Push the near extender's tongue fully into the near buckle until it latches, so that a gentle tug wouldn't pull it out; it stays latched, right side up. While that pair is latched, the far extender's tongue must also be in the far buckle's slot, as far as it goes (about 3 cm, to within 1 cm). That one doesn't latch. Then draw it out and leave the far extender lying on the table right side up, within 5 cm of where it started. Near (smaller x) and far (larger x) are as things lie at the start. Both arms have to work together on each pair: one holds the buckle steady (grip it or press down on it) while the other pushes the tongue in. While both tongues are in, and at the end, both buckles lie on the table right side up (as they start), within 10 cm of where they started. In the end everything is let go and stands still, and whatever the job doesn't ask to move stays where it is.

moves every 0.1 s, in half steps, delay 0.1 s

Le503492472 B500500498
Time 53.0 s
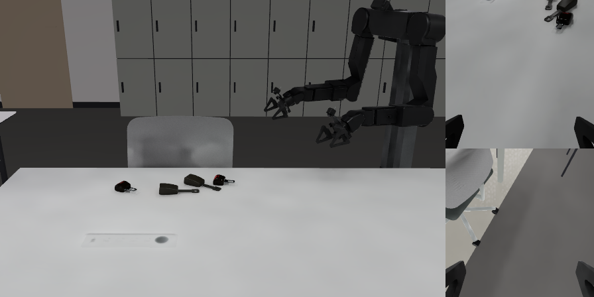C520 R556655814418555482469485594099e664629857 L598650684423551462465516592099e711628717

R496494501 L498500506e506482445
R496494501 L497500509497506497500e507472426
R498496499 L497498503e501470424
R498496499 L491496507e493466428
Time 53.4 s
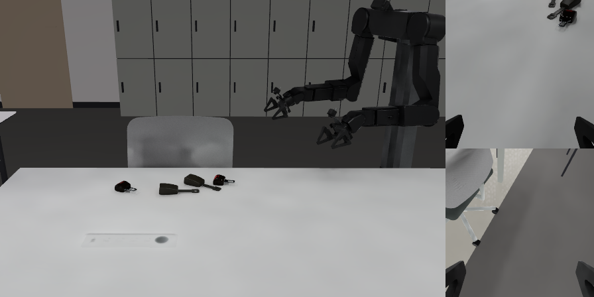C520 R556655814418555482469485594099e664629857 L599651684424552461463515592099e712625709

L489492507497506501500e486464430
L495500509e486458423
L504504501e486450419
L506502500e479446419
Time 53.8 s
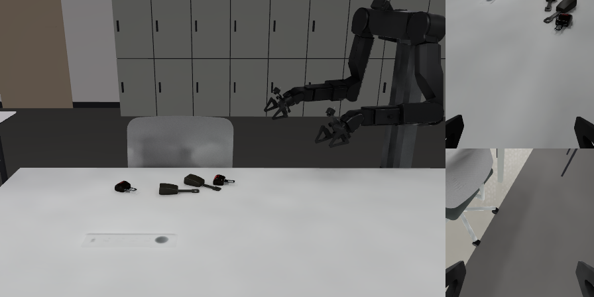C520 R556655814418555482469485594099e664629857 L597650685422551462465515592099e710620698

L504500501e474444421
L507504498e469440426
L510508495e465438429
L513510492e462434432
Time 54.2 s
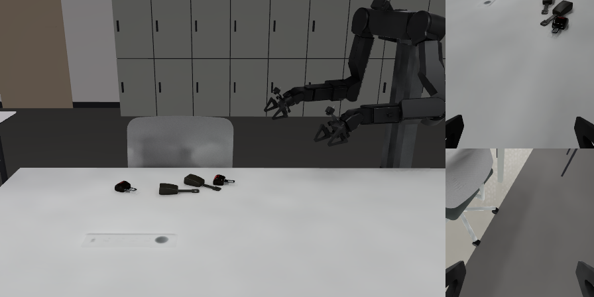C520 R556655814418555482469485594099e664629857 L596649686421550464466515593099e706612686

L511508491e456432436
L510506491e452432443
L512508489e448430448
L513510487498496495500e447428452
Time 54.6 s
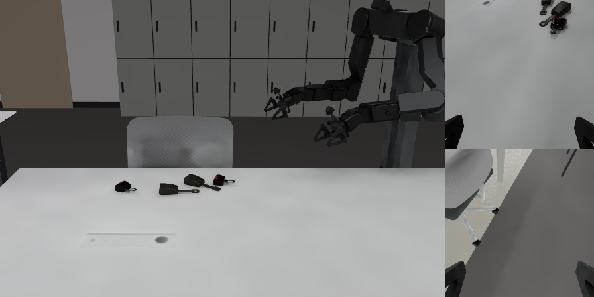C520 R556655814418555482469485594099e664629857 L596649687421550464467514593099e699602677

L513508487498496495500e443428457
L511506487e457444470
L513506486
L515510486499494497500
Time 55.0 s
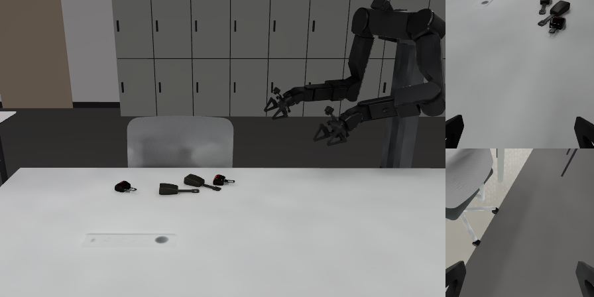C520 R556655814418555482469485594099e664629857 L595649687421550464467515593099e692594672

L511510491
L505502493
L500498494
L501500496
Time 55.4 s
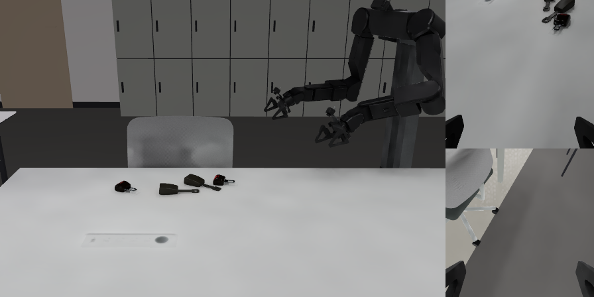C520 R556655814418555482469485594099e664629857 L597649685422550463466516593099e691592671

L502504501
hold
hold
hold
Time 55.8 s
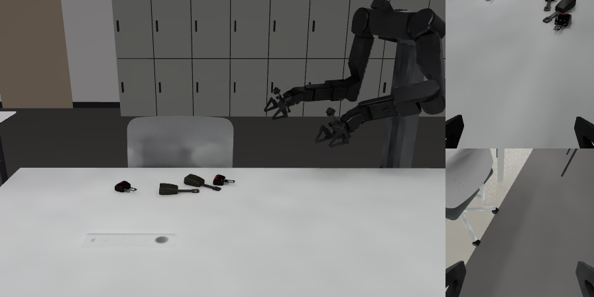C520 R556655814418555482469485594099e664629857 L597650685422551463465515593099e691592671

hold
R513502492504494501500 L507504505501502496500
R527504482508490501500 L511506510502504494500
R551506469514482503490 L519510517503504492500
R569512465518476504490 L526514524504506489500
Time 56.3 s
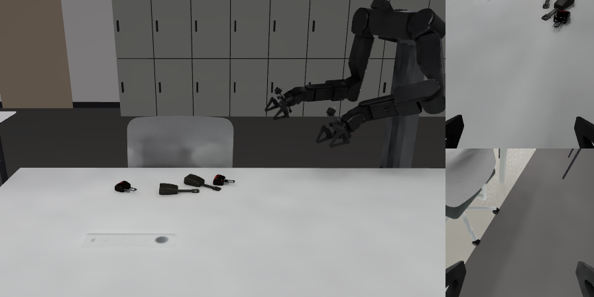C520 R559655810419555480464480591095e666629858 L599651686423553464467516593099e691591670

R562512473516478503494 L523514525503506491500
R558506478516478503492 L526512524503506491500
R557500475519476507492 L528516524504506489500
R559504476515478505500 L526514522503506491500
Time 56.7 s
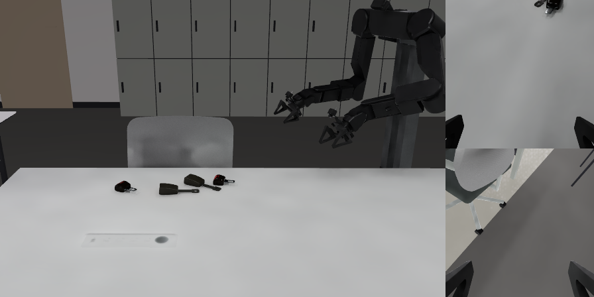C520 R570657805421556474453471583083e672629862 L602653690426559468471515595099e692590670

R564508475516478503493 L528516522503506491495
R564506474520476505493 L531518526504506489495
R557504475516478503495 L528518524504506489500
R562508475516478503492 L529518527504506489500
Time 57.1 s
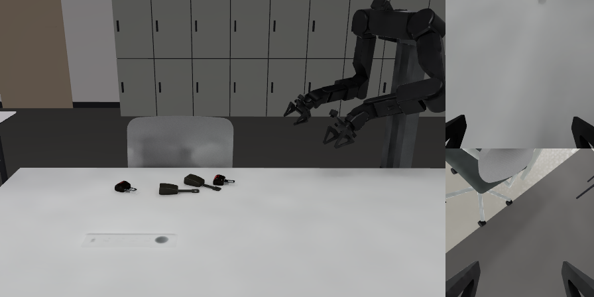C520 R581659799424557469442461571073e676628866 L607655694429564472476515596094e692590669

R566508474520476505492 L531518526504506489500
R564508475516478503500 L529516525504506489500
R562508475514478503492 L530518523504506489496
R564506474518474504492 L531520528506508489500
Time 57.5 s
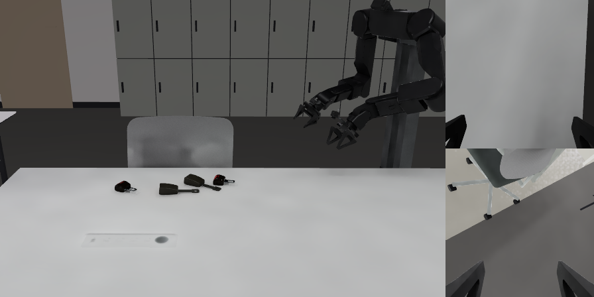C520 R593661793427558464433452557063e679627869 L611657699432570476480514597093e693589669

R562506475516478503495 L530518523504506489500
R564508475516478503492 L534522524505504487500
R567508472518476504492 L534522529505506487500
R564508475516478501500 L531520526506506489500
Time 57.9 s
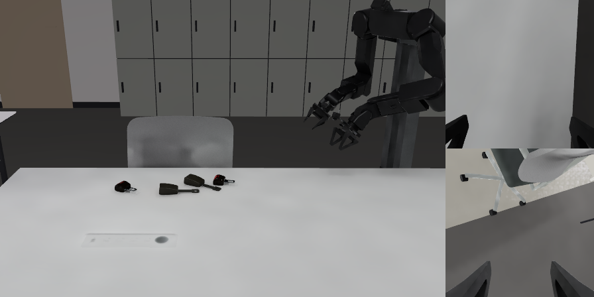C520 R604662787431561460427444540051e680626871 L615659703436575480485513598090e693589668

R564508475516478501492 L534520524506506489495
R566508474518476504492 L538522526505506487495
R564508475514478503500 L540524526505506487500
R565510476514478503493 L536524530505506487500
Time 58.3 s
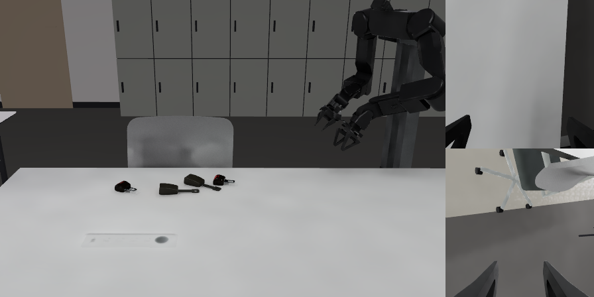C520 R616664782436564457424439522040e681626872 L620662707441579485489511599085e693589668

R568510475518476504493 L539524528505506485500
R563508477515478501495 L535522527504506489500
R564508475515478501492 L533520528506506489500
R566508474518476504492 L538524530506506487500
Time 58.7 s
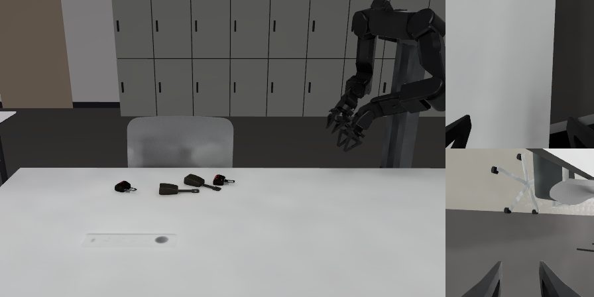C520 R627666776441568456423436504031e681626871 L624664711446583489494509599085e693589668

R562506473514478503500 L537522528505506487500
R562502468513478505492 L539524528505506485494
R563502465515476505492 L536522531506506487494
R561502464512478502495 L533518528506506489500
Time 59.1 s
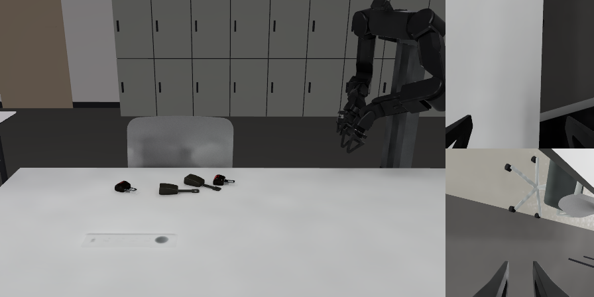C520 R640669773446572457426435483019e680627870 L629667715452587493498507600081e693589669

R557498458509480503493 L535520533506506487500
R555498458511478504493 L538522532505506485500
R554498460510480501500 L533522533506506487500
R529496472506488502500 L522516527505504493500
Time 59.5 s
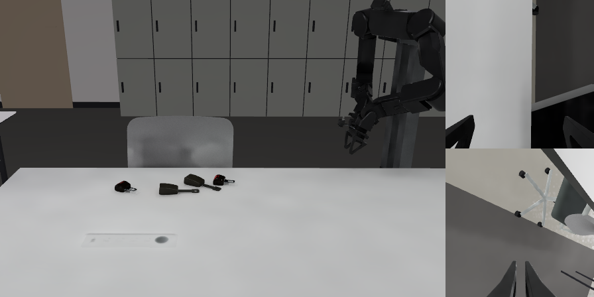C520 R652670768452576457431437465008e680628866 L634670718458591496501505600079e693590669

R523500476506490502493 L522512522505502493500
R522502478507490505492 L523514525505504493500
R528502474504490501500 L523514525505504493500
R525500477504492501500 L521514524503504492500
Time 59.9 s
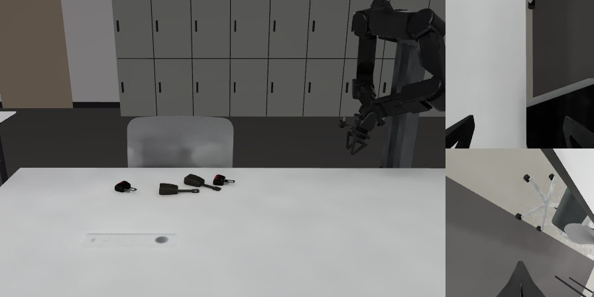C520 R657670765454578457434438457000e680629863 L636671719460592498503504600079e693590669

R514500484504494501500 L519512524505504493500
R512500483502494501500 L514510526504504495500
R512498483501494503500 L513510524503502497500
R515500482503494503500 L512510525503502497500
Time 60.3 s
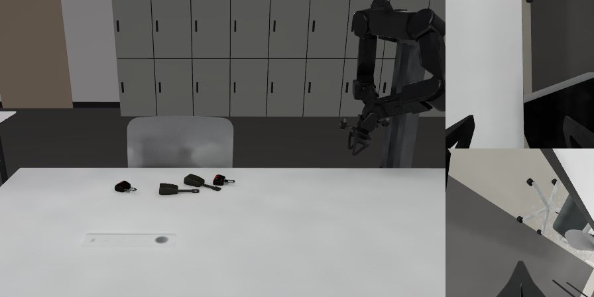C520 R660671763456579457437439453000e680630861 L638672720463593498504503600079e693590669

R515500482504494501500 L514510528506504496500
R508498484 L511510529506504496500
R500496487 L511508523
R499498491 L509508522
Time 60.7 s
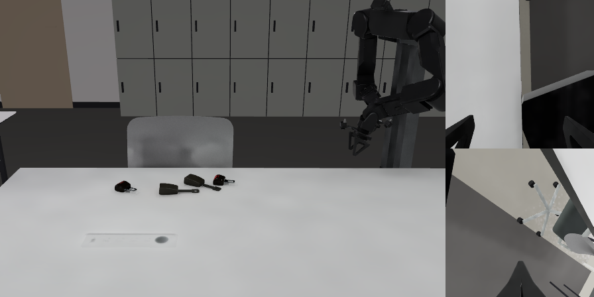C520 R663671762457580458438440450000e680630859 L639672721464593499505503600079e693590669

R499498491 L509508522
R501498492 L509508522
R499498496 L509508522
L507506517
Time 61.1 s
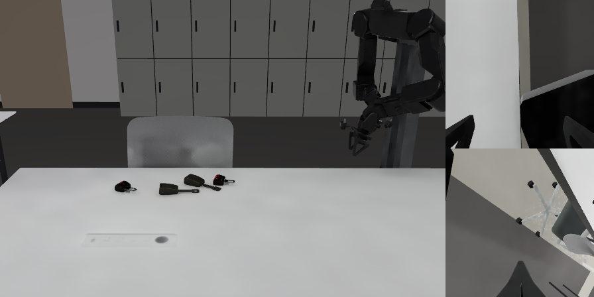C520 R663671761456579457438439450000e680630858 L640673722465594500505502600079e693591669

L503504510
L501500504
hold
hold
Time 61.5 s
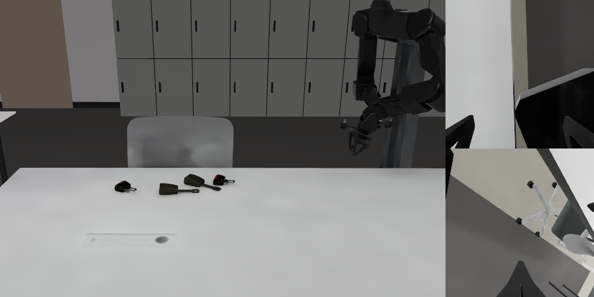C520 R663671761456579457439439450000e680630858 L640673723465594501506501600079e692591670

hold
B505501499
B510501499
B515501498
B519502498
B520502498
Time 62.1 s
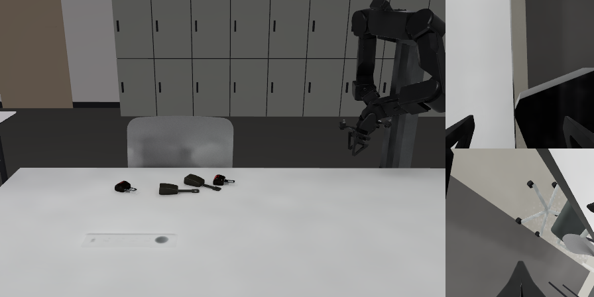C520 R660671760456579457438439450000e678630857 L638673723465594501506501600079e690591669

B521502498
B521502498
B521502499
B521502498
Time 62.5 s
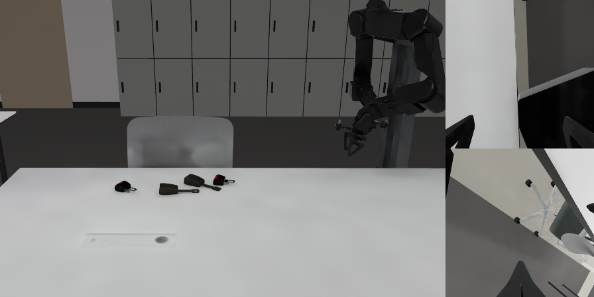C520 R656671758456579458438439450000e673630856 L633673721465594501506501600079e685591668

B520502498
B520503498
B520503498
B520503498
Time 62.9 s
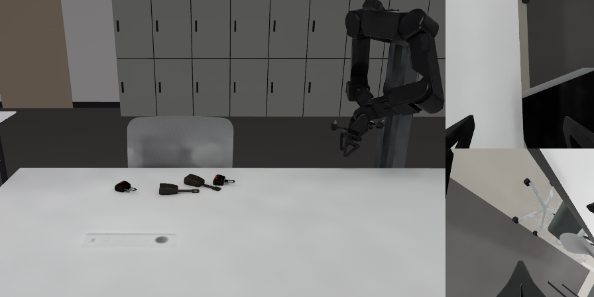C520 R651671757456579458438439450000e669630854 L629673720465594501506501600079e681591666

B520502498
B521502498
B521502498
B521502498
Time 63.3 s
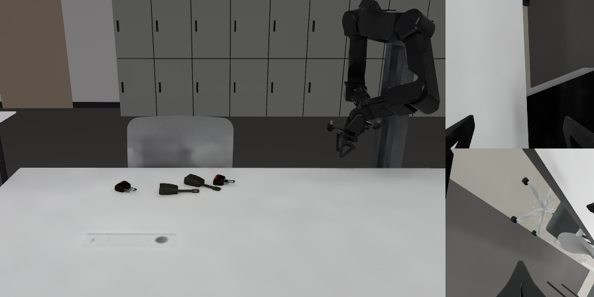C520 R647671755456579458438439451000e665630852 L624673718465594501507501600079e676591664

B521502498
B520503499
B520503499
B520503498
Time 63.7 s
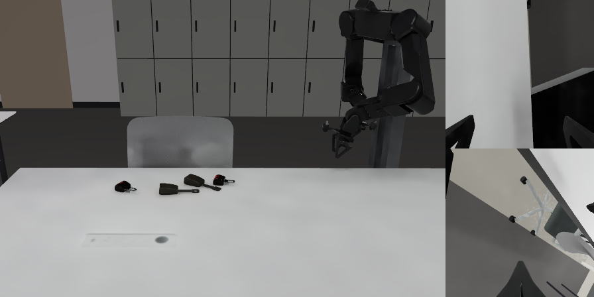C520 R642671753456579458438439451000e661630850 L619673717465594501507501600079e670591662

B520502498
B520502498
B520502498
B520502498
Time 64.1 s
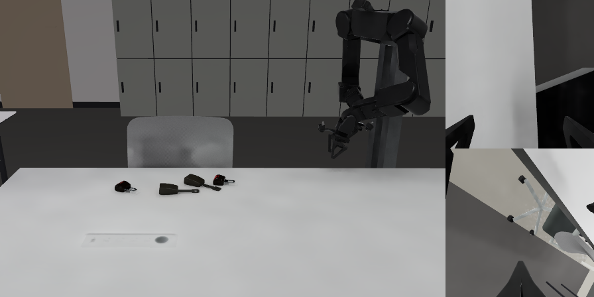C520 R637671752456579458438439451000e656630849 L614673715465594502507501600079e666591660

B521502498
B521502498
B521502498
B521503498
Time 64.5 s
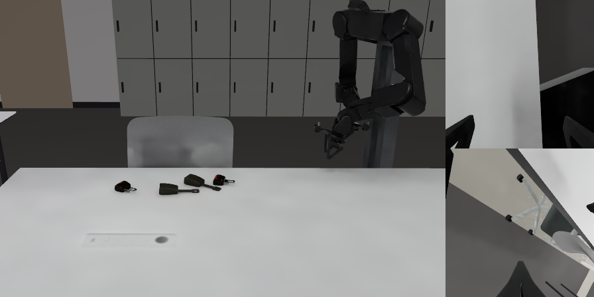C520 R633671750455579458438439451000e652630847 L609673714465594502508501600079e661591659

B520503498
B520503498
B520502498
B520502498
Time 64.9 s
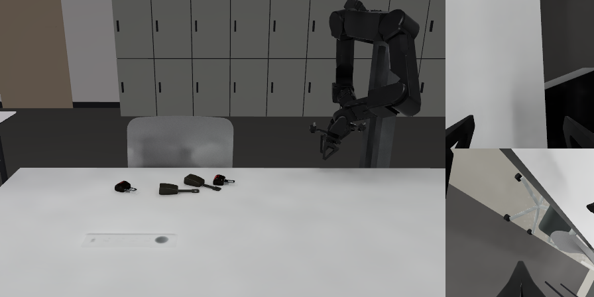C520 R627671748455579459437439451000e647630845 L604673712465594502508501600079e655591657

B521502499
B521502498
B521503498
B521503498
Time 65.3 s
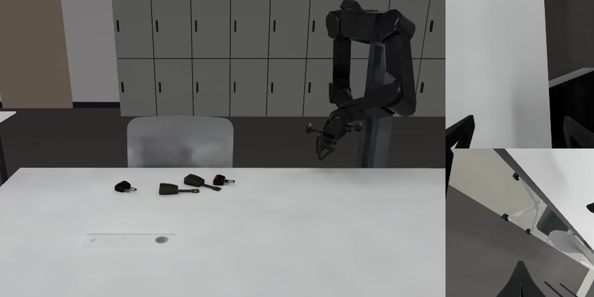C520 R623671747455579459437439452000e643630843 L599673710465594502508501600079e650591655

B520503498
B520502498
B520502498
B520502498
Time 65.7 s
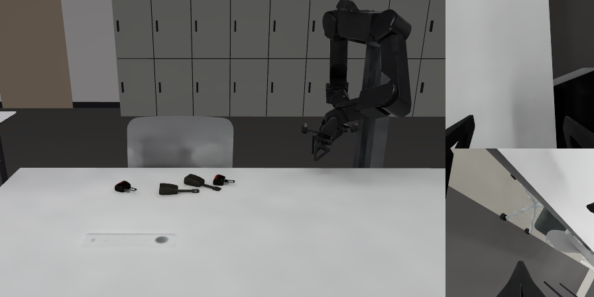C520 R618671745455579459437439452000e638630842 L594673709465594502509501600079e645591653

B520502498
B521502499
B521502499
B521503498
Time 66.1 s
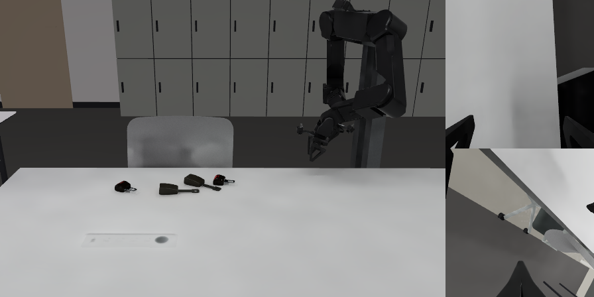C520 R613671743455579459437439452000e634630840 L590673707465594502509501600079e640591652

B521503498
B520503498
B520502498
B520502498
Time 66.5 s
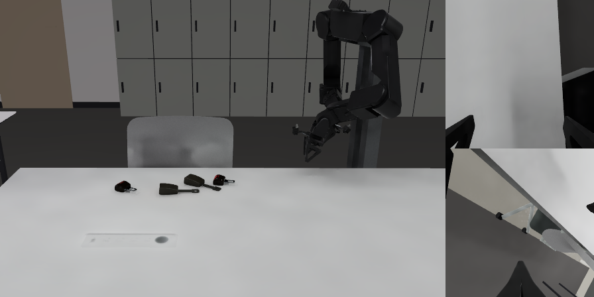C520 R609671742455579459437439452000e629630838 L585673706465594502509501600079e635591650

B520502498
B520502498
B520502498
B520503498
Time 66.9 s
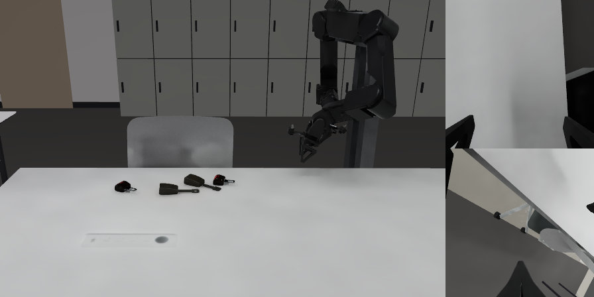C520 R604671740455579459437439452000e625630837 L580673704465594502510501600079e630591648

B521503498
B521503499
B521502499
B521502498
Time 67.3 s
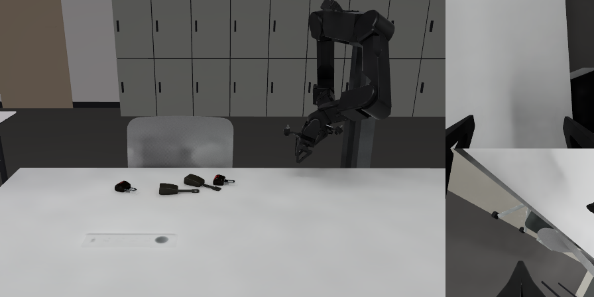C520 R599671739454579459436439453000e621630835 L575673703466594502510501599079e625591647

B520502498
B520502498
B520502498
B520502498
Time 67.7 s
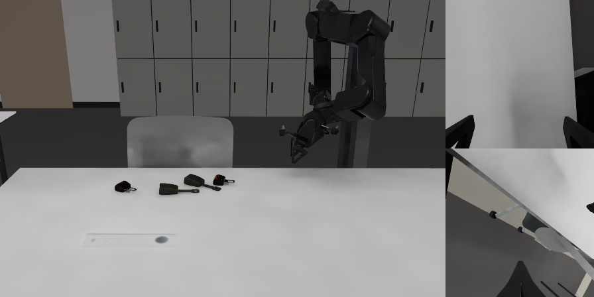C520 R594671737454579460436439453000e616630833 L569673701466594503510501599079e619591645

B520503498
B520503498
B521503498
B521502498
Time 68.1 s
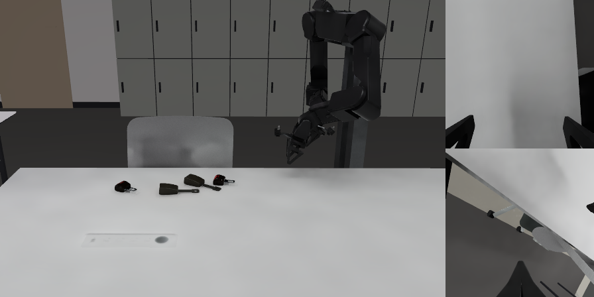C520 R590671736454579460436439453000e612630832 L565673700466594503511501599079e615591644

B521502498
B521502498
B520502499
B520502499
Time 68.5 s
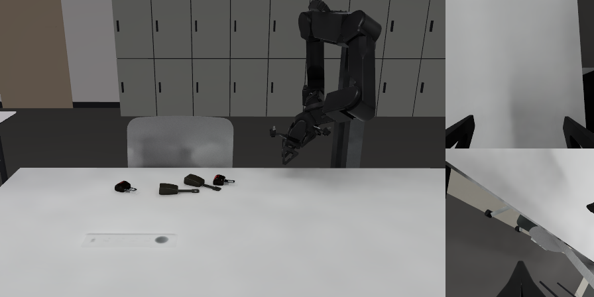C520 R584671734454579460436439453000e607630830 L559673698466594503511501599079e609591642

B520502498
B520503498
B520503498
B521503498
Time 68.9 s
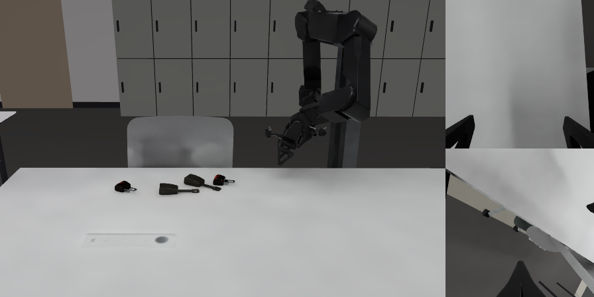C520 R580671733454579460436439453000e603630829 L555673697466594503511501599079e605591640

B521502498
B521502498
B521502498
B520502498
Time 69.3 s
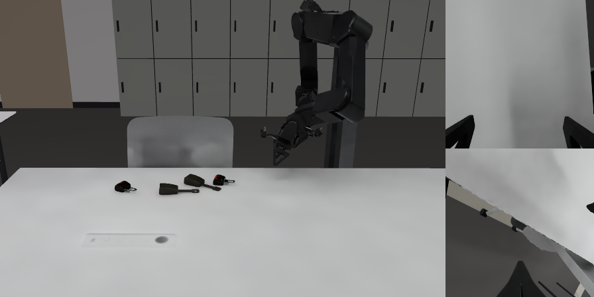C520 R575671731454579460436439454000e598630827 L550673695466594503512501599079e599591639

B520502499
B520502498
B520502498
B520502498
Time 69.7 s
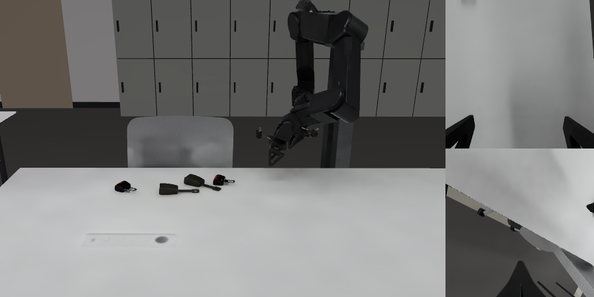C520 R570671730454579460435439454000e594630826 L545673694466594503512501599079e594591637

B520503498
B521503498
B521503498
B521502498
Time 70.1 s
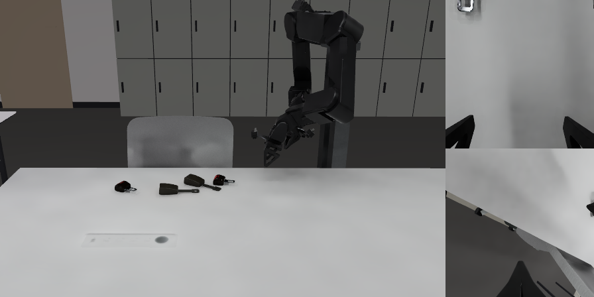C520 R565671728453579460435439454000e589630824 L540673693466594503512501599079e589591636

B521502498
B520502499
B520502499
B520502498
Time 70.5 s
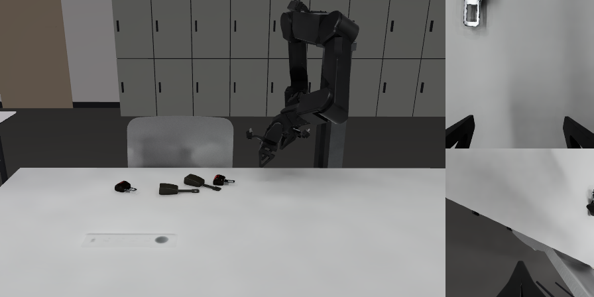C520 R560671726453579461435439454000e584630822 L535673691466594503513501599079e583591634

B520502498
B520502498
B521502498
B521502498
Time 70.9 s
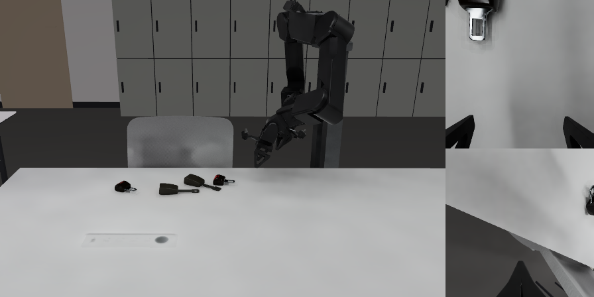C520 R556671725453579461435439454000e580630821 L531673690466594504513501599079e579591633

B521502498
B521502498
B520502498
B520502498
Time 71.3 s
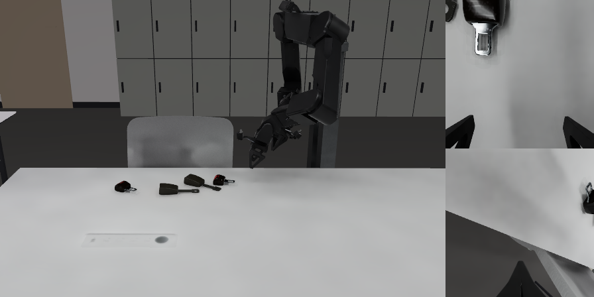C520 R550671724453579461435439455000e575630819 L525673688466594504513501599079e573591631

B520502498
B520502498
B520502499
B520502499
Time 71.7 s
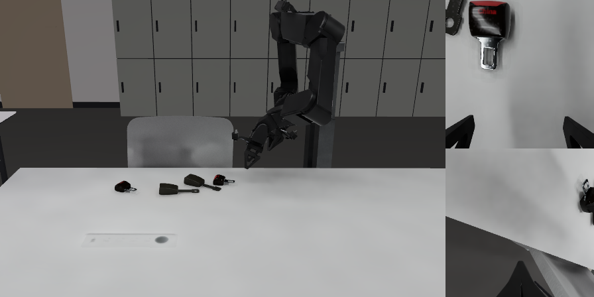C520 R546671722453579461435439455000e571630818 L521673687466594504514501599079e569591630

B520502498
B521502498
B521502498
B521502498
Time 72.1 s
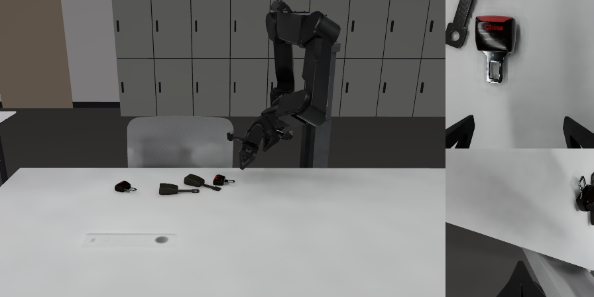C520 R541671721453579461435439455000e566630816 L515673686466594504514501599079e563591628

B521502498
B520502498
B520502498
B520502498
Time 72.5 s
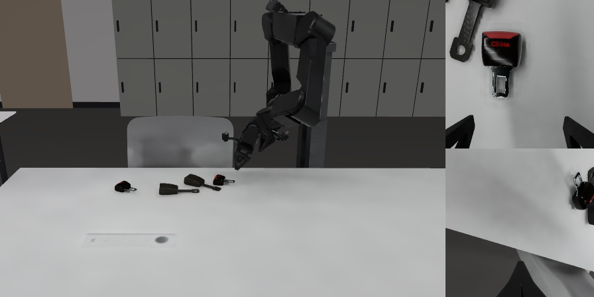C520 R536671719453579461434439455000e562630815 L511673685466594504514501599079e558591627

B520502498
B520502498
B521501498
B521501498
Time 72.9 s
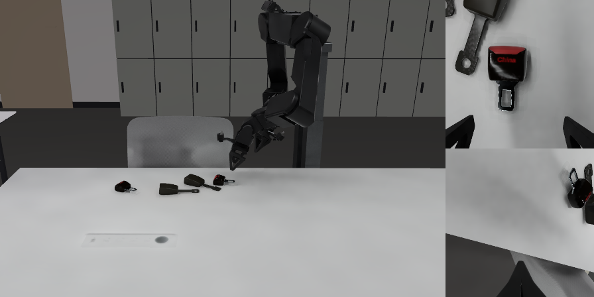C520 R531671718453579462434439456000e557630813 L505673683466594504515501599079e552591625

B521501499
B521501499
B520501498
B520501498
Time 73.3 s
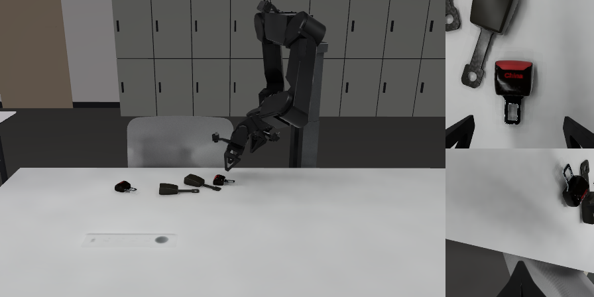C520 R526671716452579462434439456000e552630812 L500673682466594504515501599079e547591623

B520501498
B520501498
B521501498
B521501498
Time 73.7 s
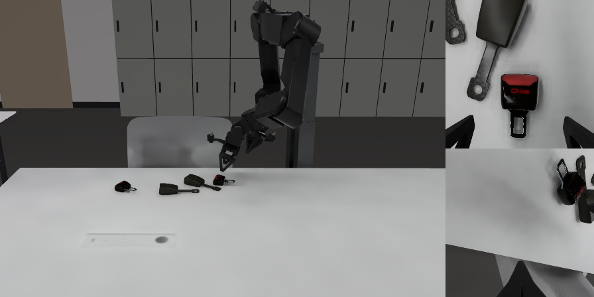C520 R522671715452579462434439456000e549630810 L496673681466594504515501599079e543591622

B516500499
B511500499
B506499499
hold
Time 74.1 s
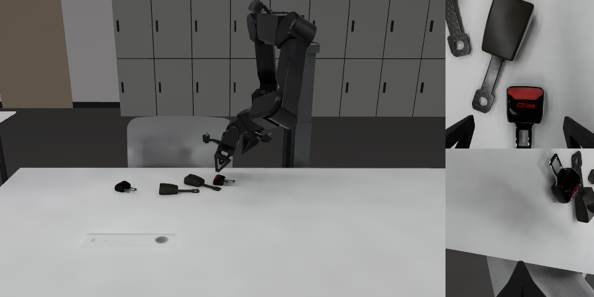C520 R518671714452579462434439456000e545630809 L492673680466594504516501599079e539591621

hold
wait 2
L501506504501500504500
L501512506501502506500
L507526514502502509500
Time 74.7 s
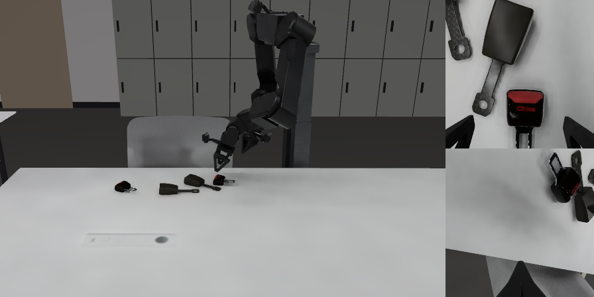C520 R518671714452579462434439456000e545630809 L491673680464593505516501599079e539592621

L506534518503502513500
L509550512
L507552504
L497536497498498501500
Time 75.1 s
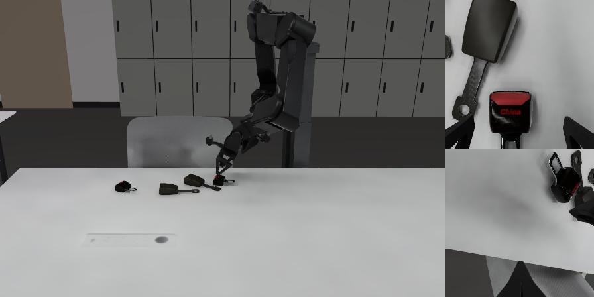C520 R518671714452579462434439456000e545630809 L493679684458591508518499598079e541596623

L499532494
L502532492
L500532492
L499528494
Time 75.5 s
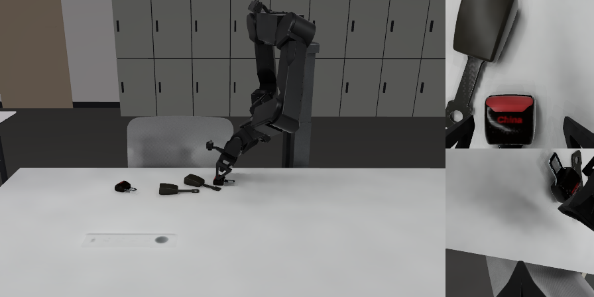C520 R518671714452579462434439456000e545630809 L492684683457590508519500598079e541598625

L499524496
L500522492
L498522491
L498522489
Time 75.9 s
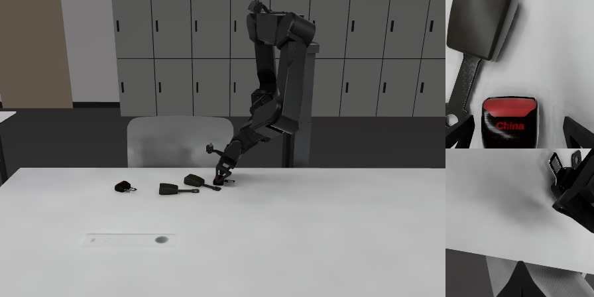C520 R518671714452579462434439456000e545630809 L492687683457590508519500598079e541599626

L500518490
L501512494
L501508496
L501508496
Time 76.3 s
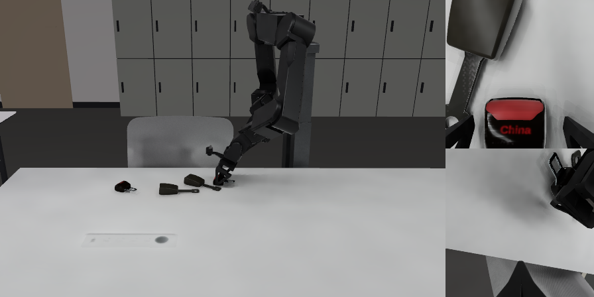C520 R518671714452579462434439456000e545630809 L492688682457590508519501598079e541599626

L501508496
L501508496
L500506500
hold
hold
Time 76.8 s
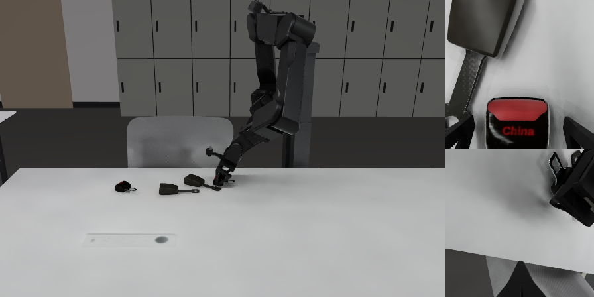C520 R518671714452579462434439456000e545630809 L492689682458590507518501598079e541600627

hold
hold
hold
L500500498498500500460
L500500498500500500460
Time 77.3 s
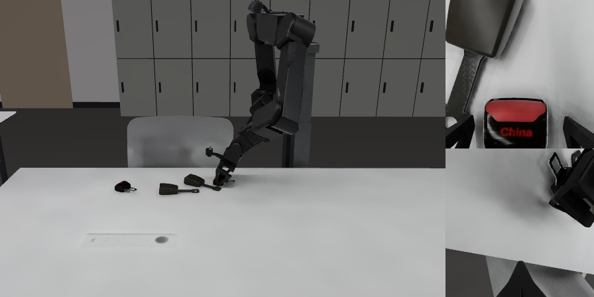C520 R518671714452579462434439456000e545630809 L492689682458590507517501598072e541600627

L500500502500502500460
L500500500500502500460
L500500498500500500460
L500500498498500500460
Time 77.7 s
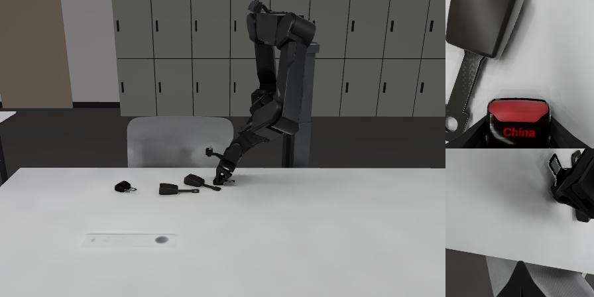C520 R518671714452579462434439456000e544630809 L492689682457590507517501598050e541600627

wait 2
R497498495504494501500 L496478501500504500490
R493496488508490502500 L493456503500506500490
R481488477508486502500 L482430506501510502490
R481484467510482502500 L472412504501512504490
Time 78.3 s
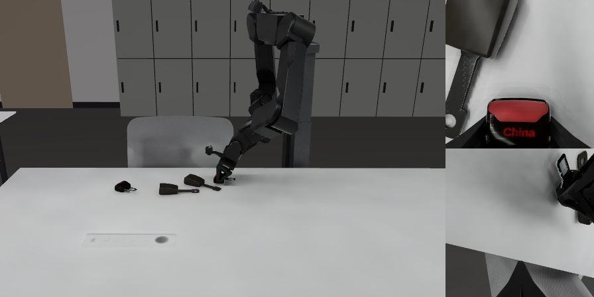C520 R517671713455581464437442448000e541631807 L492685684460591509520499598050e540598625

R479484468511482505500 L468410497499512506490
R483488469512480503500 L455430508501512504490
R482492471512478501500 L441450515501514504490
R482492473512482503500 L433462513499512504490
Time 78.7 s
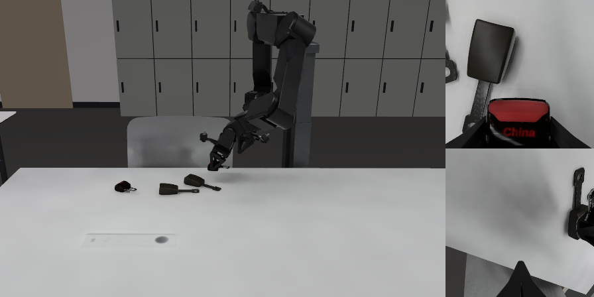C520 R513669709458584465446446436000e534631800 L485673684460591511527500596050e536592622

R480492471512482503500 L426478515499510504490
R488494471512480501500 L424494519500510502490
R482494471514480503500 L423502515498508501490
R482496471514480501500 L416500507498506501490
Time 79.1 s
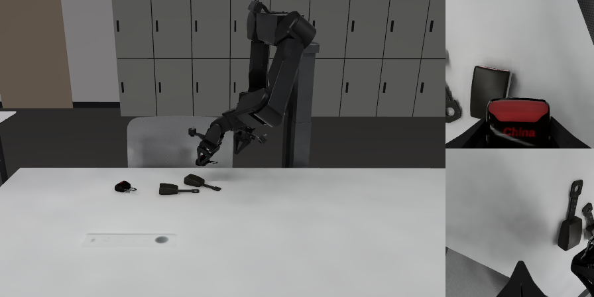C520 R510667704461586468456452424000e526631793 L473670688460591515535500594050e527589625

R485498470514480501500 L416500507498506501490
R484498472512480501500 L419498505497504503490
R484500474514480501500e438480459 L419498505497506503490
R480502473516478504500 L418498507498506501490
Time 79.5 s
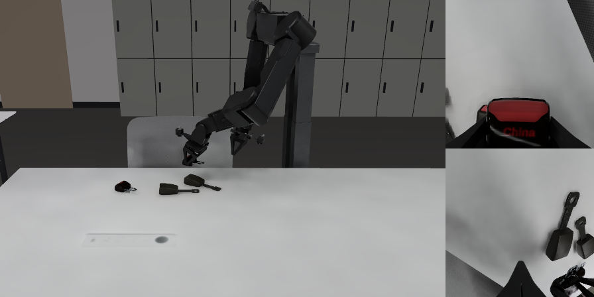C520 R507667699465589471467460415000e517629784 L460672691462591517540500591050e518589630

R475502476515480506500 L423496502498504501490
R470504460503478505500 L423500504497504503490
R468510445491472504500 L421506506498506501490
R458508468496478509500e407446478 L438504502
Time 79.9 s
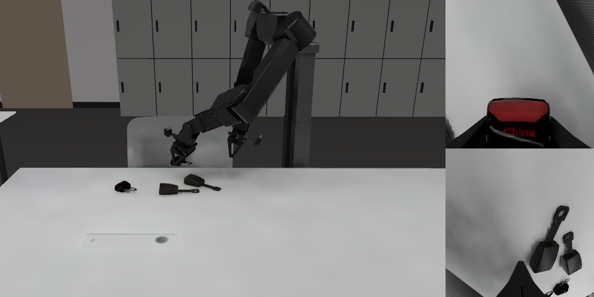C520 R503667689471589465485460410000e502622776 L446674694464591520547499588050e509588638

R454518477498480510500e416444480 L445514499
R463530465493474504500 L453532499498500501490
R459530484500480508500 L463530500
R448526484500484510500 L473530500
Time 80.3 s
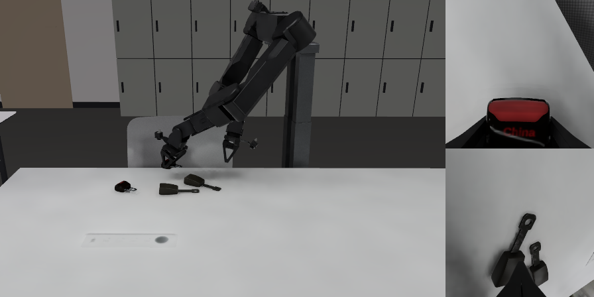C520 R496668680473586456500454411000e488611770 L437678696463591520547500588050e504589645

R466530471495480505500 L484532496
R464536479499482506500 L487536493
R469518484499490506500 L496524499
R483512484499492504500 L504516501
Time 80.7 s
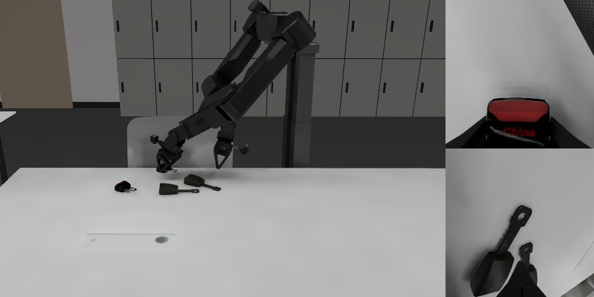C520 R491673676476583450510451413000e482605767 L434682696462591519547501588050e501590650

R488512481498490501500 L506508499
R482512481497490503500 L506504501
R479510485497492505500 L506504501
R484512490499494504500 L506504501
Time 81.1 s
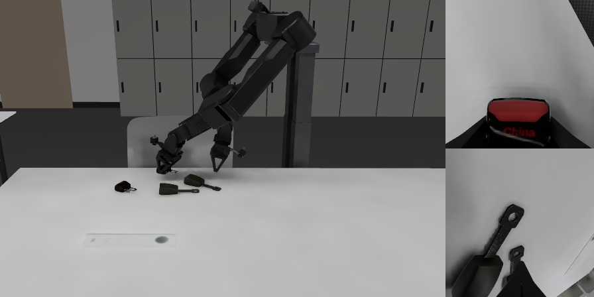C520 R488674672479581446516448416000e480603763 L434683695462591519547501588050e501591651

R490510491500494502500 L505504503
R489506487500494502500 L503502503
R487504487499494504500
R488506489497494503500
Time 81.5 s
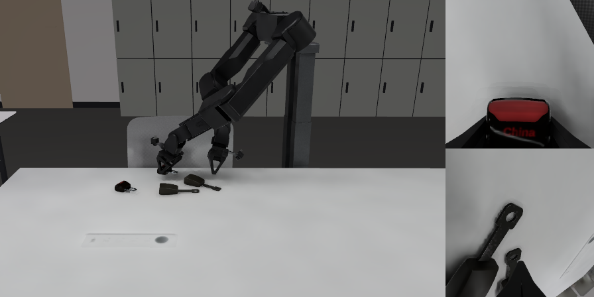C520 R487676670481581444520447417000e480601762 L434683696463591519547501588050e501591651

R493504494
R493504503
R496500501
hold
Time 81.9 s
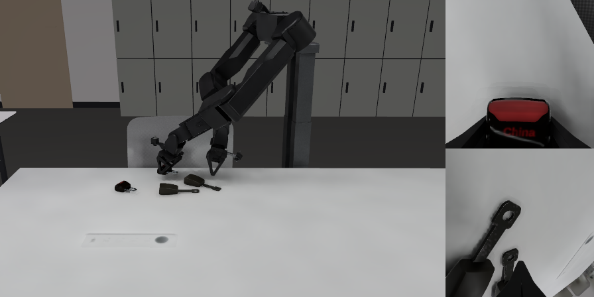C520 R486677669482580443522447418000e480601760 L434683695463591519547501588050e501591651

hold
R496508499500502498500 L505508497
R495516497499506494500 L510514492501502502490
R497528497497510487500 L518522486
R499534496495512485500 L524524477
R506540501498512483500 L521520474
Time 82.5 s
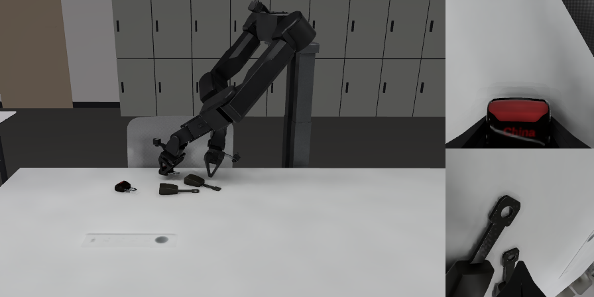C520 R483679668483579441518444419000e480601760 L436685698462590522548499588050e502592651

R508530502499510487500 L513512470
R506520499499506494500 L509508469
R507518497 L508504475
R511520498 L511504478
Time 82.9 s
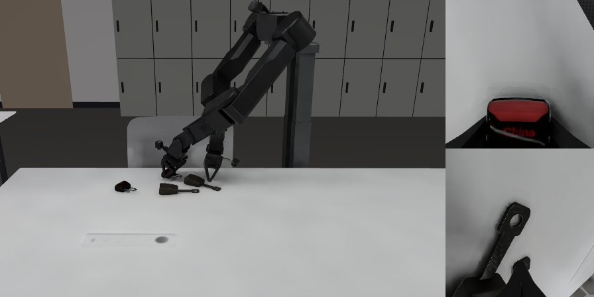C520 R483683668484579441512442419000e482603759 L439688696462590521548499588050e503593650

R512524501 L513502480
R512524503 L513502480
R512522503 L510502484
R514516503 L508502485
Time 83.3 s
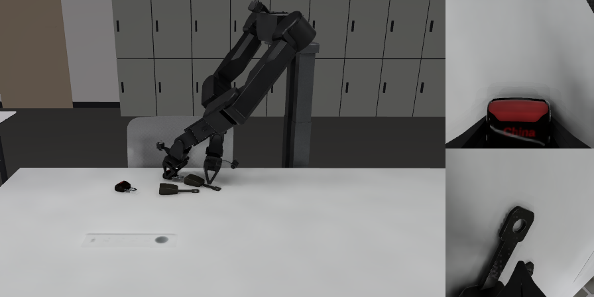C520 R482686668484579441510442419000e484604758 L440688694462590521547499588050e505593649

R514512503 L505500487
R514508501 L503498486
R514508501 L504500484
R514508501 L501500488
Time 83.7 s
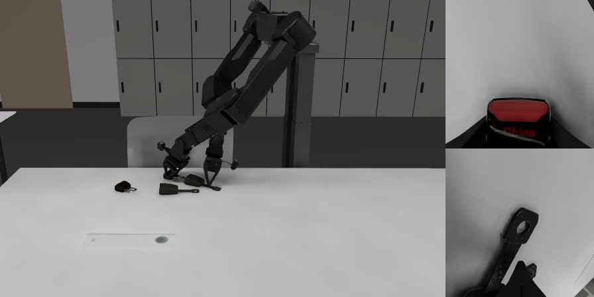C520 R482687668484579441510442419000e484604758 L441688694462590521548500588050e505593648

R514508501 L501500494
R512506501
R506502499
hold
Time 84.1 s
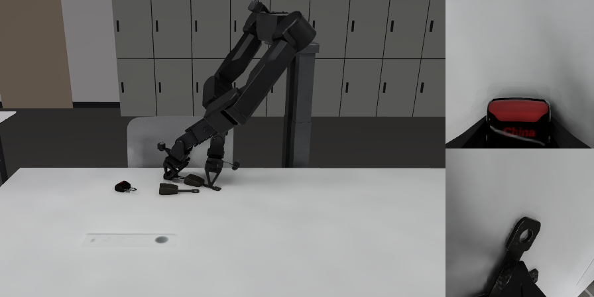C520 R484688668485580442510442419000e485605758 L441688692462590520548500588050e505593647

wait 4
R502508500
R504514501
R505518503
R503518507
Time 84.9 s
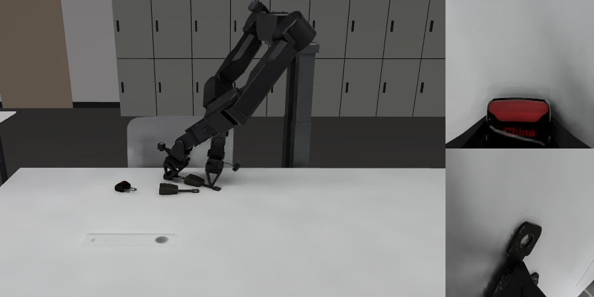C520 R484689667485579441510442419000e486605757 L441688692462590520548501588050e505593647

R503520515
R505522524
R504526528
R507528530
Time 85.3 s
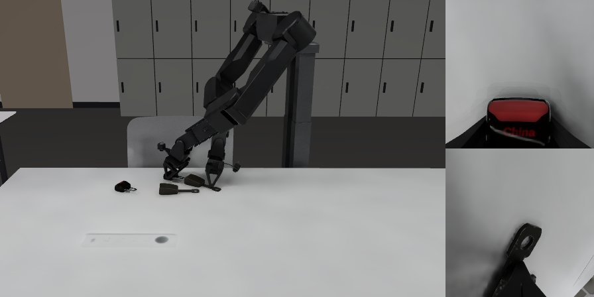C520 R485689666485578439511440421000e486605757 L441688692462590520548501588050e505593647

R509530533505500497500
R506534536507502497500
R503534538507502497500
R503532538509502498500
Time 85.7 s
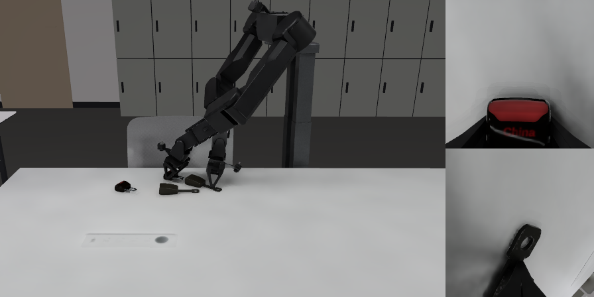C520 R486689666485577438511439422000e487606757 L441688692462590520548501588050e505593647

R501534539509502498500
R501532539509502498500
R499532539509502498500
R501532539509502498500
R501532539509502498500
R499532539509502498500
R502538544509502498500 L513508497
R503544550509502498500 L527516492
R503544550509502498500 L531518491
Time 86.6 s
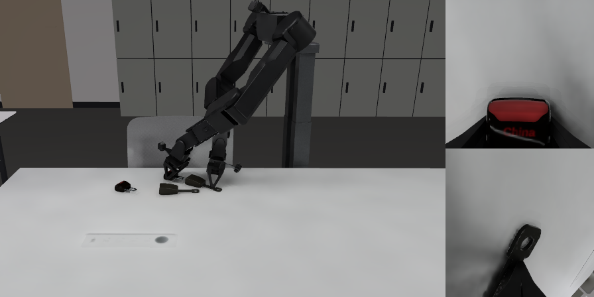C520 R486689666485576437511438422000e487606757 L443689692461590520548501588050e506594647

R500544551511502496500 L527514492
R500544551511504496500 L529512488
R501542549511504496500 L537514484
R500544551511502496500 L541514481
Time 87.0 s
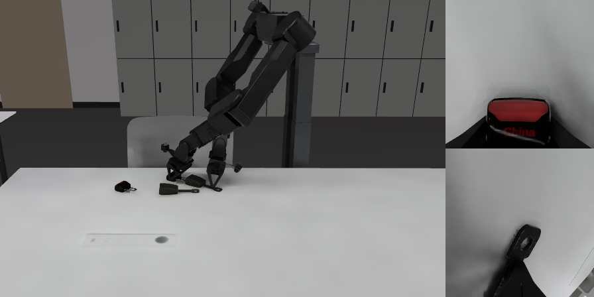C520 R486689666485576437512438422000e487606757 L445689691460589521548501588050e508594644

R500544551511502496500 L541514481
R500544551511504496500 L543514481
R498544551511504498500 L543514481
R498542551511504498500 L543514481
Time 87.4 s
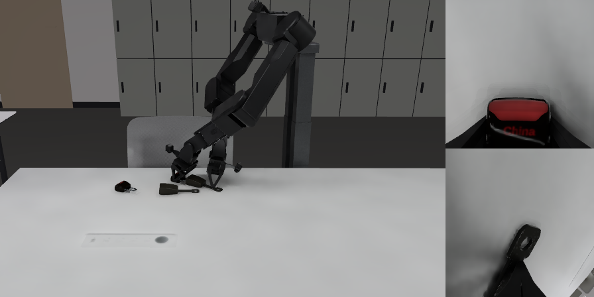C520 R486689666486576437511438423000e487606758 L450689688460589521548501588050e512594641

R496544552513504499500 L543514481
R496544552513504497500 L534514485
R494544552513504497500 L525514491
R494542552513504499500 L504506499
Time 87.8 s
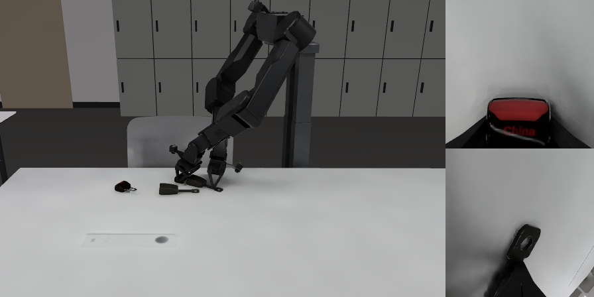C520 R487689666486576436511437423000e487606758 L453689686460589521548501588050e514594638

R494542552513504499500 L493500504
R494542552513504499500 L480492508
R494542552513504499500 L476490507
R494542552513504499500 L473490508
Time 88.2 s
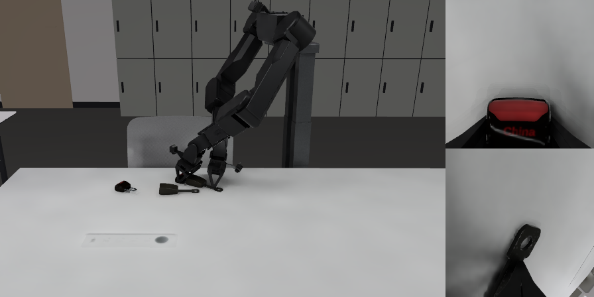C520 R487689666486576436511437423000e487606758 L454689686462590520548501587050e514593638

R494542552513504499500 L469488511
R494542552513504499500 L464486514
R494542552513504497500 L461484516
R494544552511504496500e508518527 L461482520
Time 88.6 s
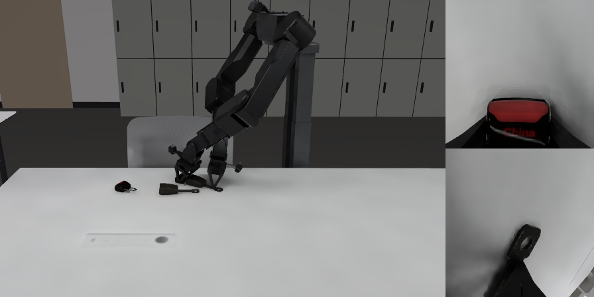C520 R487689666485576437511438423000e487606758 L454689686464591520549500587050e513593638

R494542550511502498500e508518527 L456480523
R496544552511506496500 L456478523
R496544552511506496500 L458478523503500505490
R498544551511504496500 L460478521504500507490
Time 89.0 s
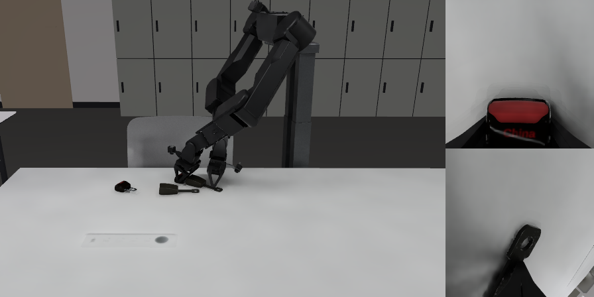C520 R486689666485576436513438423000e488607758 L453689686465592519548500588050e513593639

R498542551511504496500 L460478521504500507490
R498544551511504496500 L460480521503500507490
R498544551512504495500 L460480519503498507490
R498544551512504495500 L460478521503498507490
R498542551511504496500 L460478521503500507490
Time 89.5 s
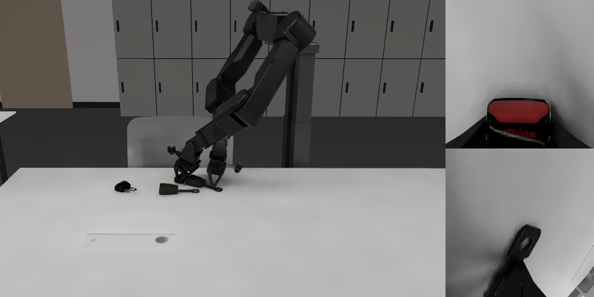C520 R486689666485576437513438423000e488607758 L453689686465592519549500587050e513593639

R499542549511504496500 L462480522503500507490
R498544551511504496500 L460478521503500507490
R498542551511504496500 L454474522504500507490
R498544551511504496500 L447468524504500507490
R499542549511504496500 L447468523503498507490
R499542549511504496500 L451470523503498507490
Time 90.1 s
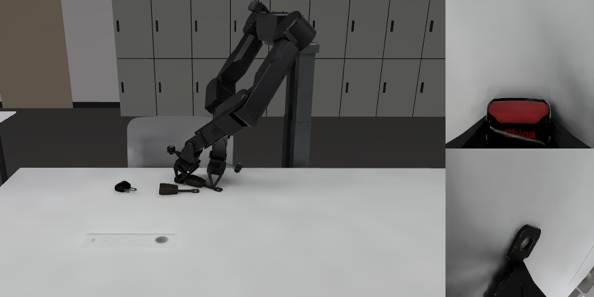C520 R486689666485576436512438423000e488607758 L453689686466592519549500587050e512593639

R499542549511504496500 L451470523504498509490
R499542549511504496500 L451470523504500509490
R499544549511504496500 L453470524504500509490
R499542549511504496500 L451470523504500509490
R498544551511504496500 L453470524504500509490
R499544549511504496500 L451470523504498509490
R499542549511504496500 L470482515504500509519
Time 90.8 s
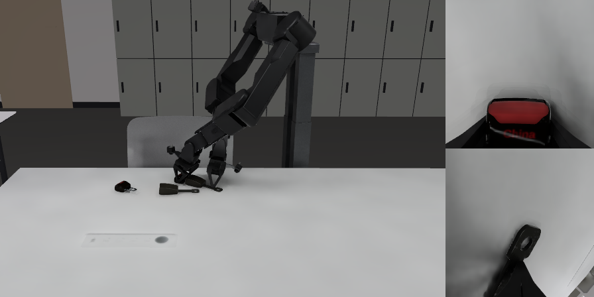C520 R486689666485576436512438423000e488607758 L453689686467592519549500587050e512593639

R499542549511504496500 L486492507504500509519
R502524527511504496500 L482476506504498507517
R503504505511504496500 L485466501
R504494493511504496500 L480460506
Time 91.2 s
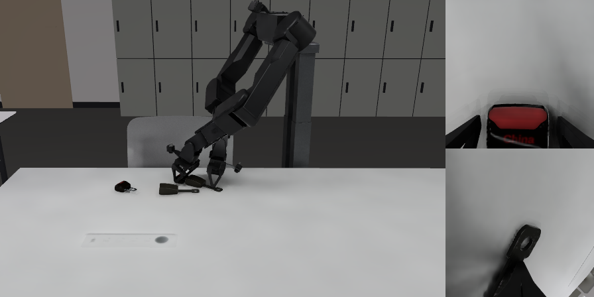C520 R486689666485577438512439422000e488607758 L452688687464591520549500587067e512592639

R507488496505502497500 L463440493
R507480497 L444420487501498506500
R509474498 L433408486502498509500
R502476499 L424430482503498507506
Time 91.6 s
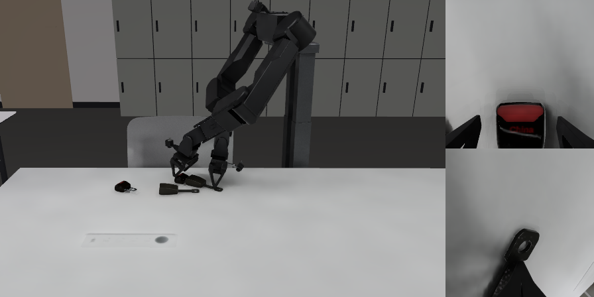C520 R489688665485580442511443418000e488606756 L449680686465591520549500587067e512589636

R496482499498498500500 L419454479501498502506
R486488505500498502500 L409468466500494502500
R482486506501496504500 L397472465499492504505
R480484506501494504500 L396474478501494504505
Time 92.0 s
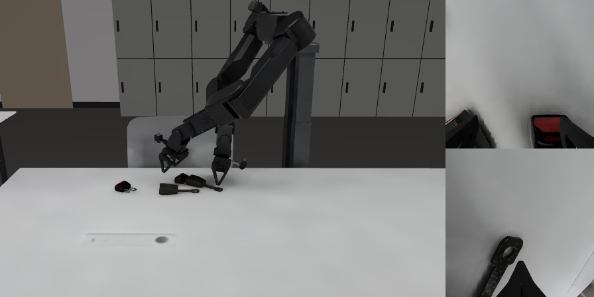C520 R491685664487580441512442419000e488606756 L439674680466592520550499587072e507583636

R480486508501494504500 L401480475499494504500
R479486509501494504500 L401480468499492504500
R481486510501492506500 L400480464499490504500
R479490511501496506500 L420480473497490503500
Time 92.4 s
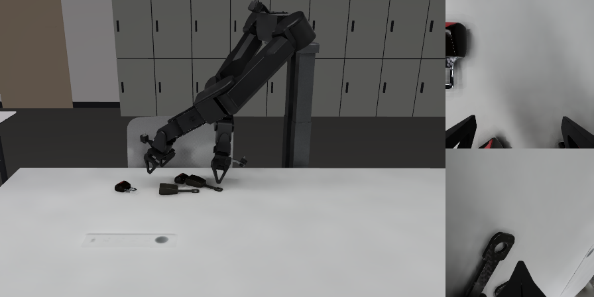C520 R492682663489580440517442420000e486604755 L426674676467592521551499586076e499581645

R476492515503496505500 L429478477499490504505
R476490515503494505500 L433480480501494502505
R473486512500492508500e482492516 L433480478499492504505
R473488512500492508500e484492517 L439476481497492505500
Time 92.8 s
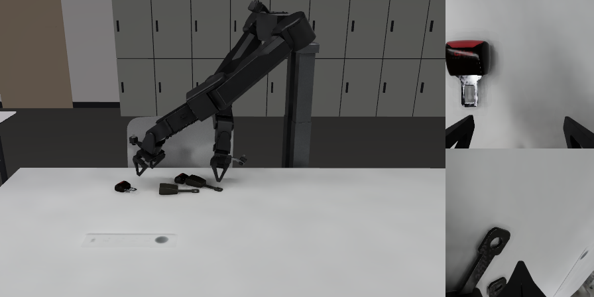C520 R491680663490580440523443421000e484603755 L417674673467592521550498587080e491580656

R478492513501494502500 L458480480497494503500
R473488510503492505500 L474486478493490503500
R469490511501496506500 L482484481495494503500
R474494512 L483482492
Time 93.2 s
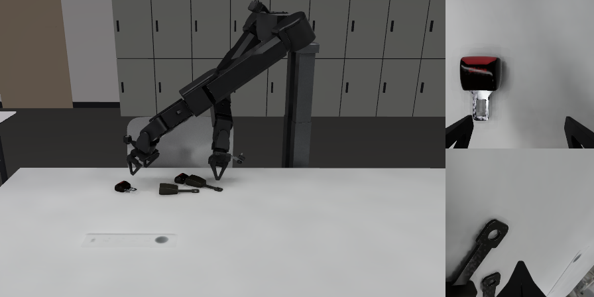C520 R490679662492580440529444422000e483602756 L412673672466592520548498588081e485579670

R484500515 L482482496
R482502514 L482482498
R482502514 L482482498
R482502514 L486484499
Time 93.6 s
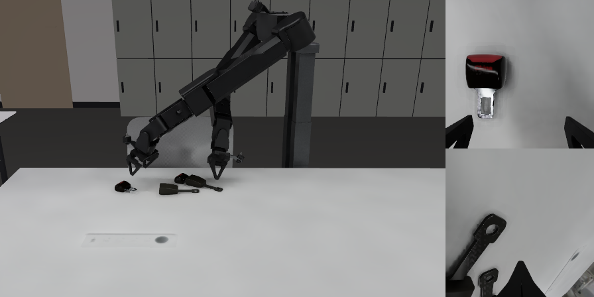C520 R490678663492580440529444422000e482601756 L411672670465592519547500589081e485579670

R485502511 L490492506
R489498504 L496498509
R494496499 L498500510
R496496499 L499500504
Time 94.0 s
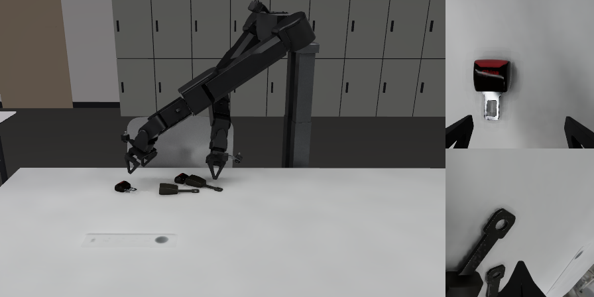C520 R488679664491580440529445422000e482601757 L410671671464592519547500588081e485578670

hold
hold
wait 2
L502500499501504502500
L506498499505510505500
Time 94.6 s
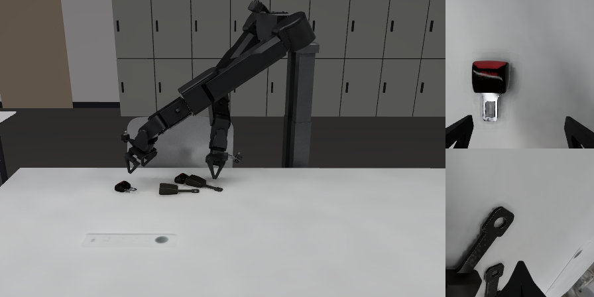C520 R488678664491580440529445422000e481601757 L410671671464591519547500588081e485578671

L494470490494506490500
L495472488493504488500e487484503
L476472490500500500500
Re492520506 L488500505
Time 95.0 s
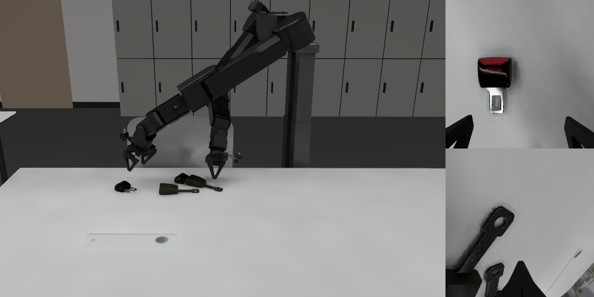C520 R488678664491580440529445422000e481601757 L409666668467593516550502587081e484575670

Re489524510 L499518512e499524496
R506502501e488528509 L502526509503502495500e500530492
R516508504e486532507 L504532507504502493500e501536488
R512506501e482532508 L504536507504502493500e501542486
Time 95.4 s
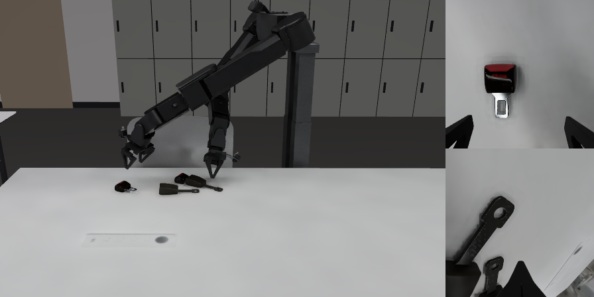C520 R487678665490580441528445421000e481601758 L409666669468593516550502586081e483575670

R498506489497494505500e483536504 L496540507506500501500e501548488
R490526491499498506500e492546500 L481510504497496493500e488528505
R495534495e493552503 L486510499496498489500e488528507
R493528494e493550504 L473508510e488530505
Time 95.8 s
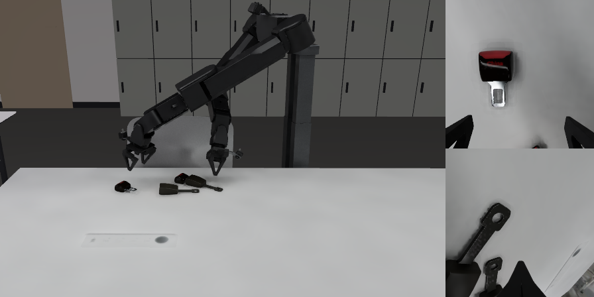C520 R490675665491580441529445421000e479602759 L409664668474596513550501587081e483575670

R487528495e490548506 L487530511e496544501
R487530495e490548506 L501546506e499552496
R486530497e491548504 L503552503e501554494
R488526497e488546505 L504552507e502554492
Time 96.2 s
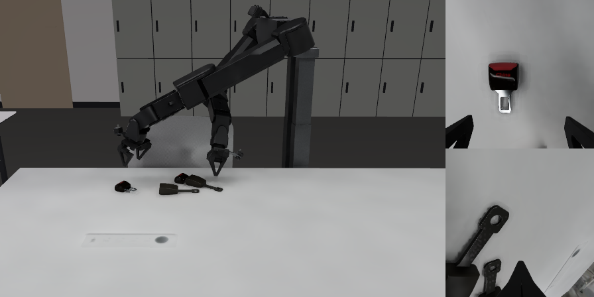C520 R489676665491580441529445421000e479604759 L406663669473595514550501587081e481575671

R487522495e488544505 L504554509e502554492
R487522495e487544503 L505554503e502556490
R487520493e487544503 L504552499e503554488
R487522495e491540504 L505552495e501550494
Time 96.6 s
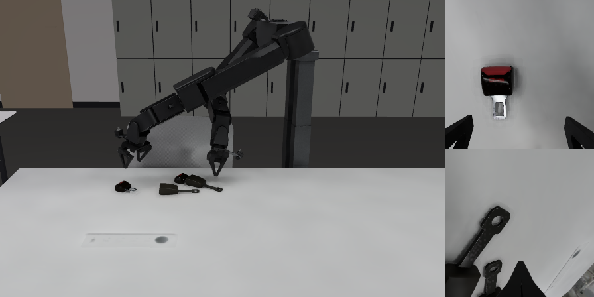C520 R489676665491580441529445421000e478607760 L406666671473595515551501586081e481578671

R491524496499498504500e489538502 L503544495503498497500e499546498
R492526498e491536502 L501540494e500542500
R490526498500496502500e491534502 L493530494e498536500
R492530498e496534501 L493530494e499534498
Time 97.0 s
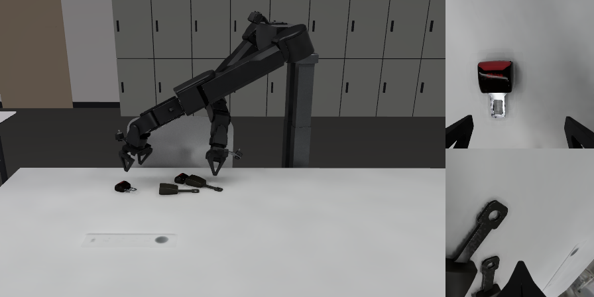C520 R488675664491580441530445422000e476608760 L407669670476596514550500586081e481581671

R488526499501496504500e492528500 L493524496500496500500e498530500
R486520497e494524501 L495528497e500530500
R484516496499494506500e490518500 L492518500500496500500e498524500
R490516498499496504500e492520500 L493520503e498526500
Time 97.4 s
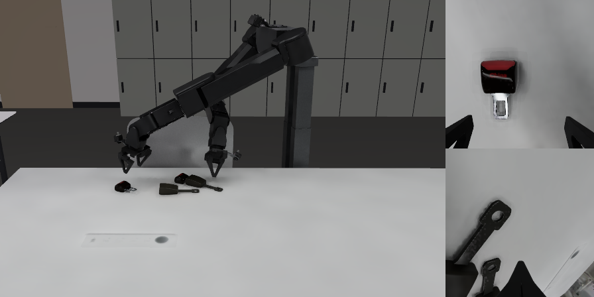C520 R488676663493580440532445423000e475610760 L406670668476596512548501588081e481583671

R487516503503494507500e490516500 L490518508e498524501
R487512501503492507500 L490516508502498500500
R484508496501490506500e484508496 L488512507e495522503
R484512496501490506500e486510497 L488512509e498522501
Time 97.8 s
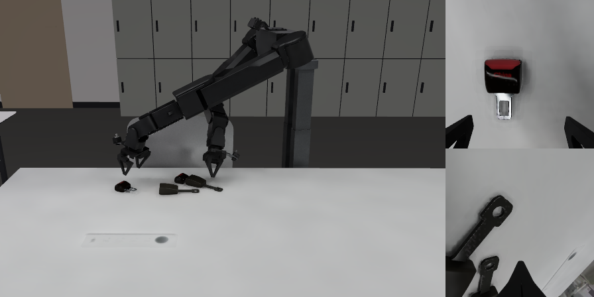C520 R486676663494580440536446424000e473610760 L406671668477597511547501588081e481585671

R486512499502490509500 L490512508
R484510498502490509500 L490512508e498522500
R486510499502488509500e488504497 L492512508
R486510499500488508500e488504497 L492506508
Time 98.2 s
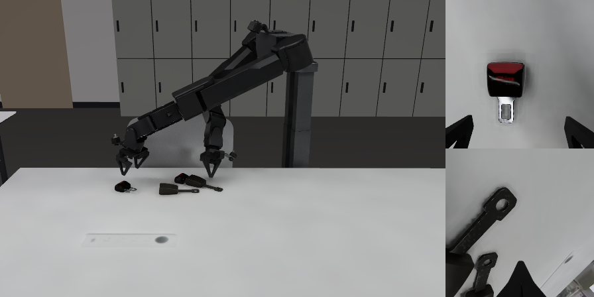C520 R484676663495580441543448426000e471609759 L404672667477597511547502588081e480586671

R490510500501494504500 L494508509
R485506503503496505500 L492500508
R484502498501496504500 L492502508
R484502500503494507500 L492498508
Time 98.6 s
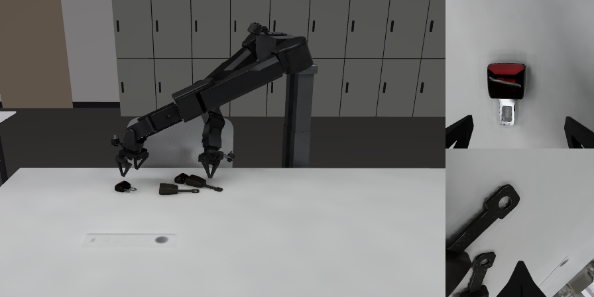C520 R483677662497580440547448428000e470609759 L404673667477597511547502588081e480588671

R487504501503496507500 L492502508
R485504501503496507500 L492500508
R490502498 L492502508
R488502499501494506500 L494504509
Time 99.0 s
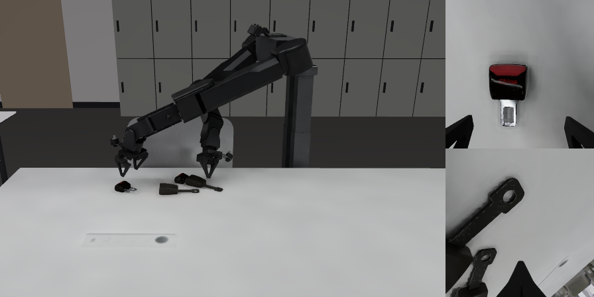C520 R482677663497581441550450429000e468608758 L403673667477597510547502588081e480588671

R486500497501490506500 L490502508
R484502498503490507500 L490502508502500499500
R480502497502490509500e488506499 L488502507e497516493
R486512499500490508500e492514500 L488508509505500503500e499520494
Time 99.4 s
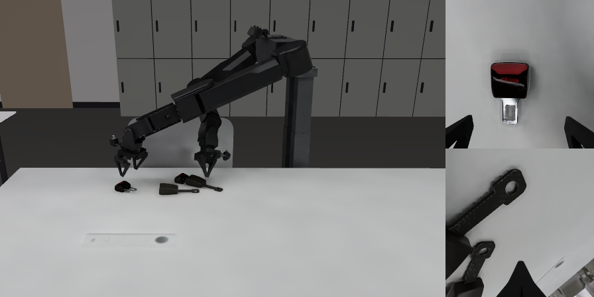C520 R480675662499581442555452432000e467606758 L403672666478597509547502588081e479589671

R490518500501492506500e494514499 L493518513506500501500e501524494
R485516501503490507500 L493512511
R486510499501494506500e495508497 L493510511505500503500
R484512500503496507500e496512499 L491504510505502503500
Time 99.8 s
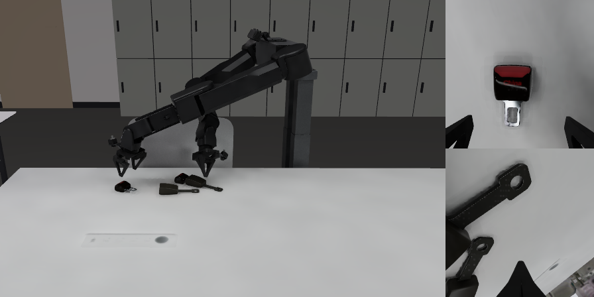C520 R479675661501581441560453436000e465606757 L402673666478597509546502589081e479590671

R491510502 L496508509
R486506499501496506500 L493500513506502501500
R486504497501496506500 L494506509506500501500
R484502498503494507500 L495500505
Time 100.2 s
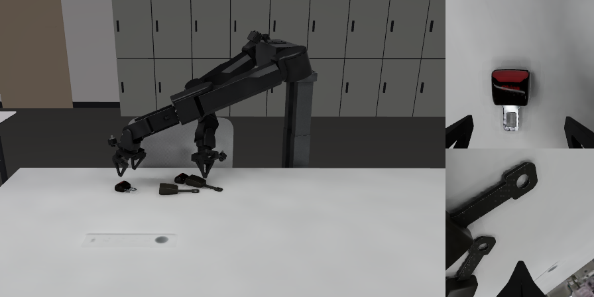C520 R478676662501582442563455437000e464606757 L402673667478597510548502588081e479591671

R488502497501496504500 L494504501
R486506499501496506500 L494500501
R488504499501496504500 L493502504
R484504500503494507500 L493502504
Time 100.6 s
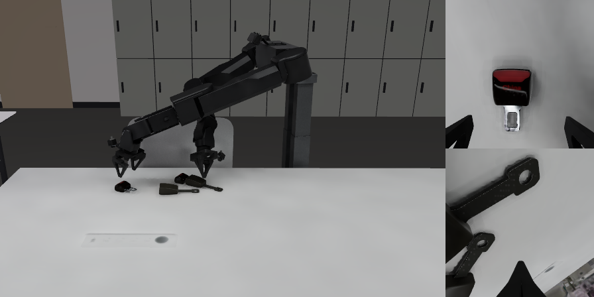C520 R478676661503582442566455440000e463605757 L401674667478597509547502588081e479592670

R480502497502492509500 L490502506
R482506500502492509500 L490504506
R482508500503492507500e496510501 L492504506
R482506498503492507500e498508500 L492502506
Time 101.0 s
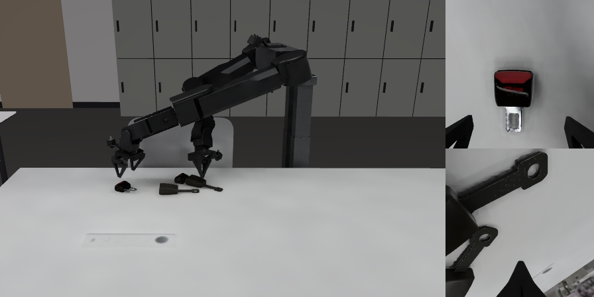C520 R476675661503582443570458443000e463605757 L400674666478597509547502588081e479593670

R480506497501494504500 L492494506
R482502498501498506500 L492500506
R478502499503498507500 L490494506
R486504499501496506500 L494508507
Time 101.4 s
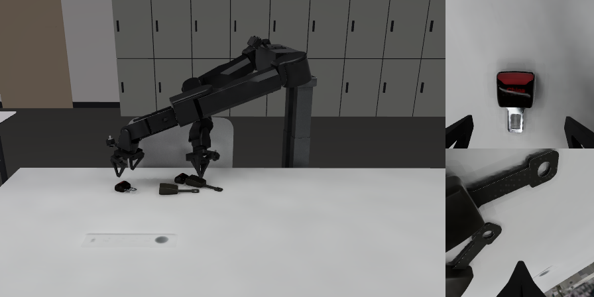C520 R474676661505583444573459446000e462605756 L400673666478597509547502588081e478594670

R484504496501496506500 L496504507
R486504499501496506500 L496506507
R484504500503496507500 L494498507
R484502500503498507500 L494502507
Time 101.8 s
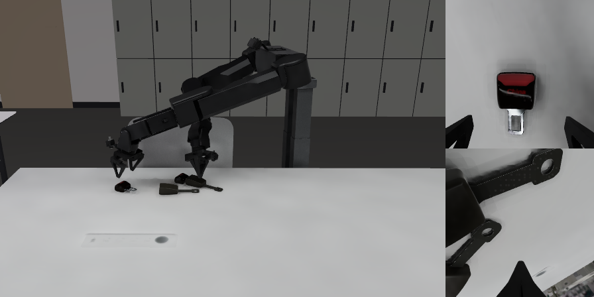C520 R474676660506583444576460449000e462605756 L400674666478597509547502588081e478595670

R478500497503496507500e496508501 L492502506
R482504496501492506500e496512501 L490504506
R483508494499494506500 L492510506
R476508496502494509500 L494512507
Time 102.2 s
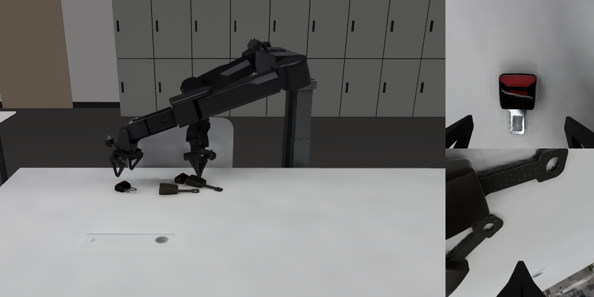C520 R473675660507583445579462452000e461604756 L399673666478597509547502588081e478595670

R472508497502492509500 L492508506
R476510498502492509500e499508498 L492504506
R476510498502494509500e499510498 L490494506
R484508498 L495502505
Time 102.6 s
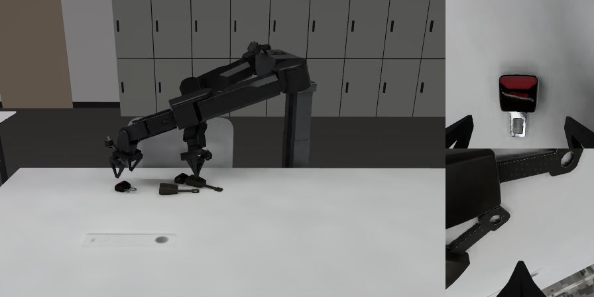C520 R470675660508584446584465458000e460604756 L398674666478597509547502588081e478597670

R484502498501498504500 L493494504
R489504495 L492504506
R481502495503496507500 L495500505
R481502495501498506500 L494506507
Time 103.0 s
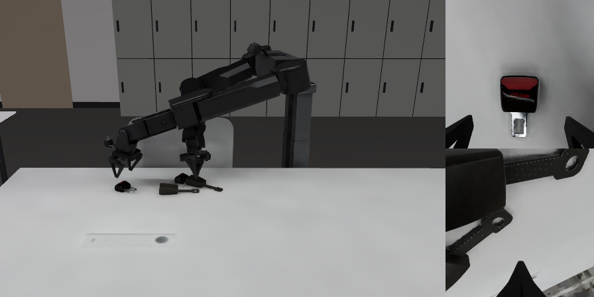C520 R470676660509584447585465460000e460605756 L398674666478597509547502588081e478597670

R481502495501498506500 L495500505
R491504496501496504500 L495504503
R484504496503496507500 L496502499
R486502497503496507500e498512500 L498506500
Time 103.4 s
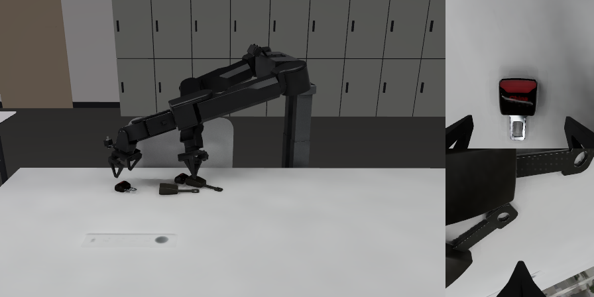C520 R468676660510584447586466462000e460605756 L398674666478597511547501588081e478598670

R485502494500494508500e498514500 L496506499
R490506491499494504500 L499512498
R482506496501494506500 L500512498499500498500
R481504493501494506500 L497500497
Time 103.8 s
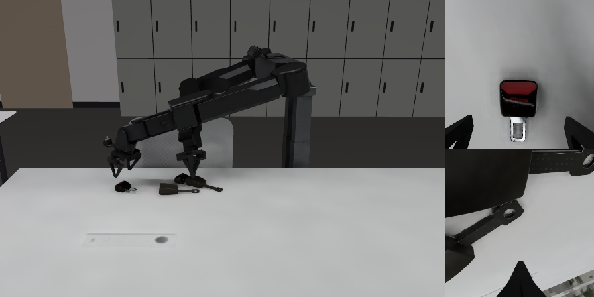C520 R467676660510585448589469467000e460605756 L397673666478597511547501588081e478599670

R481504493501498506500 L494506501
R482504496503500507500 L496500501
R492502492 L498512501e502516492
R496504493501496504500 L500506502
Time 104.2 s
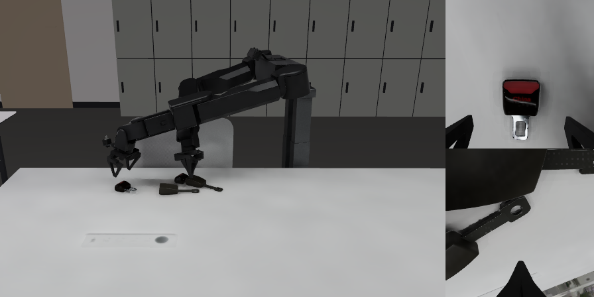C520 R465676659510585449590471469000e459605756 L396673666478597510547502588081e478599670

R494502492e500514498 L499512504
R493502494e500516500 L496502507
R496500491 L497508505
R499502494 L497500503
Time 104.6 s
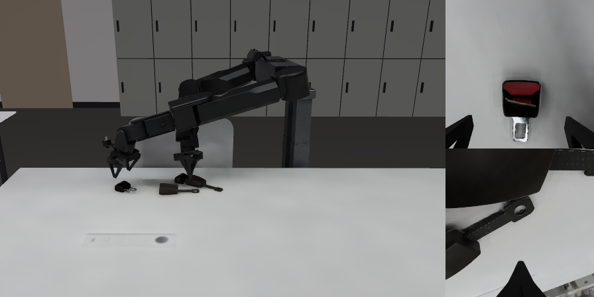C520 R464676659510586450591472470000e459606756 L396674666478597510547501588081e478600670

R499504494 L498508501
R501502494 L498508501
R501500494 L498508501
R501498494 L500506500
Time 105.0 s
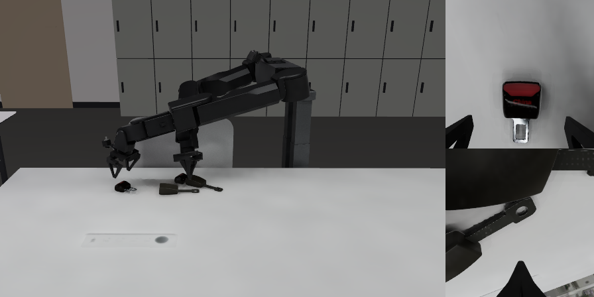C520 R464676659510586450591472470000e459608756 L396674666478597510547502588081e477601670

R501496494 L500506500
R501496494 L500504500
R501496494 L500504500
R499498496 L500506500
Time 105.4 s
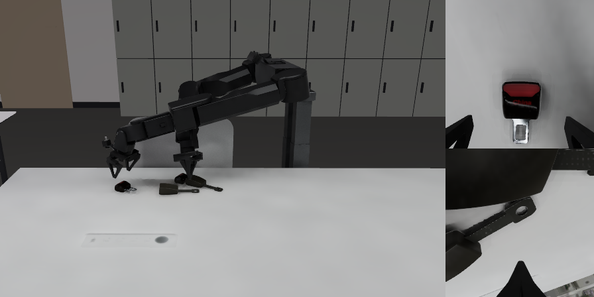C520 R464676659509586450591472470000e459608756 L396674666478597510547501588081e477601670

R501496496
R499496496
R501496496
R499496496
R501496496
R501498496
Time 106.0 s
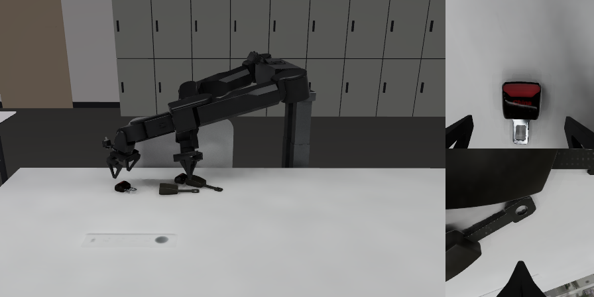C520 R464676659509586449591472470000e459608756 L396674666478597510547501588081e477602670

hold
hold
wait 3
Re500474490
Re501448478
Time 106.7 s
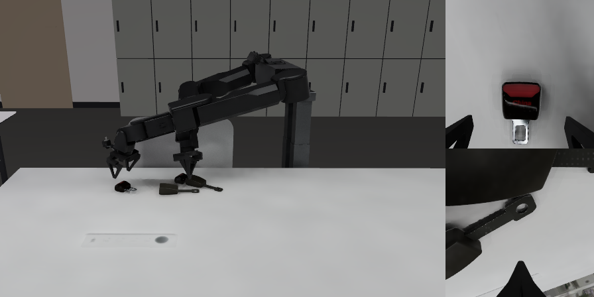C520 R464676659509585449591472469000e459607756 L396674666478597510547501588081e477602670

R495506505e505432468
R507508497e514434460
R511510498e519434453
R494504501e514446466
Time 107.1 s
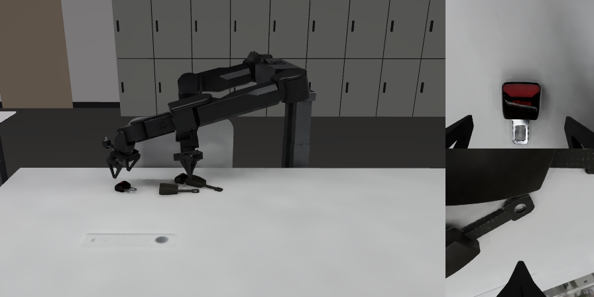C520 R465676659510586449592472471000e460598752 L396674666478597510547501588081e477602670

R480500506500506502500
R485504503498506500500
R497504503
R496500501
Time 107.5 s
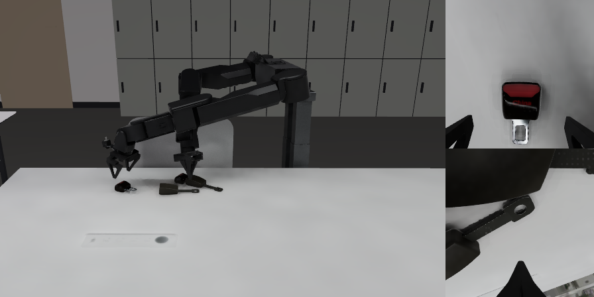C520 R464676659509586450591473470000e461593749 L396674666478597510547501588081e477602670

R499498498
R503502497
R507502497
hold
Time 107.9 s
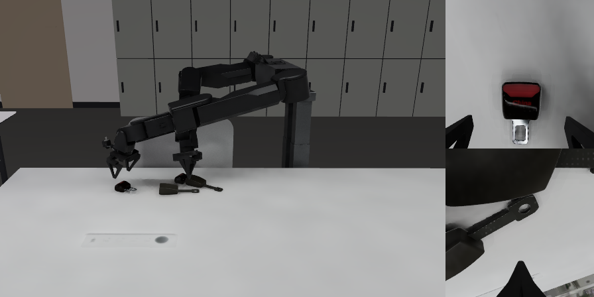C520 R463676659509586449591473469000e461592748 L396674666478597510547501588081e477602670

hold
hold
R502504500
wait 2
R500504500 L502502499501506502500
R502506500500504498500 L504502499503512503500
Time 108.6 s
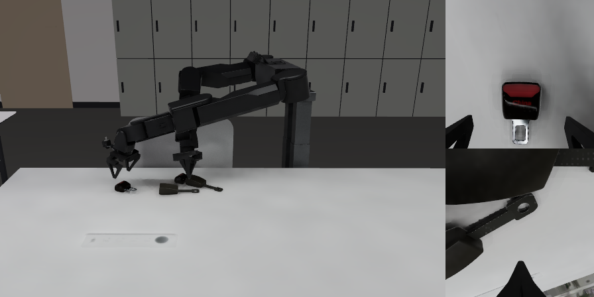C520 R463676659509586449591473469000e461592748 L396674667478597512548501588081e477602669

R500512500501508496500e492532515 L502504499501510502500
R502514500499512494500e492542519 L500508490
R506520499497518487500 L497508487501500504500
R501522506499510494500e494538515 L497520487
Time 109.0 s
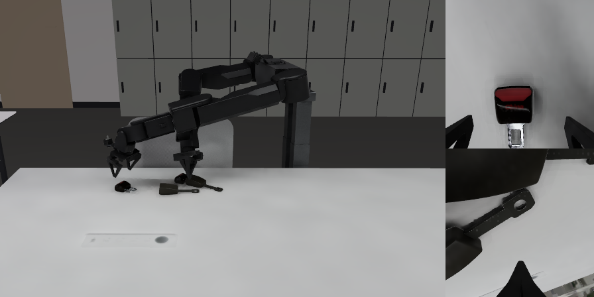C520 R464676658507586449589472464000e461594749 L396674669476596515552499585081e478602669

R498526508500512492500e492546519 L500518484500498502500
R494516507499512494500 L502522482
R487520511500514492500 L500536482501496504500
R489524510499510494500e494534517 L502542482501496504500
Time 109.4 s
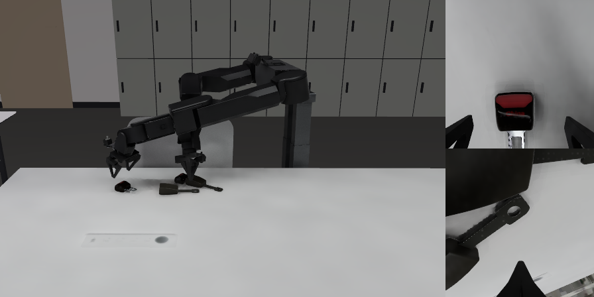C520 R465678658507586449586469459000e461598749 L394675669472595517552499586081e478603669

R487522511499514494500 L509554480501496502500
R485516513499514494500 L508542481
R485518511499514494500 L509544480498496501500
R491524512502516492500 L508546481499496504500
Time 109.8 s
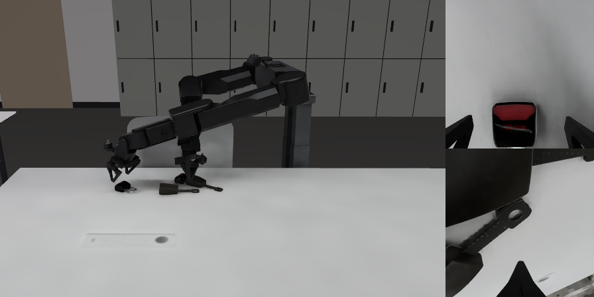C520 R464680658505586449582467453000e460602750 L393680669467592521550498587081e478608668

R493522511500514492500 L510546482498496501500
R494522507499510494500 L515538481496498501500
R492524508499510494500 L512528484
R489522510501510494500e499536514 L515522487497500497500
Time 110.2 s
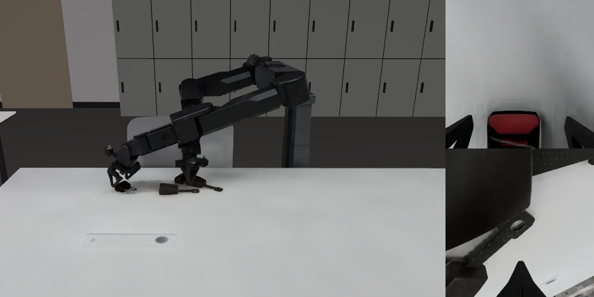C520 R465683658505585448579465449000e461605750 L393685669464591522548499588081e479610668

R490514508501508496500e499530514 L509512488498500501500
R490518506499508496500 L510514492e518508449
R487522511501506496500 L518518504500508500500
R485518511 L511516513
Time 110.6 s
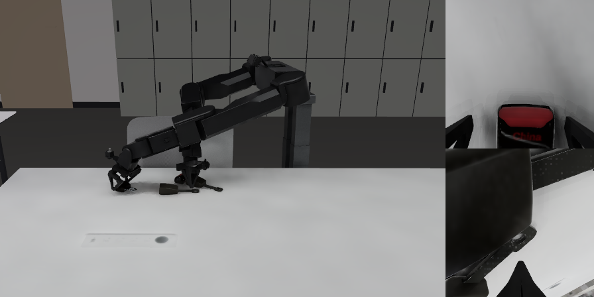C520 R465686658506585448577463448000e461609751 L394687666462590519546501589081e481612662

R485514511 L508510518502506499500
R487510511 L505506503
R489508510 L505506497
R489508510 L505506495
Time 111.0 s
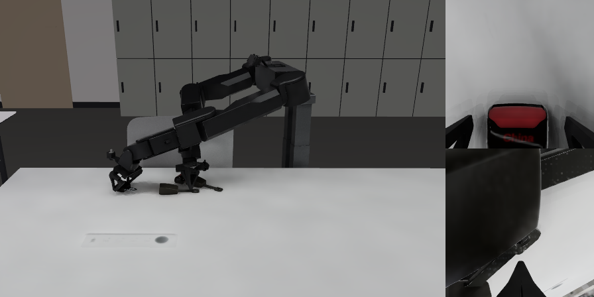C520 R465687658506585448576463447000e461610751 L394688667463590521548499588081e481612661

R489506510 L506506501
R489508510 L504504507
R489506510 L503504503
R489502510
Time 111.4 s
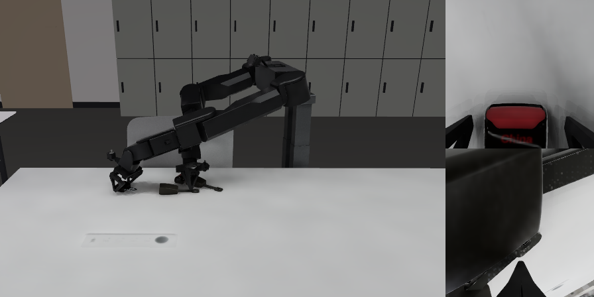C520 R465688658506585448576463447000e461611751 L395689668463590521548499588081e481613661

R490498506
R496496501
R500496498
R500496498
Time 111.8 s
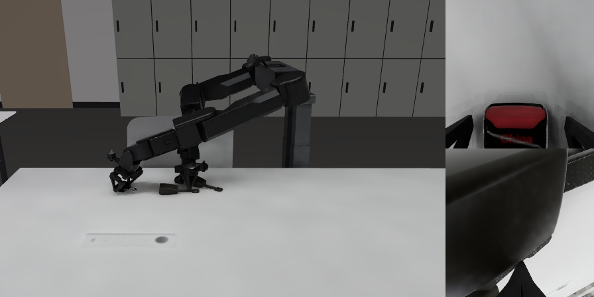C520 R463688659505586449575463446000e461611752 L395689668463591521548499588081e481613661

R502496499
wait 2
R502506500 L500498498498500500460
R502514500 L500498500498500500460
R501514502 L500496502500500500460
R504514507504500499500 L500496502500500500460
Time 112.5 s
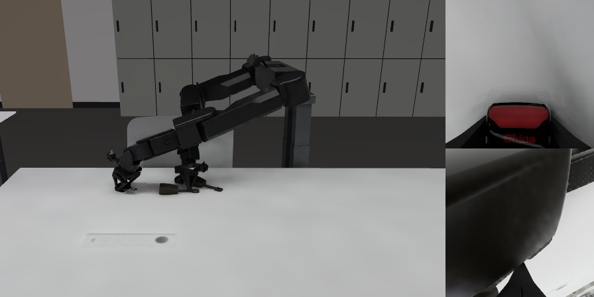C520 R464689659506585448575462446000e461612752 L395689667463591520548500588051e481613661

R506518510507502497500 L500496502500502500460
R506518510507502497500 L499496504500502500460
R507524512509500498500 L499496496e502498492
R507528516509500498500e504520501 L499498494e504498493
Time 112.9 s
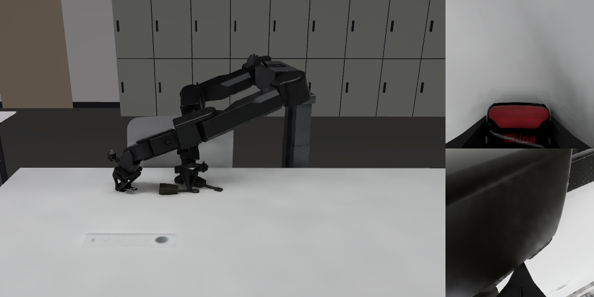C520 R463689659506585448575462446000e461612752 L395689667463591520549500587051e481613661

R508528516509500498500e503522503 L499498504
R509528514507502496500
R509528514507502497500 L499498494
R509528514507502497500 L499496498
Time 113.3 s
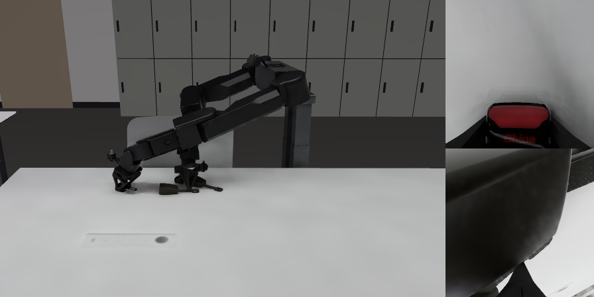C520 R463689659506586450575463446000e461613752 L395689667463591521548500588051e482613661

R509528514507502497500
R509528514505500497500 L500496502
R509528514505500497500 L500496502
R508528516507500497500
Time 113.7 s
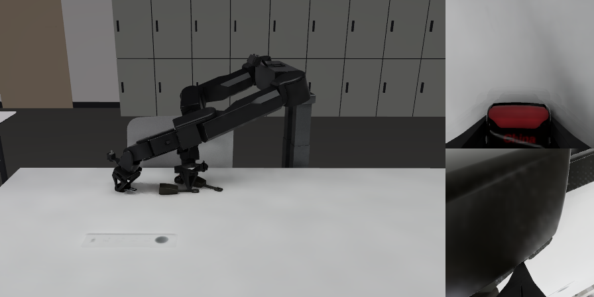C520 R463689659506586449575463445000e461613752 L395689667463591520547500588051e482613660

R508528516507502497500
R509528514507502497500 L502496500500498500490
R509528514507500497500 L502494500500496502490
R509528514507500497500 L508490500503492503490
R509528514507500497500 L517492481502482500490
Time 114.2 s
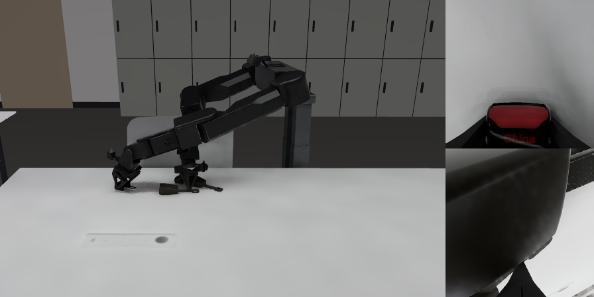C520 R463689659506586450575463445000e461613752 L394688668462591518545501589051e483614658

R509528514507500497500 L523488483502478499490
R509528514507500497500 L525484491504476499490
R509528514507500497500 L527484498504474501490
R509528514507500497500 L531492491504470501490
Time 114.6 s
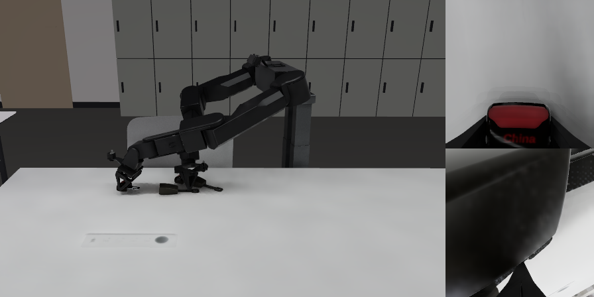C520 R463689659506586450575463445000e461613752 L398686662458591508524502597051e490616645

R509528514507500497500 L536498488504470501490
R509528514507500497500 L536500486502470500490
R509528514507500497500 L537500490504470501490
R509528514507502497500 L534502494504472501490
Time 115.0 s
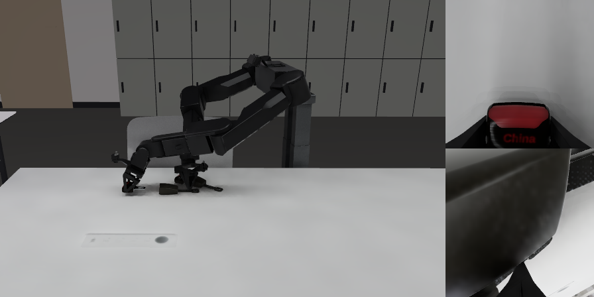C520 R463689659506586450575463445000e461613752 L403686658456590499503502600051e495618639

R509528514507502497500 L525502498504484499490
R509528514507500497500 L522504501
R509528514507500497500 L521502497
R509528514507500497500 L523506491
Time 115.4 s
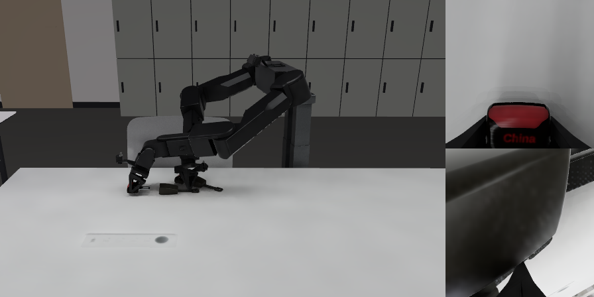C520 R463689659506586450575463445000e461613752 L407686658456590497494501600051e498621636

R509528514507500497500 L523508491
R509528514507500497500 L522506495
R509528514507500497500 L519504496
R509528514507500497500 L518504494
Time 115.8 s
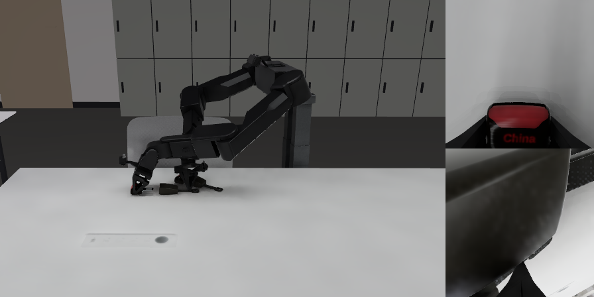C520 R463689659506586450575463445000e461613752 L410688657457590497494500600051e500621634

R509528514507500497500 L512502493
R509528514507502497500 L508500492
R509528514507502497500 L506498491
R509528514507500497500 L506498493
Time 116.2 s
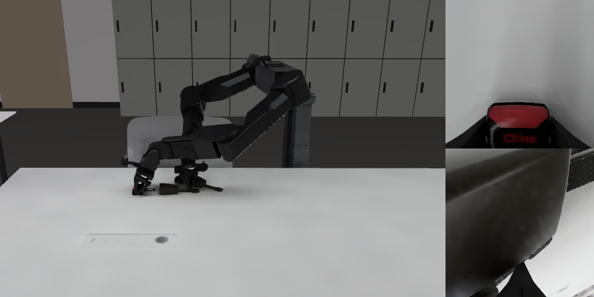C520 R463689659506586450575463445000e461613752 L412688658457590497494500600051e501622633

R509528514507500497500 L506498493
R509528514507500497500 L504500493
R509528514507500497500
R509528514507500497500
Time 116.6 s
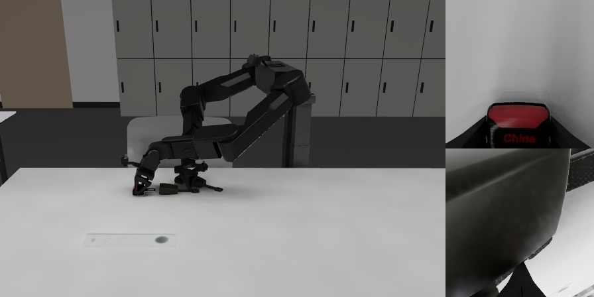C520 R463689659506586450575463445000e461613752 L412688657457590497493500600051e502622632

R509528514507502497500
R509528514507502497500
R509528514507500497500
R509528514507500497500 L506510499
R509528514507500497500 L512520501499498498490
R509528514507502497500 L518522502
R509528514507502497500 L522520503
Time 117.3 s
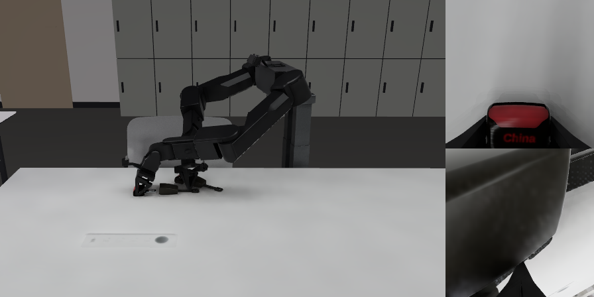C520 R463689659506586450575463445000e461613752 L413689656456590496492500600051e502622632

R509528514507500497500 L532520505
R509528514 L538520505
R509528514507500497500 L542518506
R509528514507500497500 L542518506
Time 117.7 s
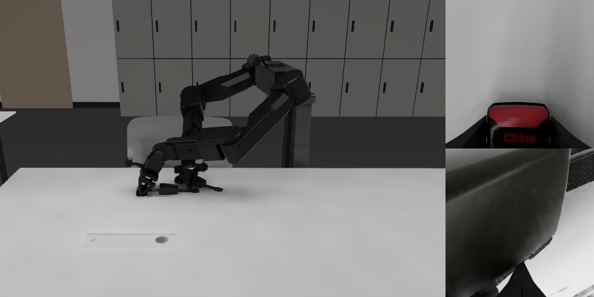C520 R463689659506586450575463445000e461613752 L416689657456590496491500600051e505623630

R509528514507500497500 L540518505
R509528514507502497500 L535518506
R509528514507502497500 L532516505
R509528514507500497500 L523518506
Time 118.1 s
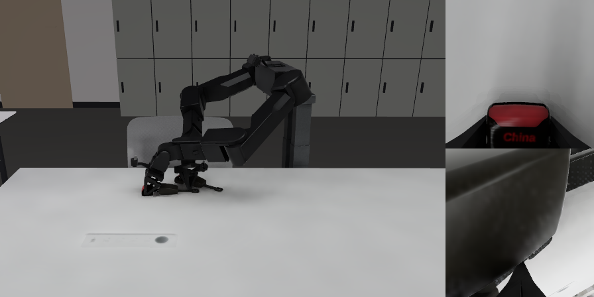C520 R463689659506586450575463445000e461613752 L421689657456590497491499600051e508624627

R509528514 L522516503
R509528514506500499500 L524518504
R509528514507502497500 L528518504
R509528514507500497500 L528518504
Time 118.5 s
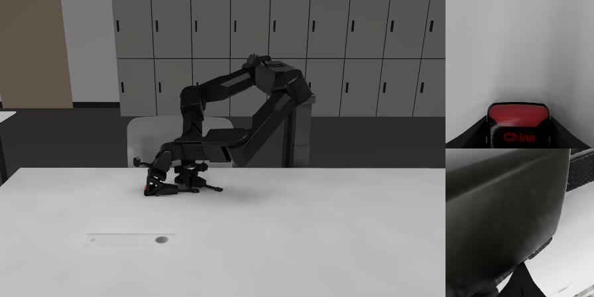C520 R463689659506586450575463445000e461613752 L423689657456590497491499600051e510624626

R509528514 L521518505
R509528514506502499500 L518518504
R507528516506502499500 L516518504499502496490
R507528516507500497500 L516518504
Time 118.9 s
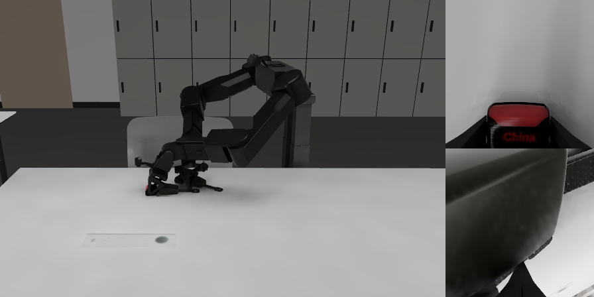C520 R464689659506586450575463445000e461613752 L424689657455589496491499600051e510624625

R507528516507500497500 L516518504497502495490
R505528515507502497500 L515518506497502495490
R505528515506502499500 L515518506499504496490
R505528515506502499500 L515518506499504494490
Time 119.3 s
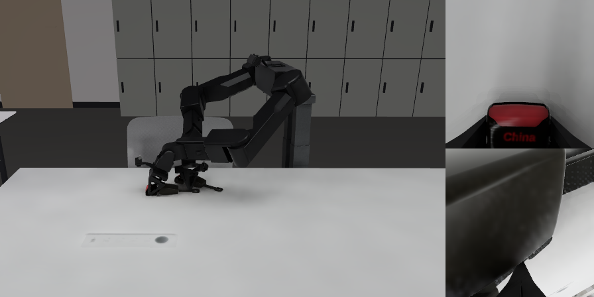C520 R464689659506586450575462446000e461613752 L424689657455589496491499600051e511624625

R505528515507502497500 L516518504497502493490
R507528516507502497500 L514518503
R505528515506502499500 L513518505
R505528515506502499500 L499504504
R505528515507502497500 L487492501
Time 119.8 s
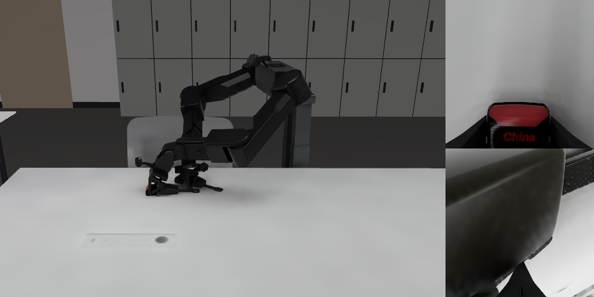C520 R464689659506586449575462446000e461613752 L425689657456590497491499600051e510624625

R502528517507502497500 L477486501
R500528516506502499500 L470484495
R500528516506502499500 L460484495
R502528517506502499500 L454484495
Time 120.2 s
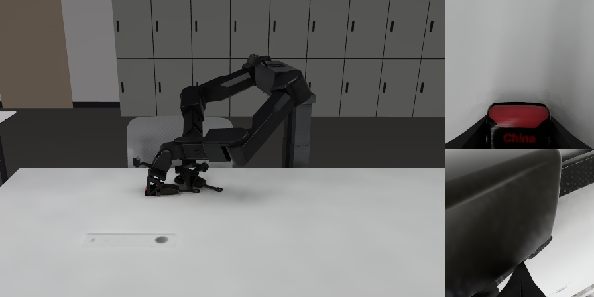C520 R464689659506586449575462446000e461613752 L423689657459591497492500600051e509623626

R502528517507502497500 L453486499
R502528517507502497500 L456488502
R502528517507502497500 L458488503
R502528517507502497500 L456488502
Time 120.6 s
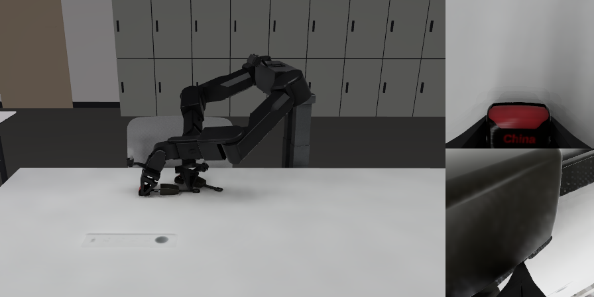C520 R464689659506586449575462446000e461613752 L417688656459591496492500600051e505622629

R502528517507502497500 L452472503
R502528517506502499500 L449458507
R502528517506502499500 L444444510
R502528517507502497500 L445444514
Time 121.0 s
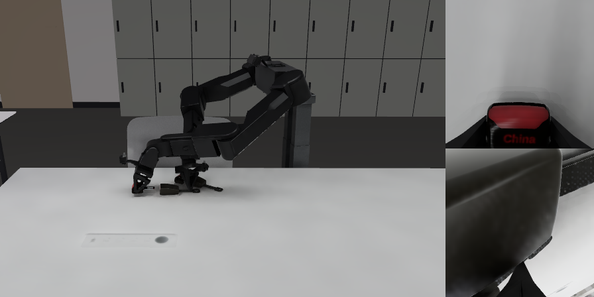C520 R464689659506586449575462446000e461613752 L411684656459591496492500600051e500620633

R502528517507502497500 L447458516
R502528517507502497500 L448470519
R502528517507502497500 L452482520
R502528517507502497500 L454484520
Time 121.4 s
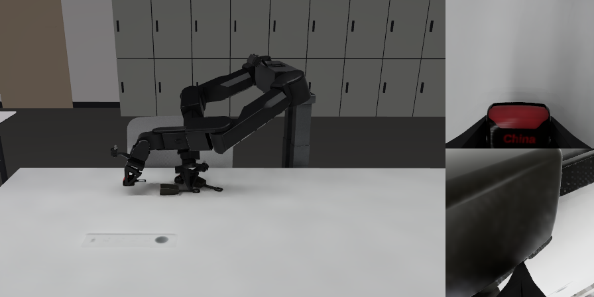C520 R464689659506586449575462446000e461613752 L402679658458591496492500600051e494616639

R502528517507502497500 L457486519
R502528517506502499500 L457486517
R502528517506502499500 L459494515
R502528517507502497500 L463500516
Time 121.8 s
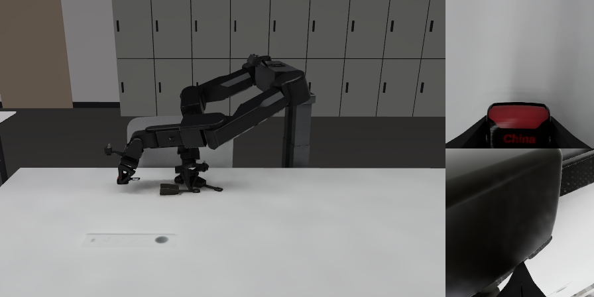C520 R464689659506586449575462446000e461613752 L396679661459591497492500600051e489615646

R502528517507502497500 L483516510
R502528517507502497500 L497524505
R502528517507502497500 L508532502
R502528517507502497500 L510530502
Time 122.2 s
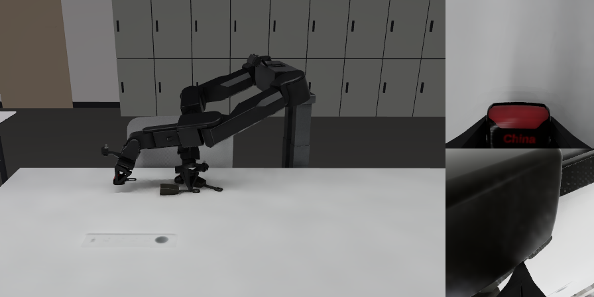C520 R464689659506586449575462446000e461613752 L393681663457590497492500600051e487615650

R502528517506502499500 L510528502
R502528517507502497500 L505518503
R502528517507502497500 L505518503
R502528517507502497500 L507520506
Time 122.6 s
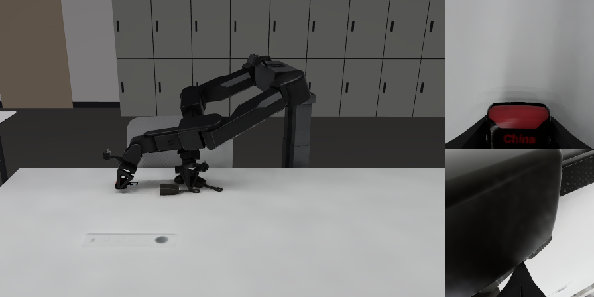C520 R464689659506586449575462446000e461613752 L394685663458590497491500600051e487617650

R502528517507502497500 L507520506
R502528517507502497500 L506518508
R502528517506502499500 L507518506
R502528517506502499500 L504512507
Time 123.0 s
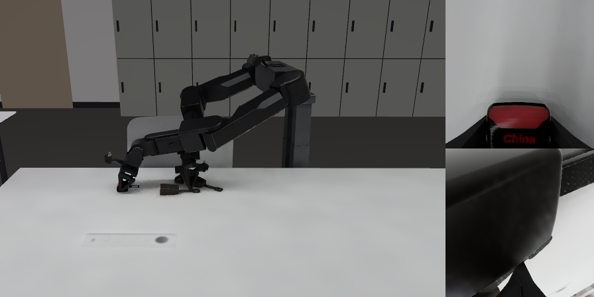C520 R464689659506586449575462446000e461613752 L396688663458591497491499600051e488619651

R502528517507502497500 L503506505
R502528517507502497500 L501502504
R502528517507502497500 L501502504
R502528517507502497500
R502528517506502499500
R502528517506502499500
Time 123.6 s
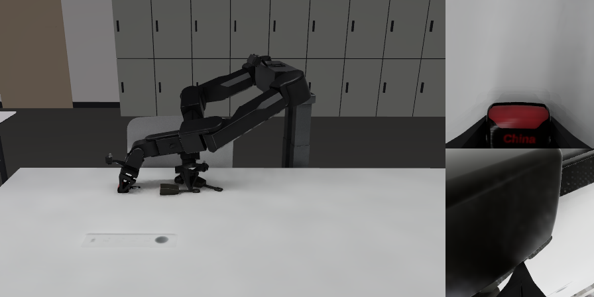C520 R464689659506586449575462446000e461613752 L396689664458591497491500600051e488620651

R502528517507502497500
R502528517507502497500
R502528517507502497500
R501510506504502501500 L496492501
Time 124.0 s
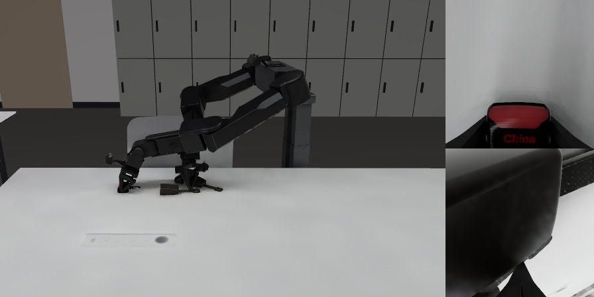C520 R464689659506586449575462446000e461613752 L396689664458591496492500600051e488620651

R501492496499502504500 L490484500
R501480496 L491482496500500502527
R503470497496498501500 L491484494500498502527
R504456507496494501500 L495474495500498502524
R499442520497490505500 L497462495500498502506
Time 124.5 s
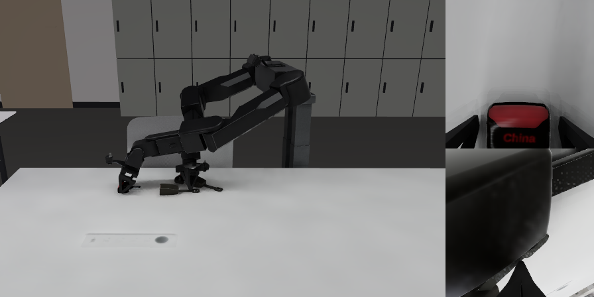C520 R465687659505586449575463445000e461612753 L396689664459591496492501600073e488619650

R496438528497488505500 L501430504
R501440529497488505500e480464541 L507404496
R507452522497490503500 L506404491501502506500
R509460514498490501500 L503422497501502506500
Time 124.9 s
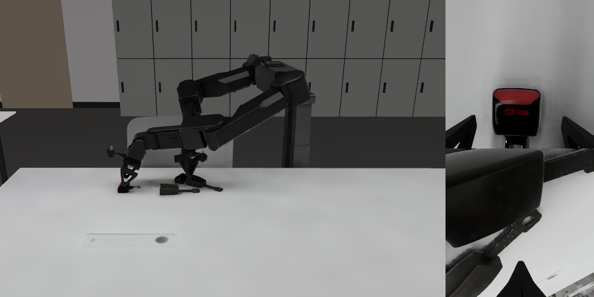C520 R464678664506585448579464450000e457607759 L399680664460591496491501600075e489616646

R506474508500494502500 L499454504
R501482502 L495472505
R502488500 L493480496
R502490500 L493480494
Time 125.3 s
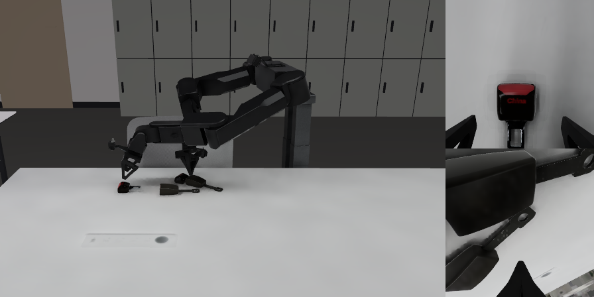C520 R465675665507585448581464453000e456605761 L400675665459591496493501600075e491613643

R500490500 L494482492
R500492502 L495488495
R498494501 L497492495
L499496498
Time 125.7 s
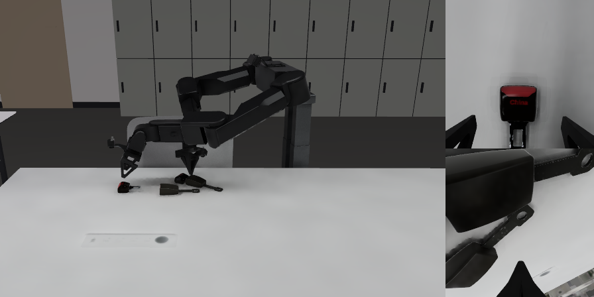C520 R465674666507585447581465453000e456604761 L399673665458591496492501600075e491613643

L499496498
L499496498
L499496498
hold
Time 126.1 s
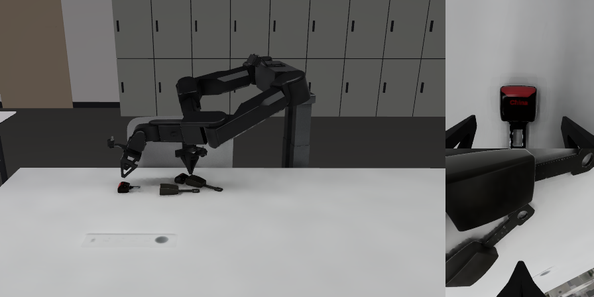C520 R464674666507585447581465453000e456604762 L399673665458591496492501600075e491613643

hold
hold
hold
hold
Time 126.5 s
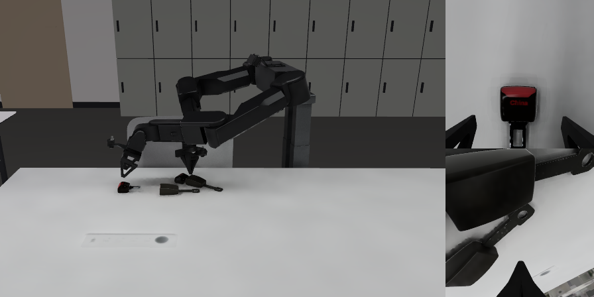C520 R464674666507585447581465453000e456604762 L399672665458591496492501600075e491612643

hold
hold
hold
hold
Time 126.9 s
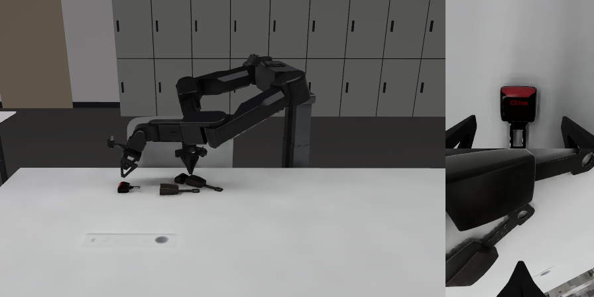C520 R464674666507585447581465453000e456604762 L399672665458591496492501600075e491612643

done
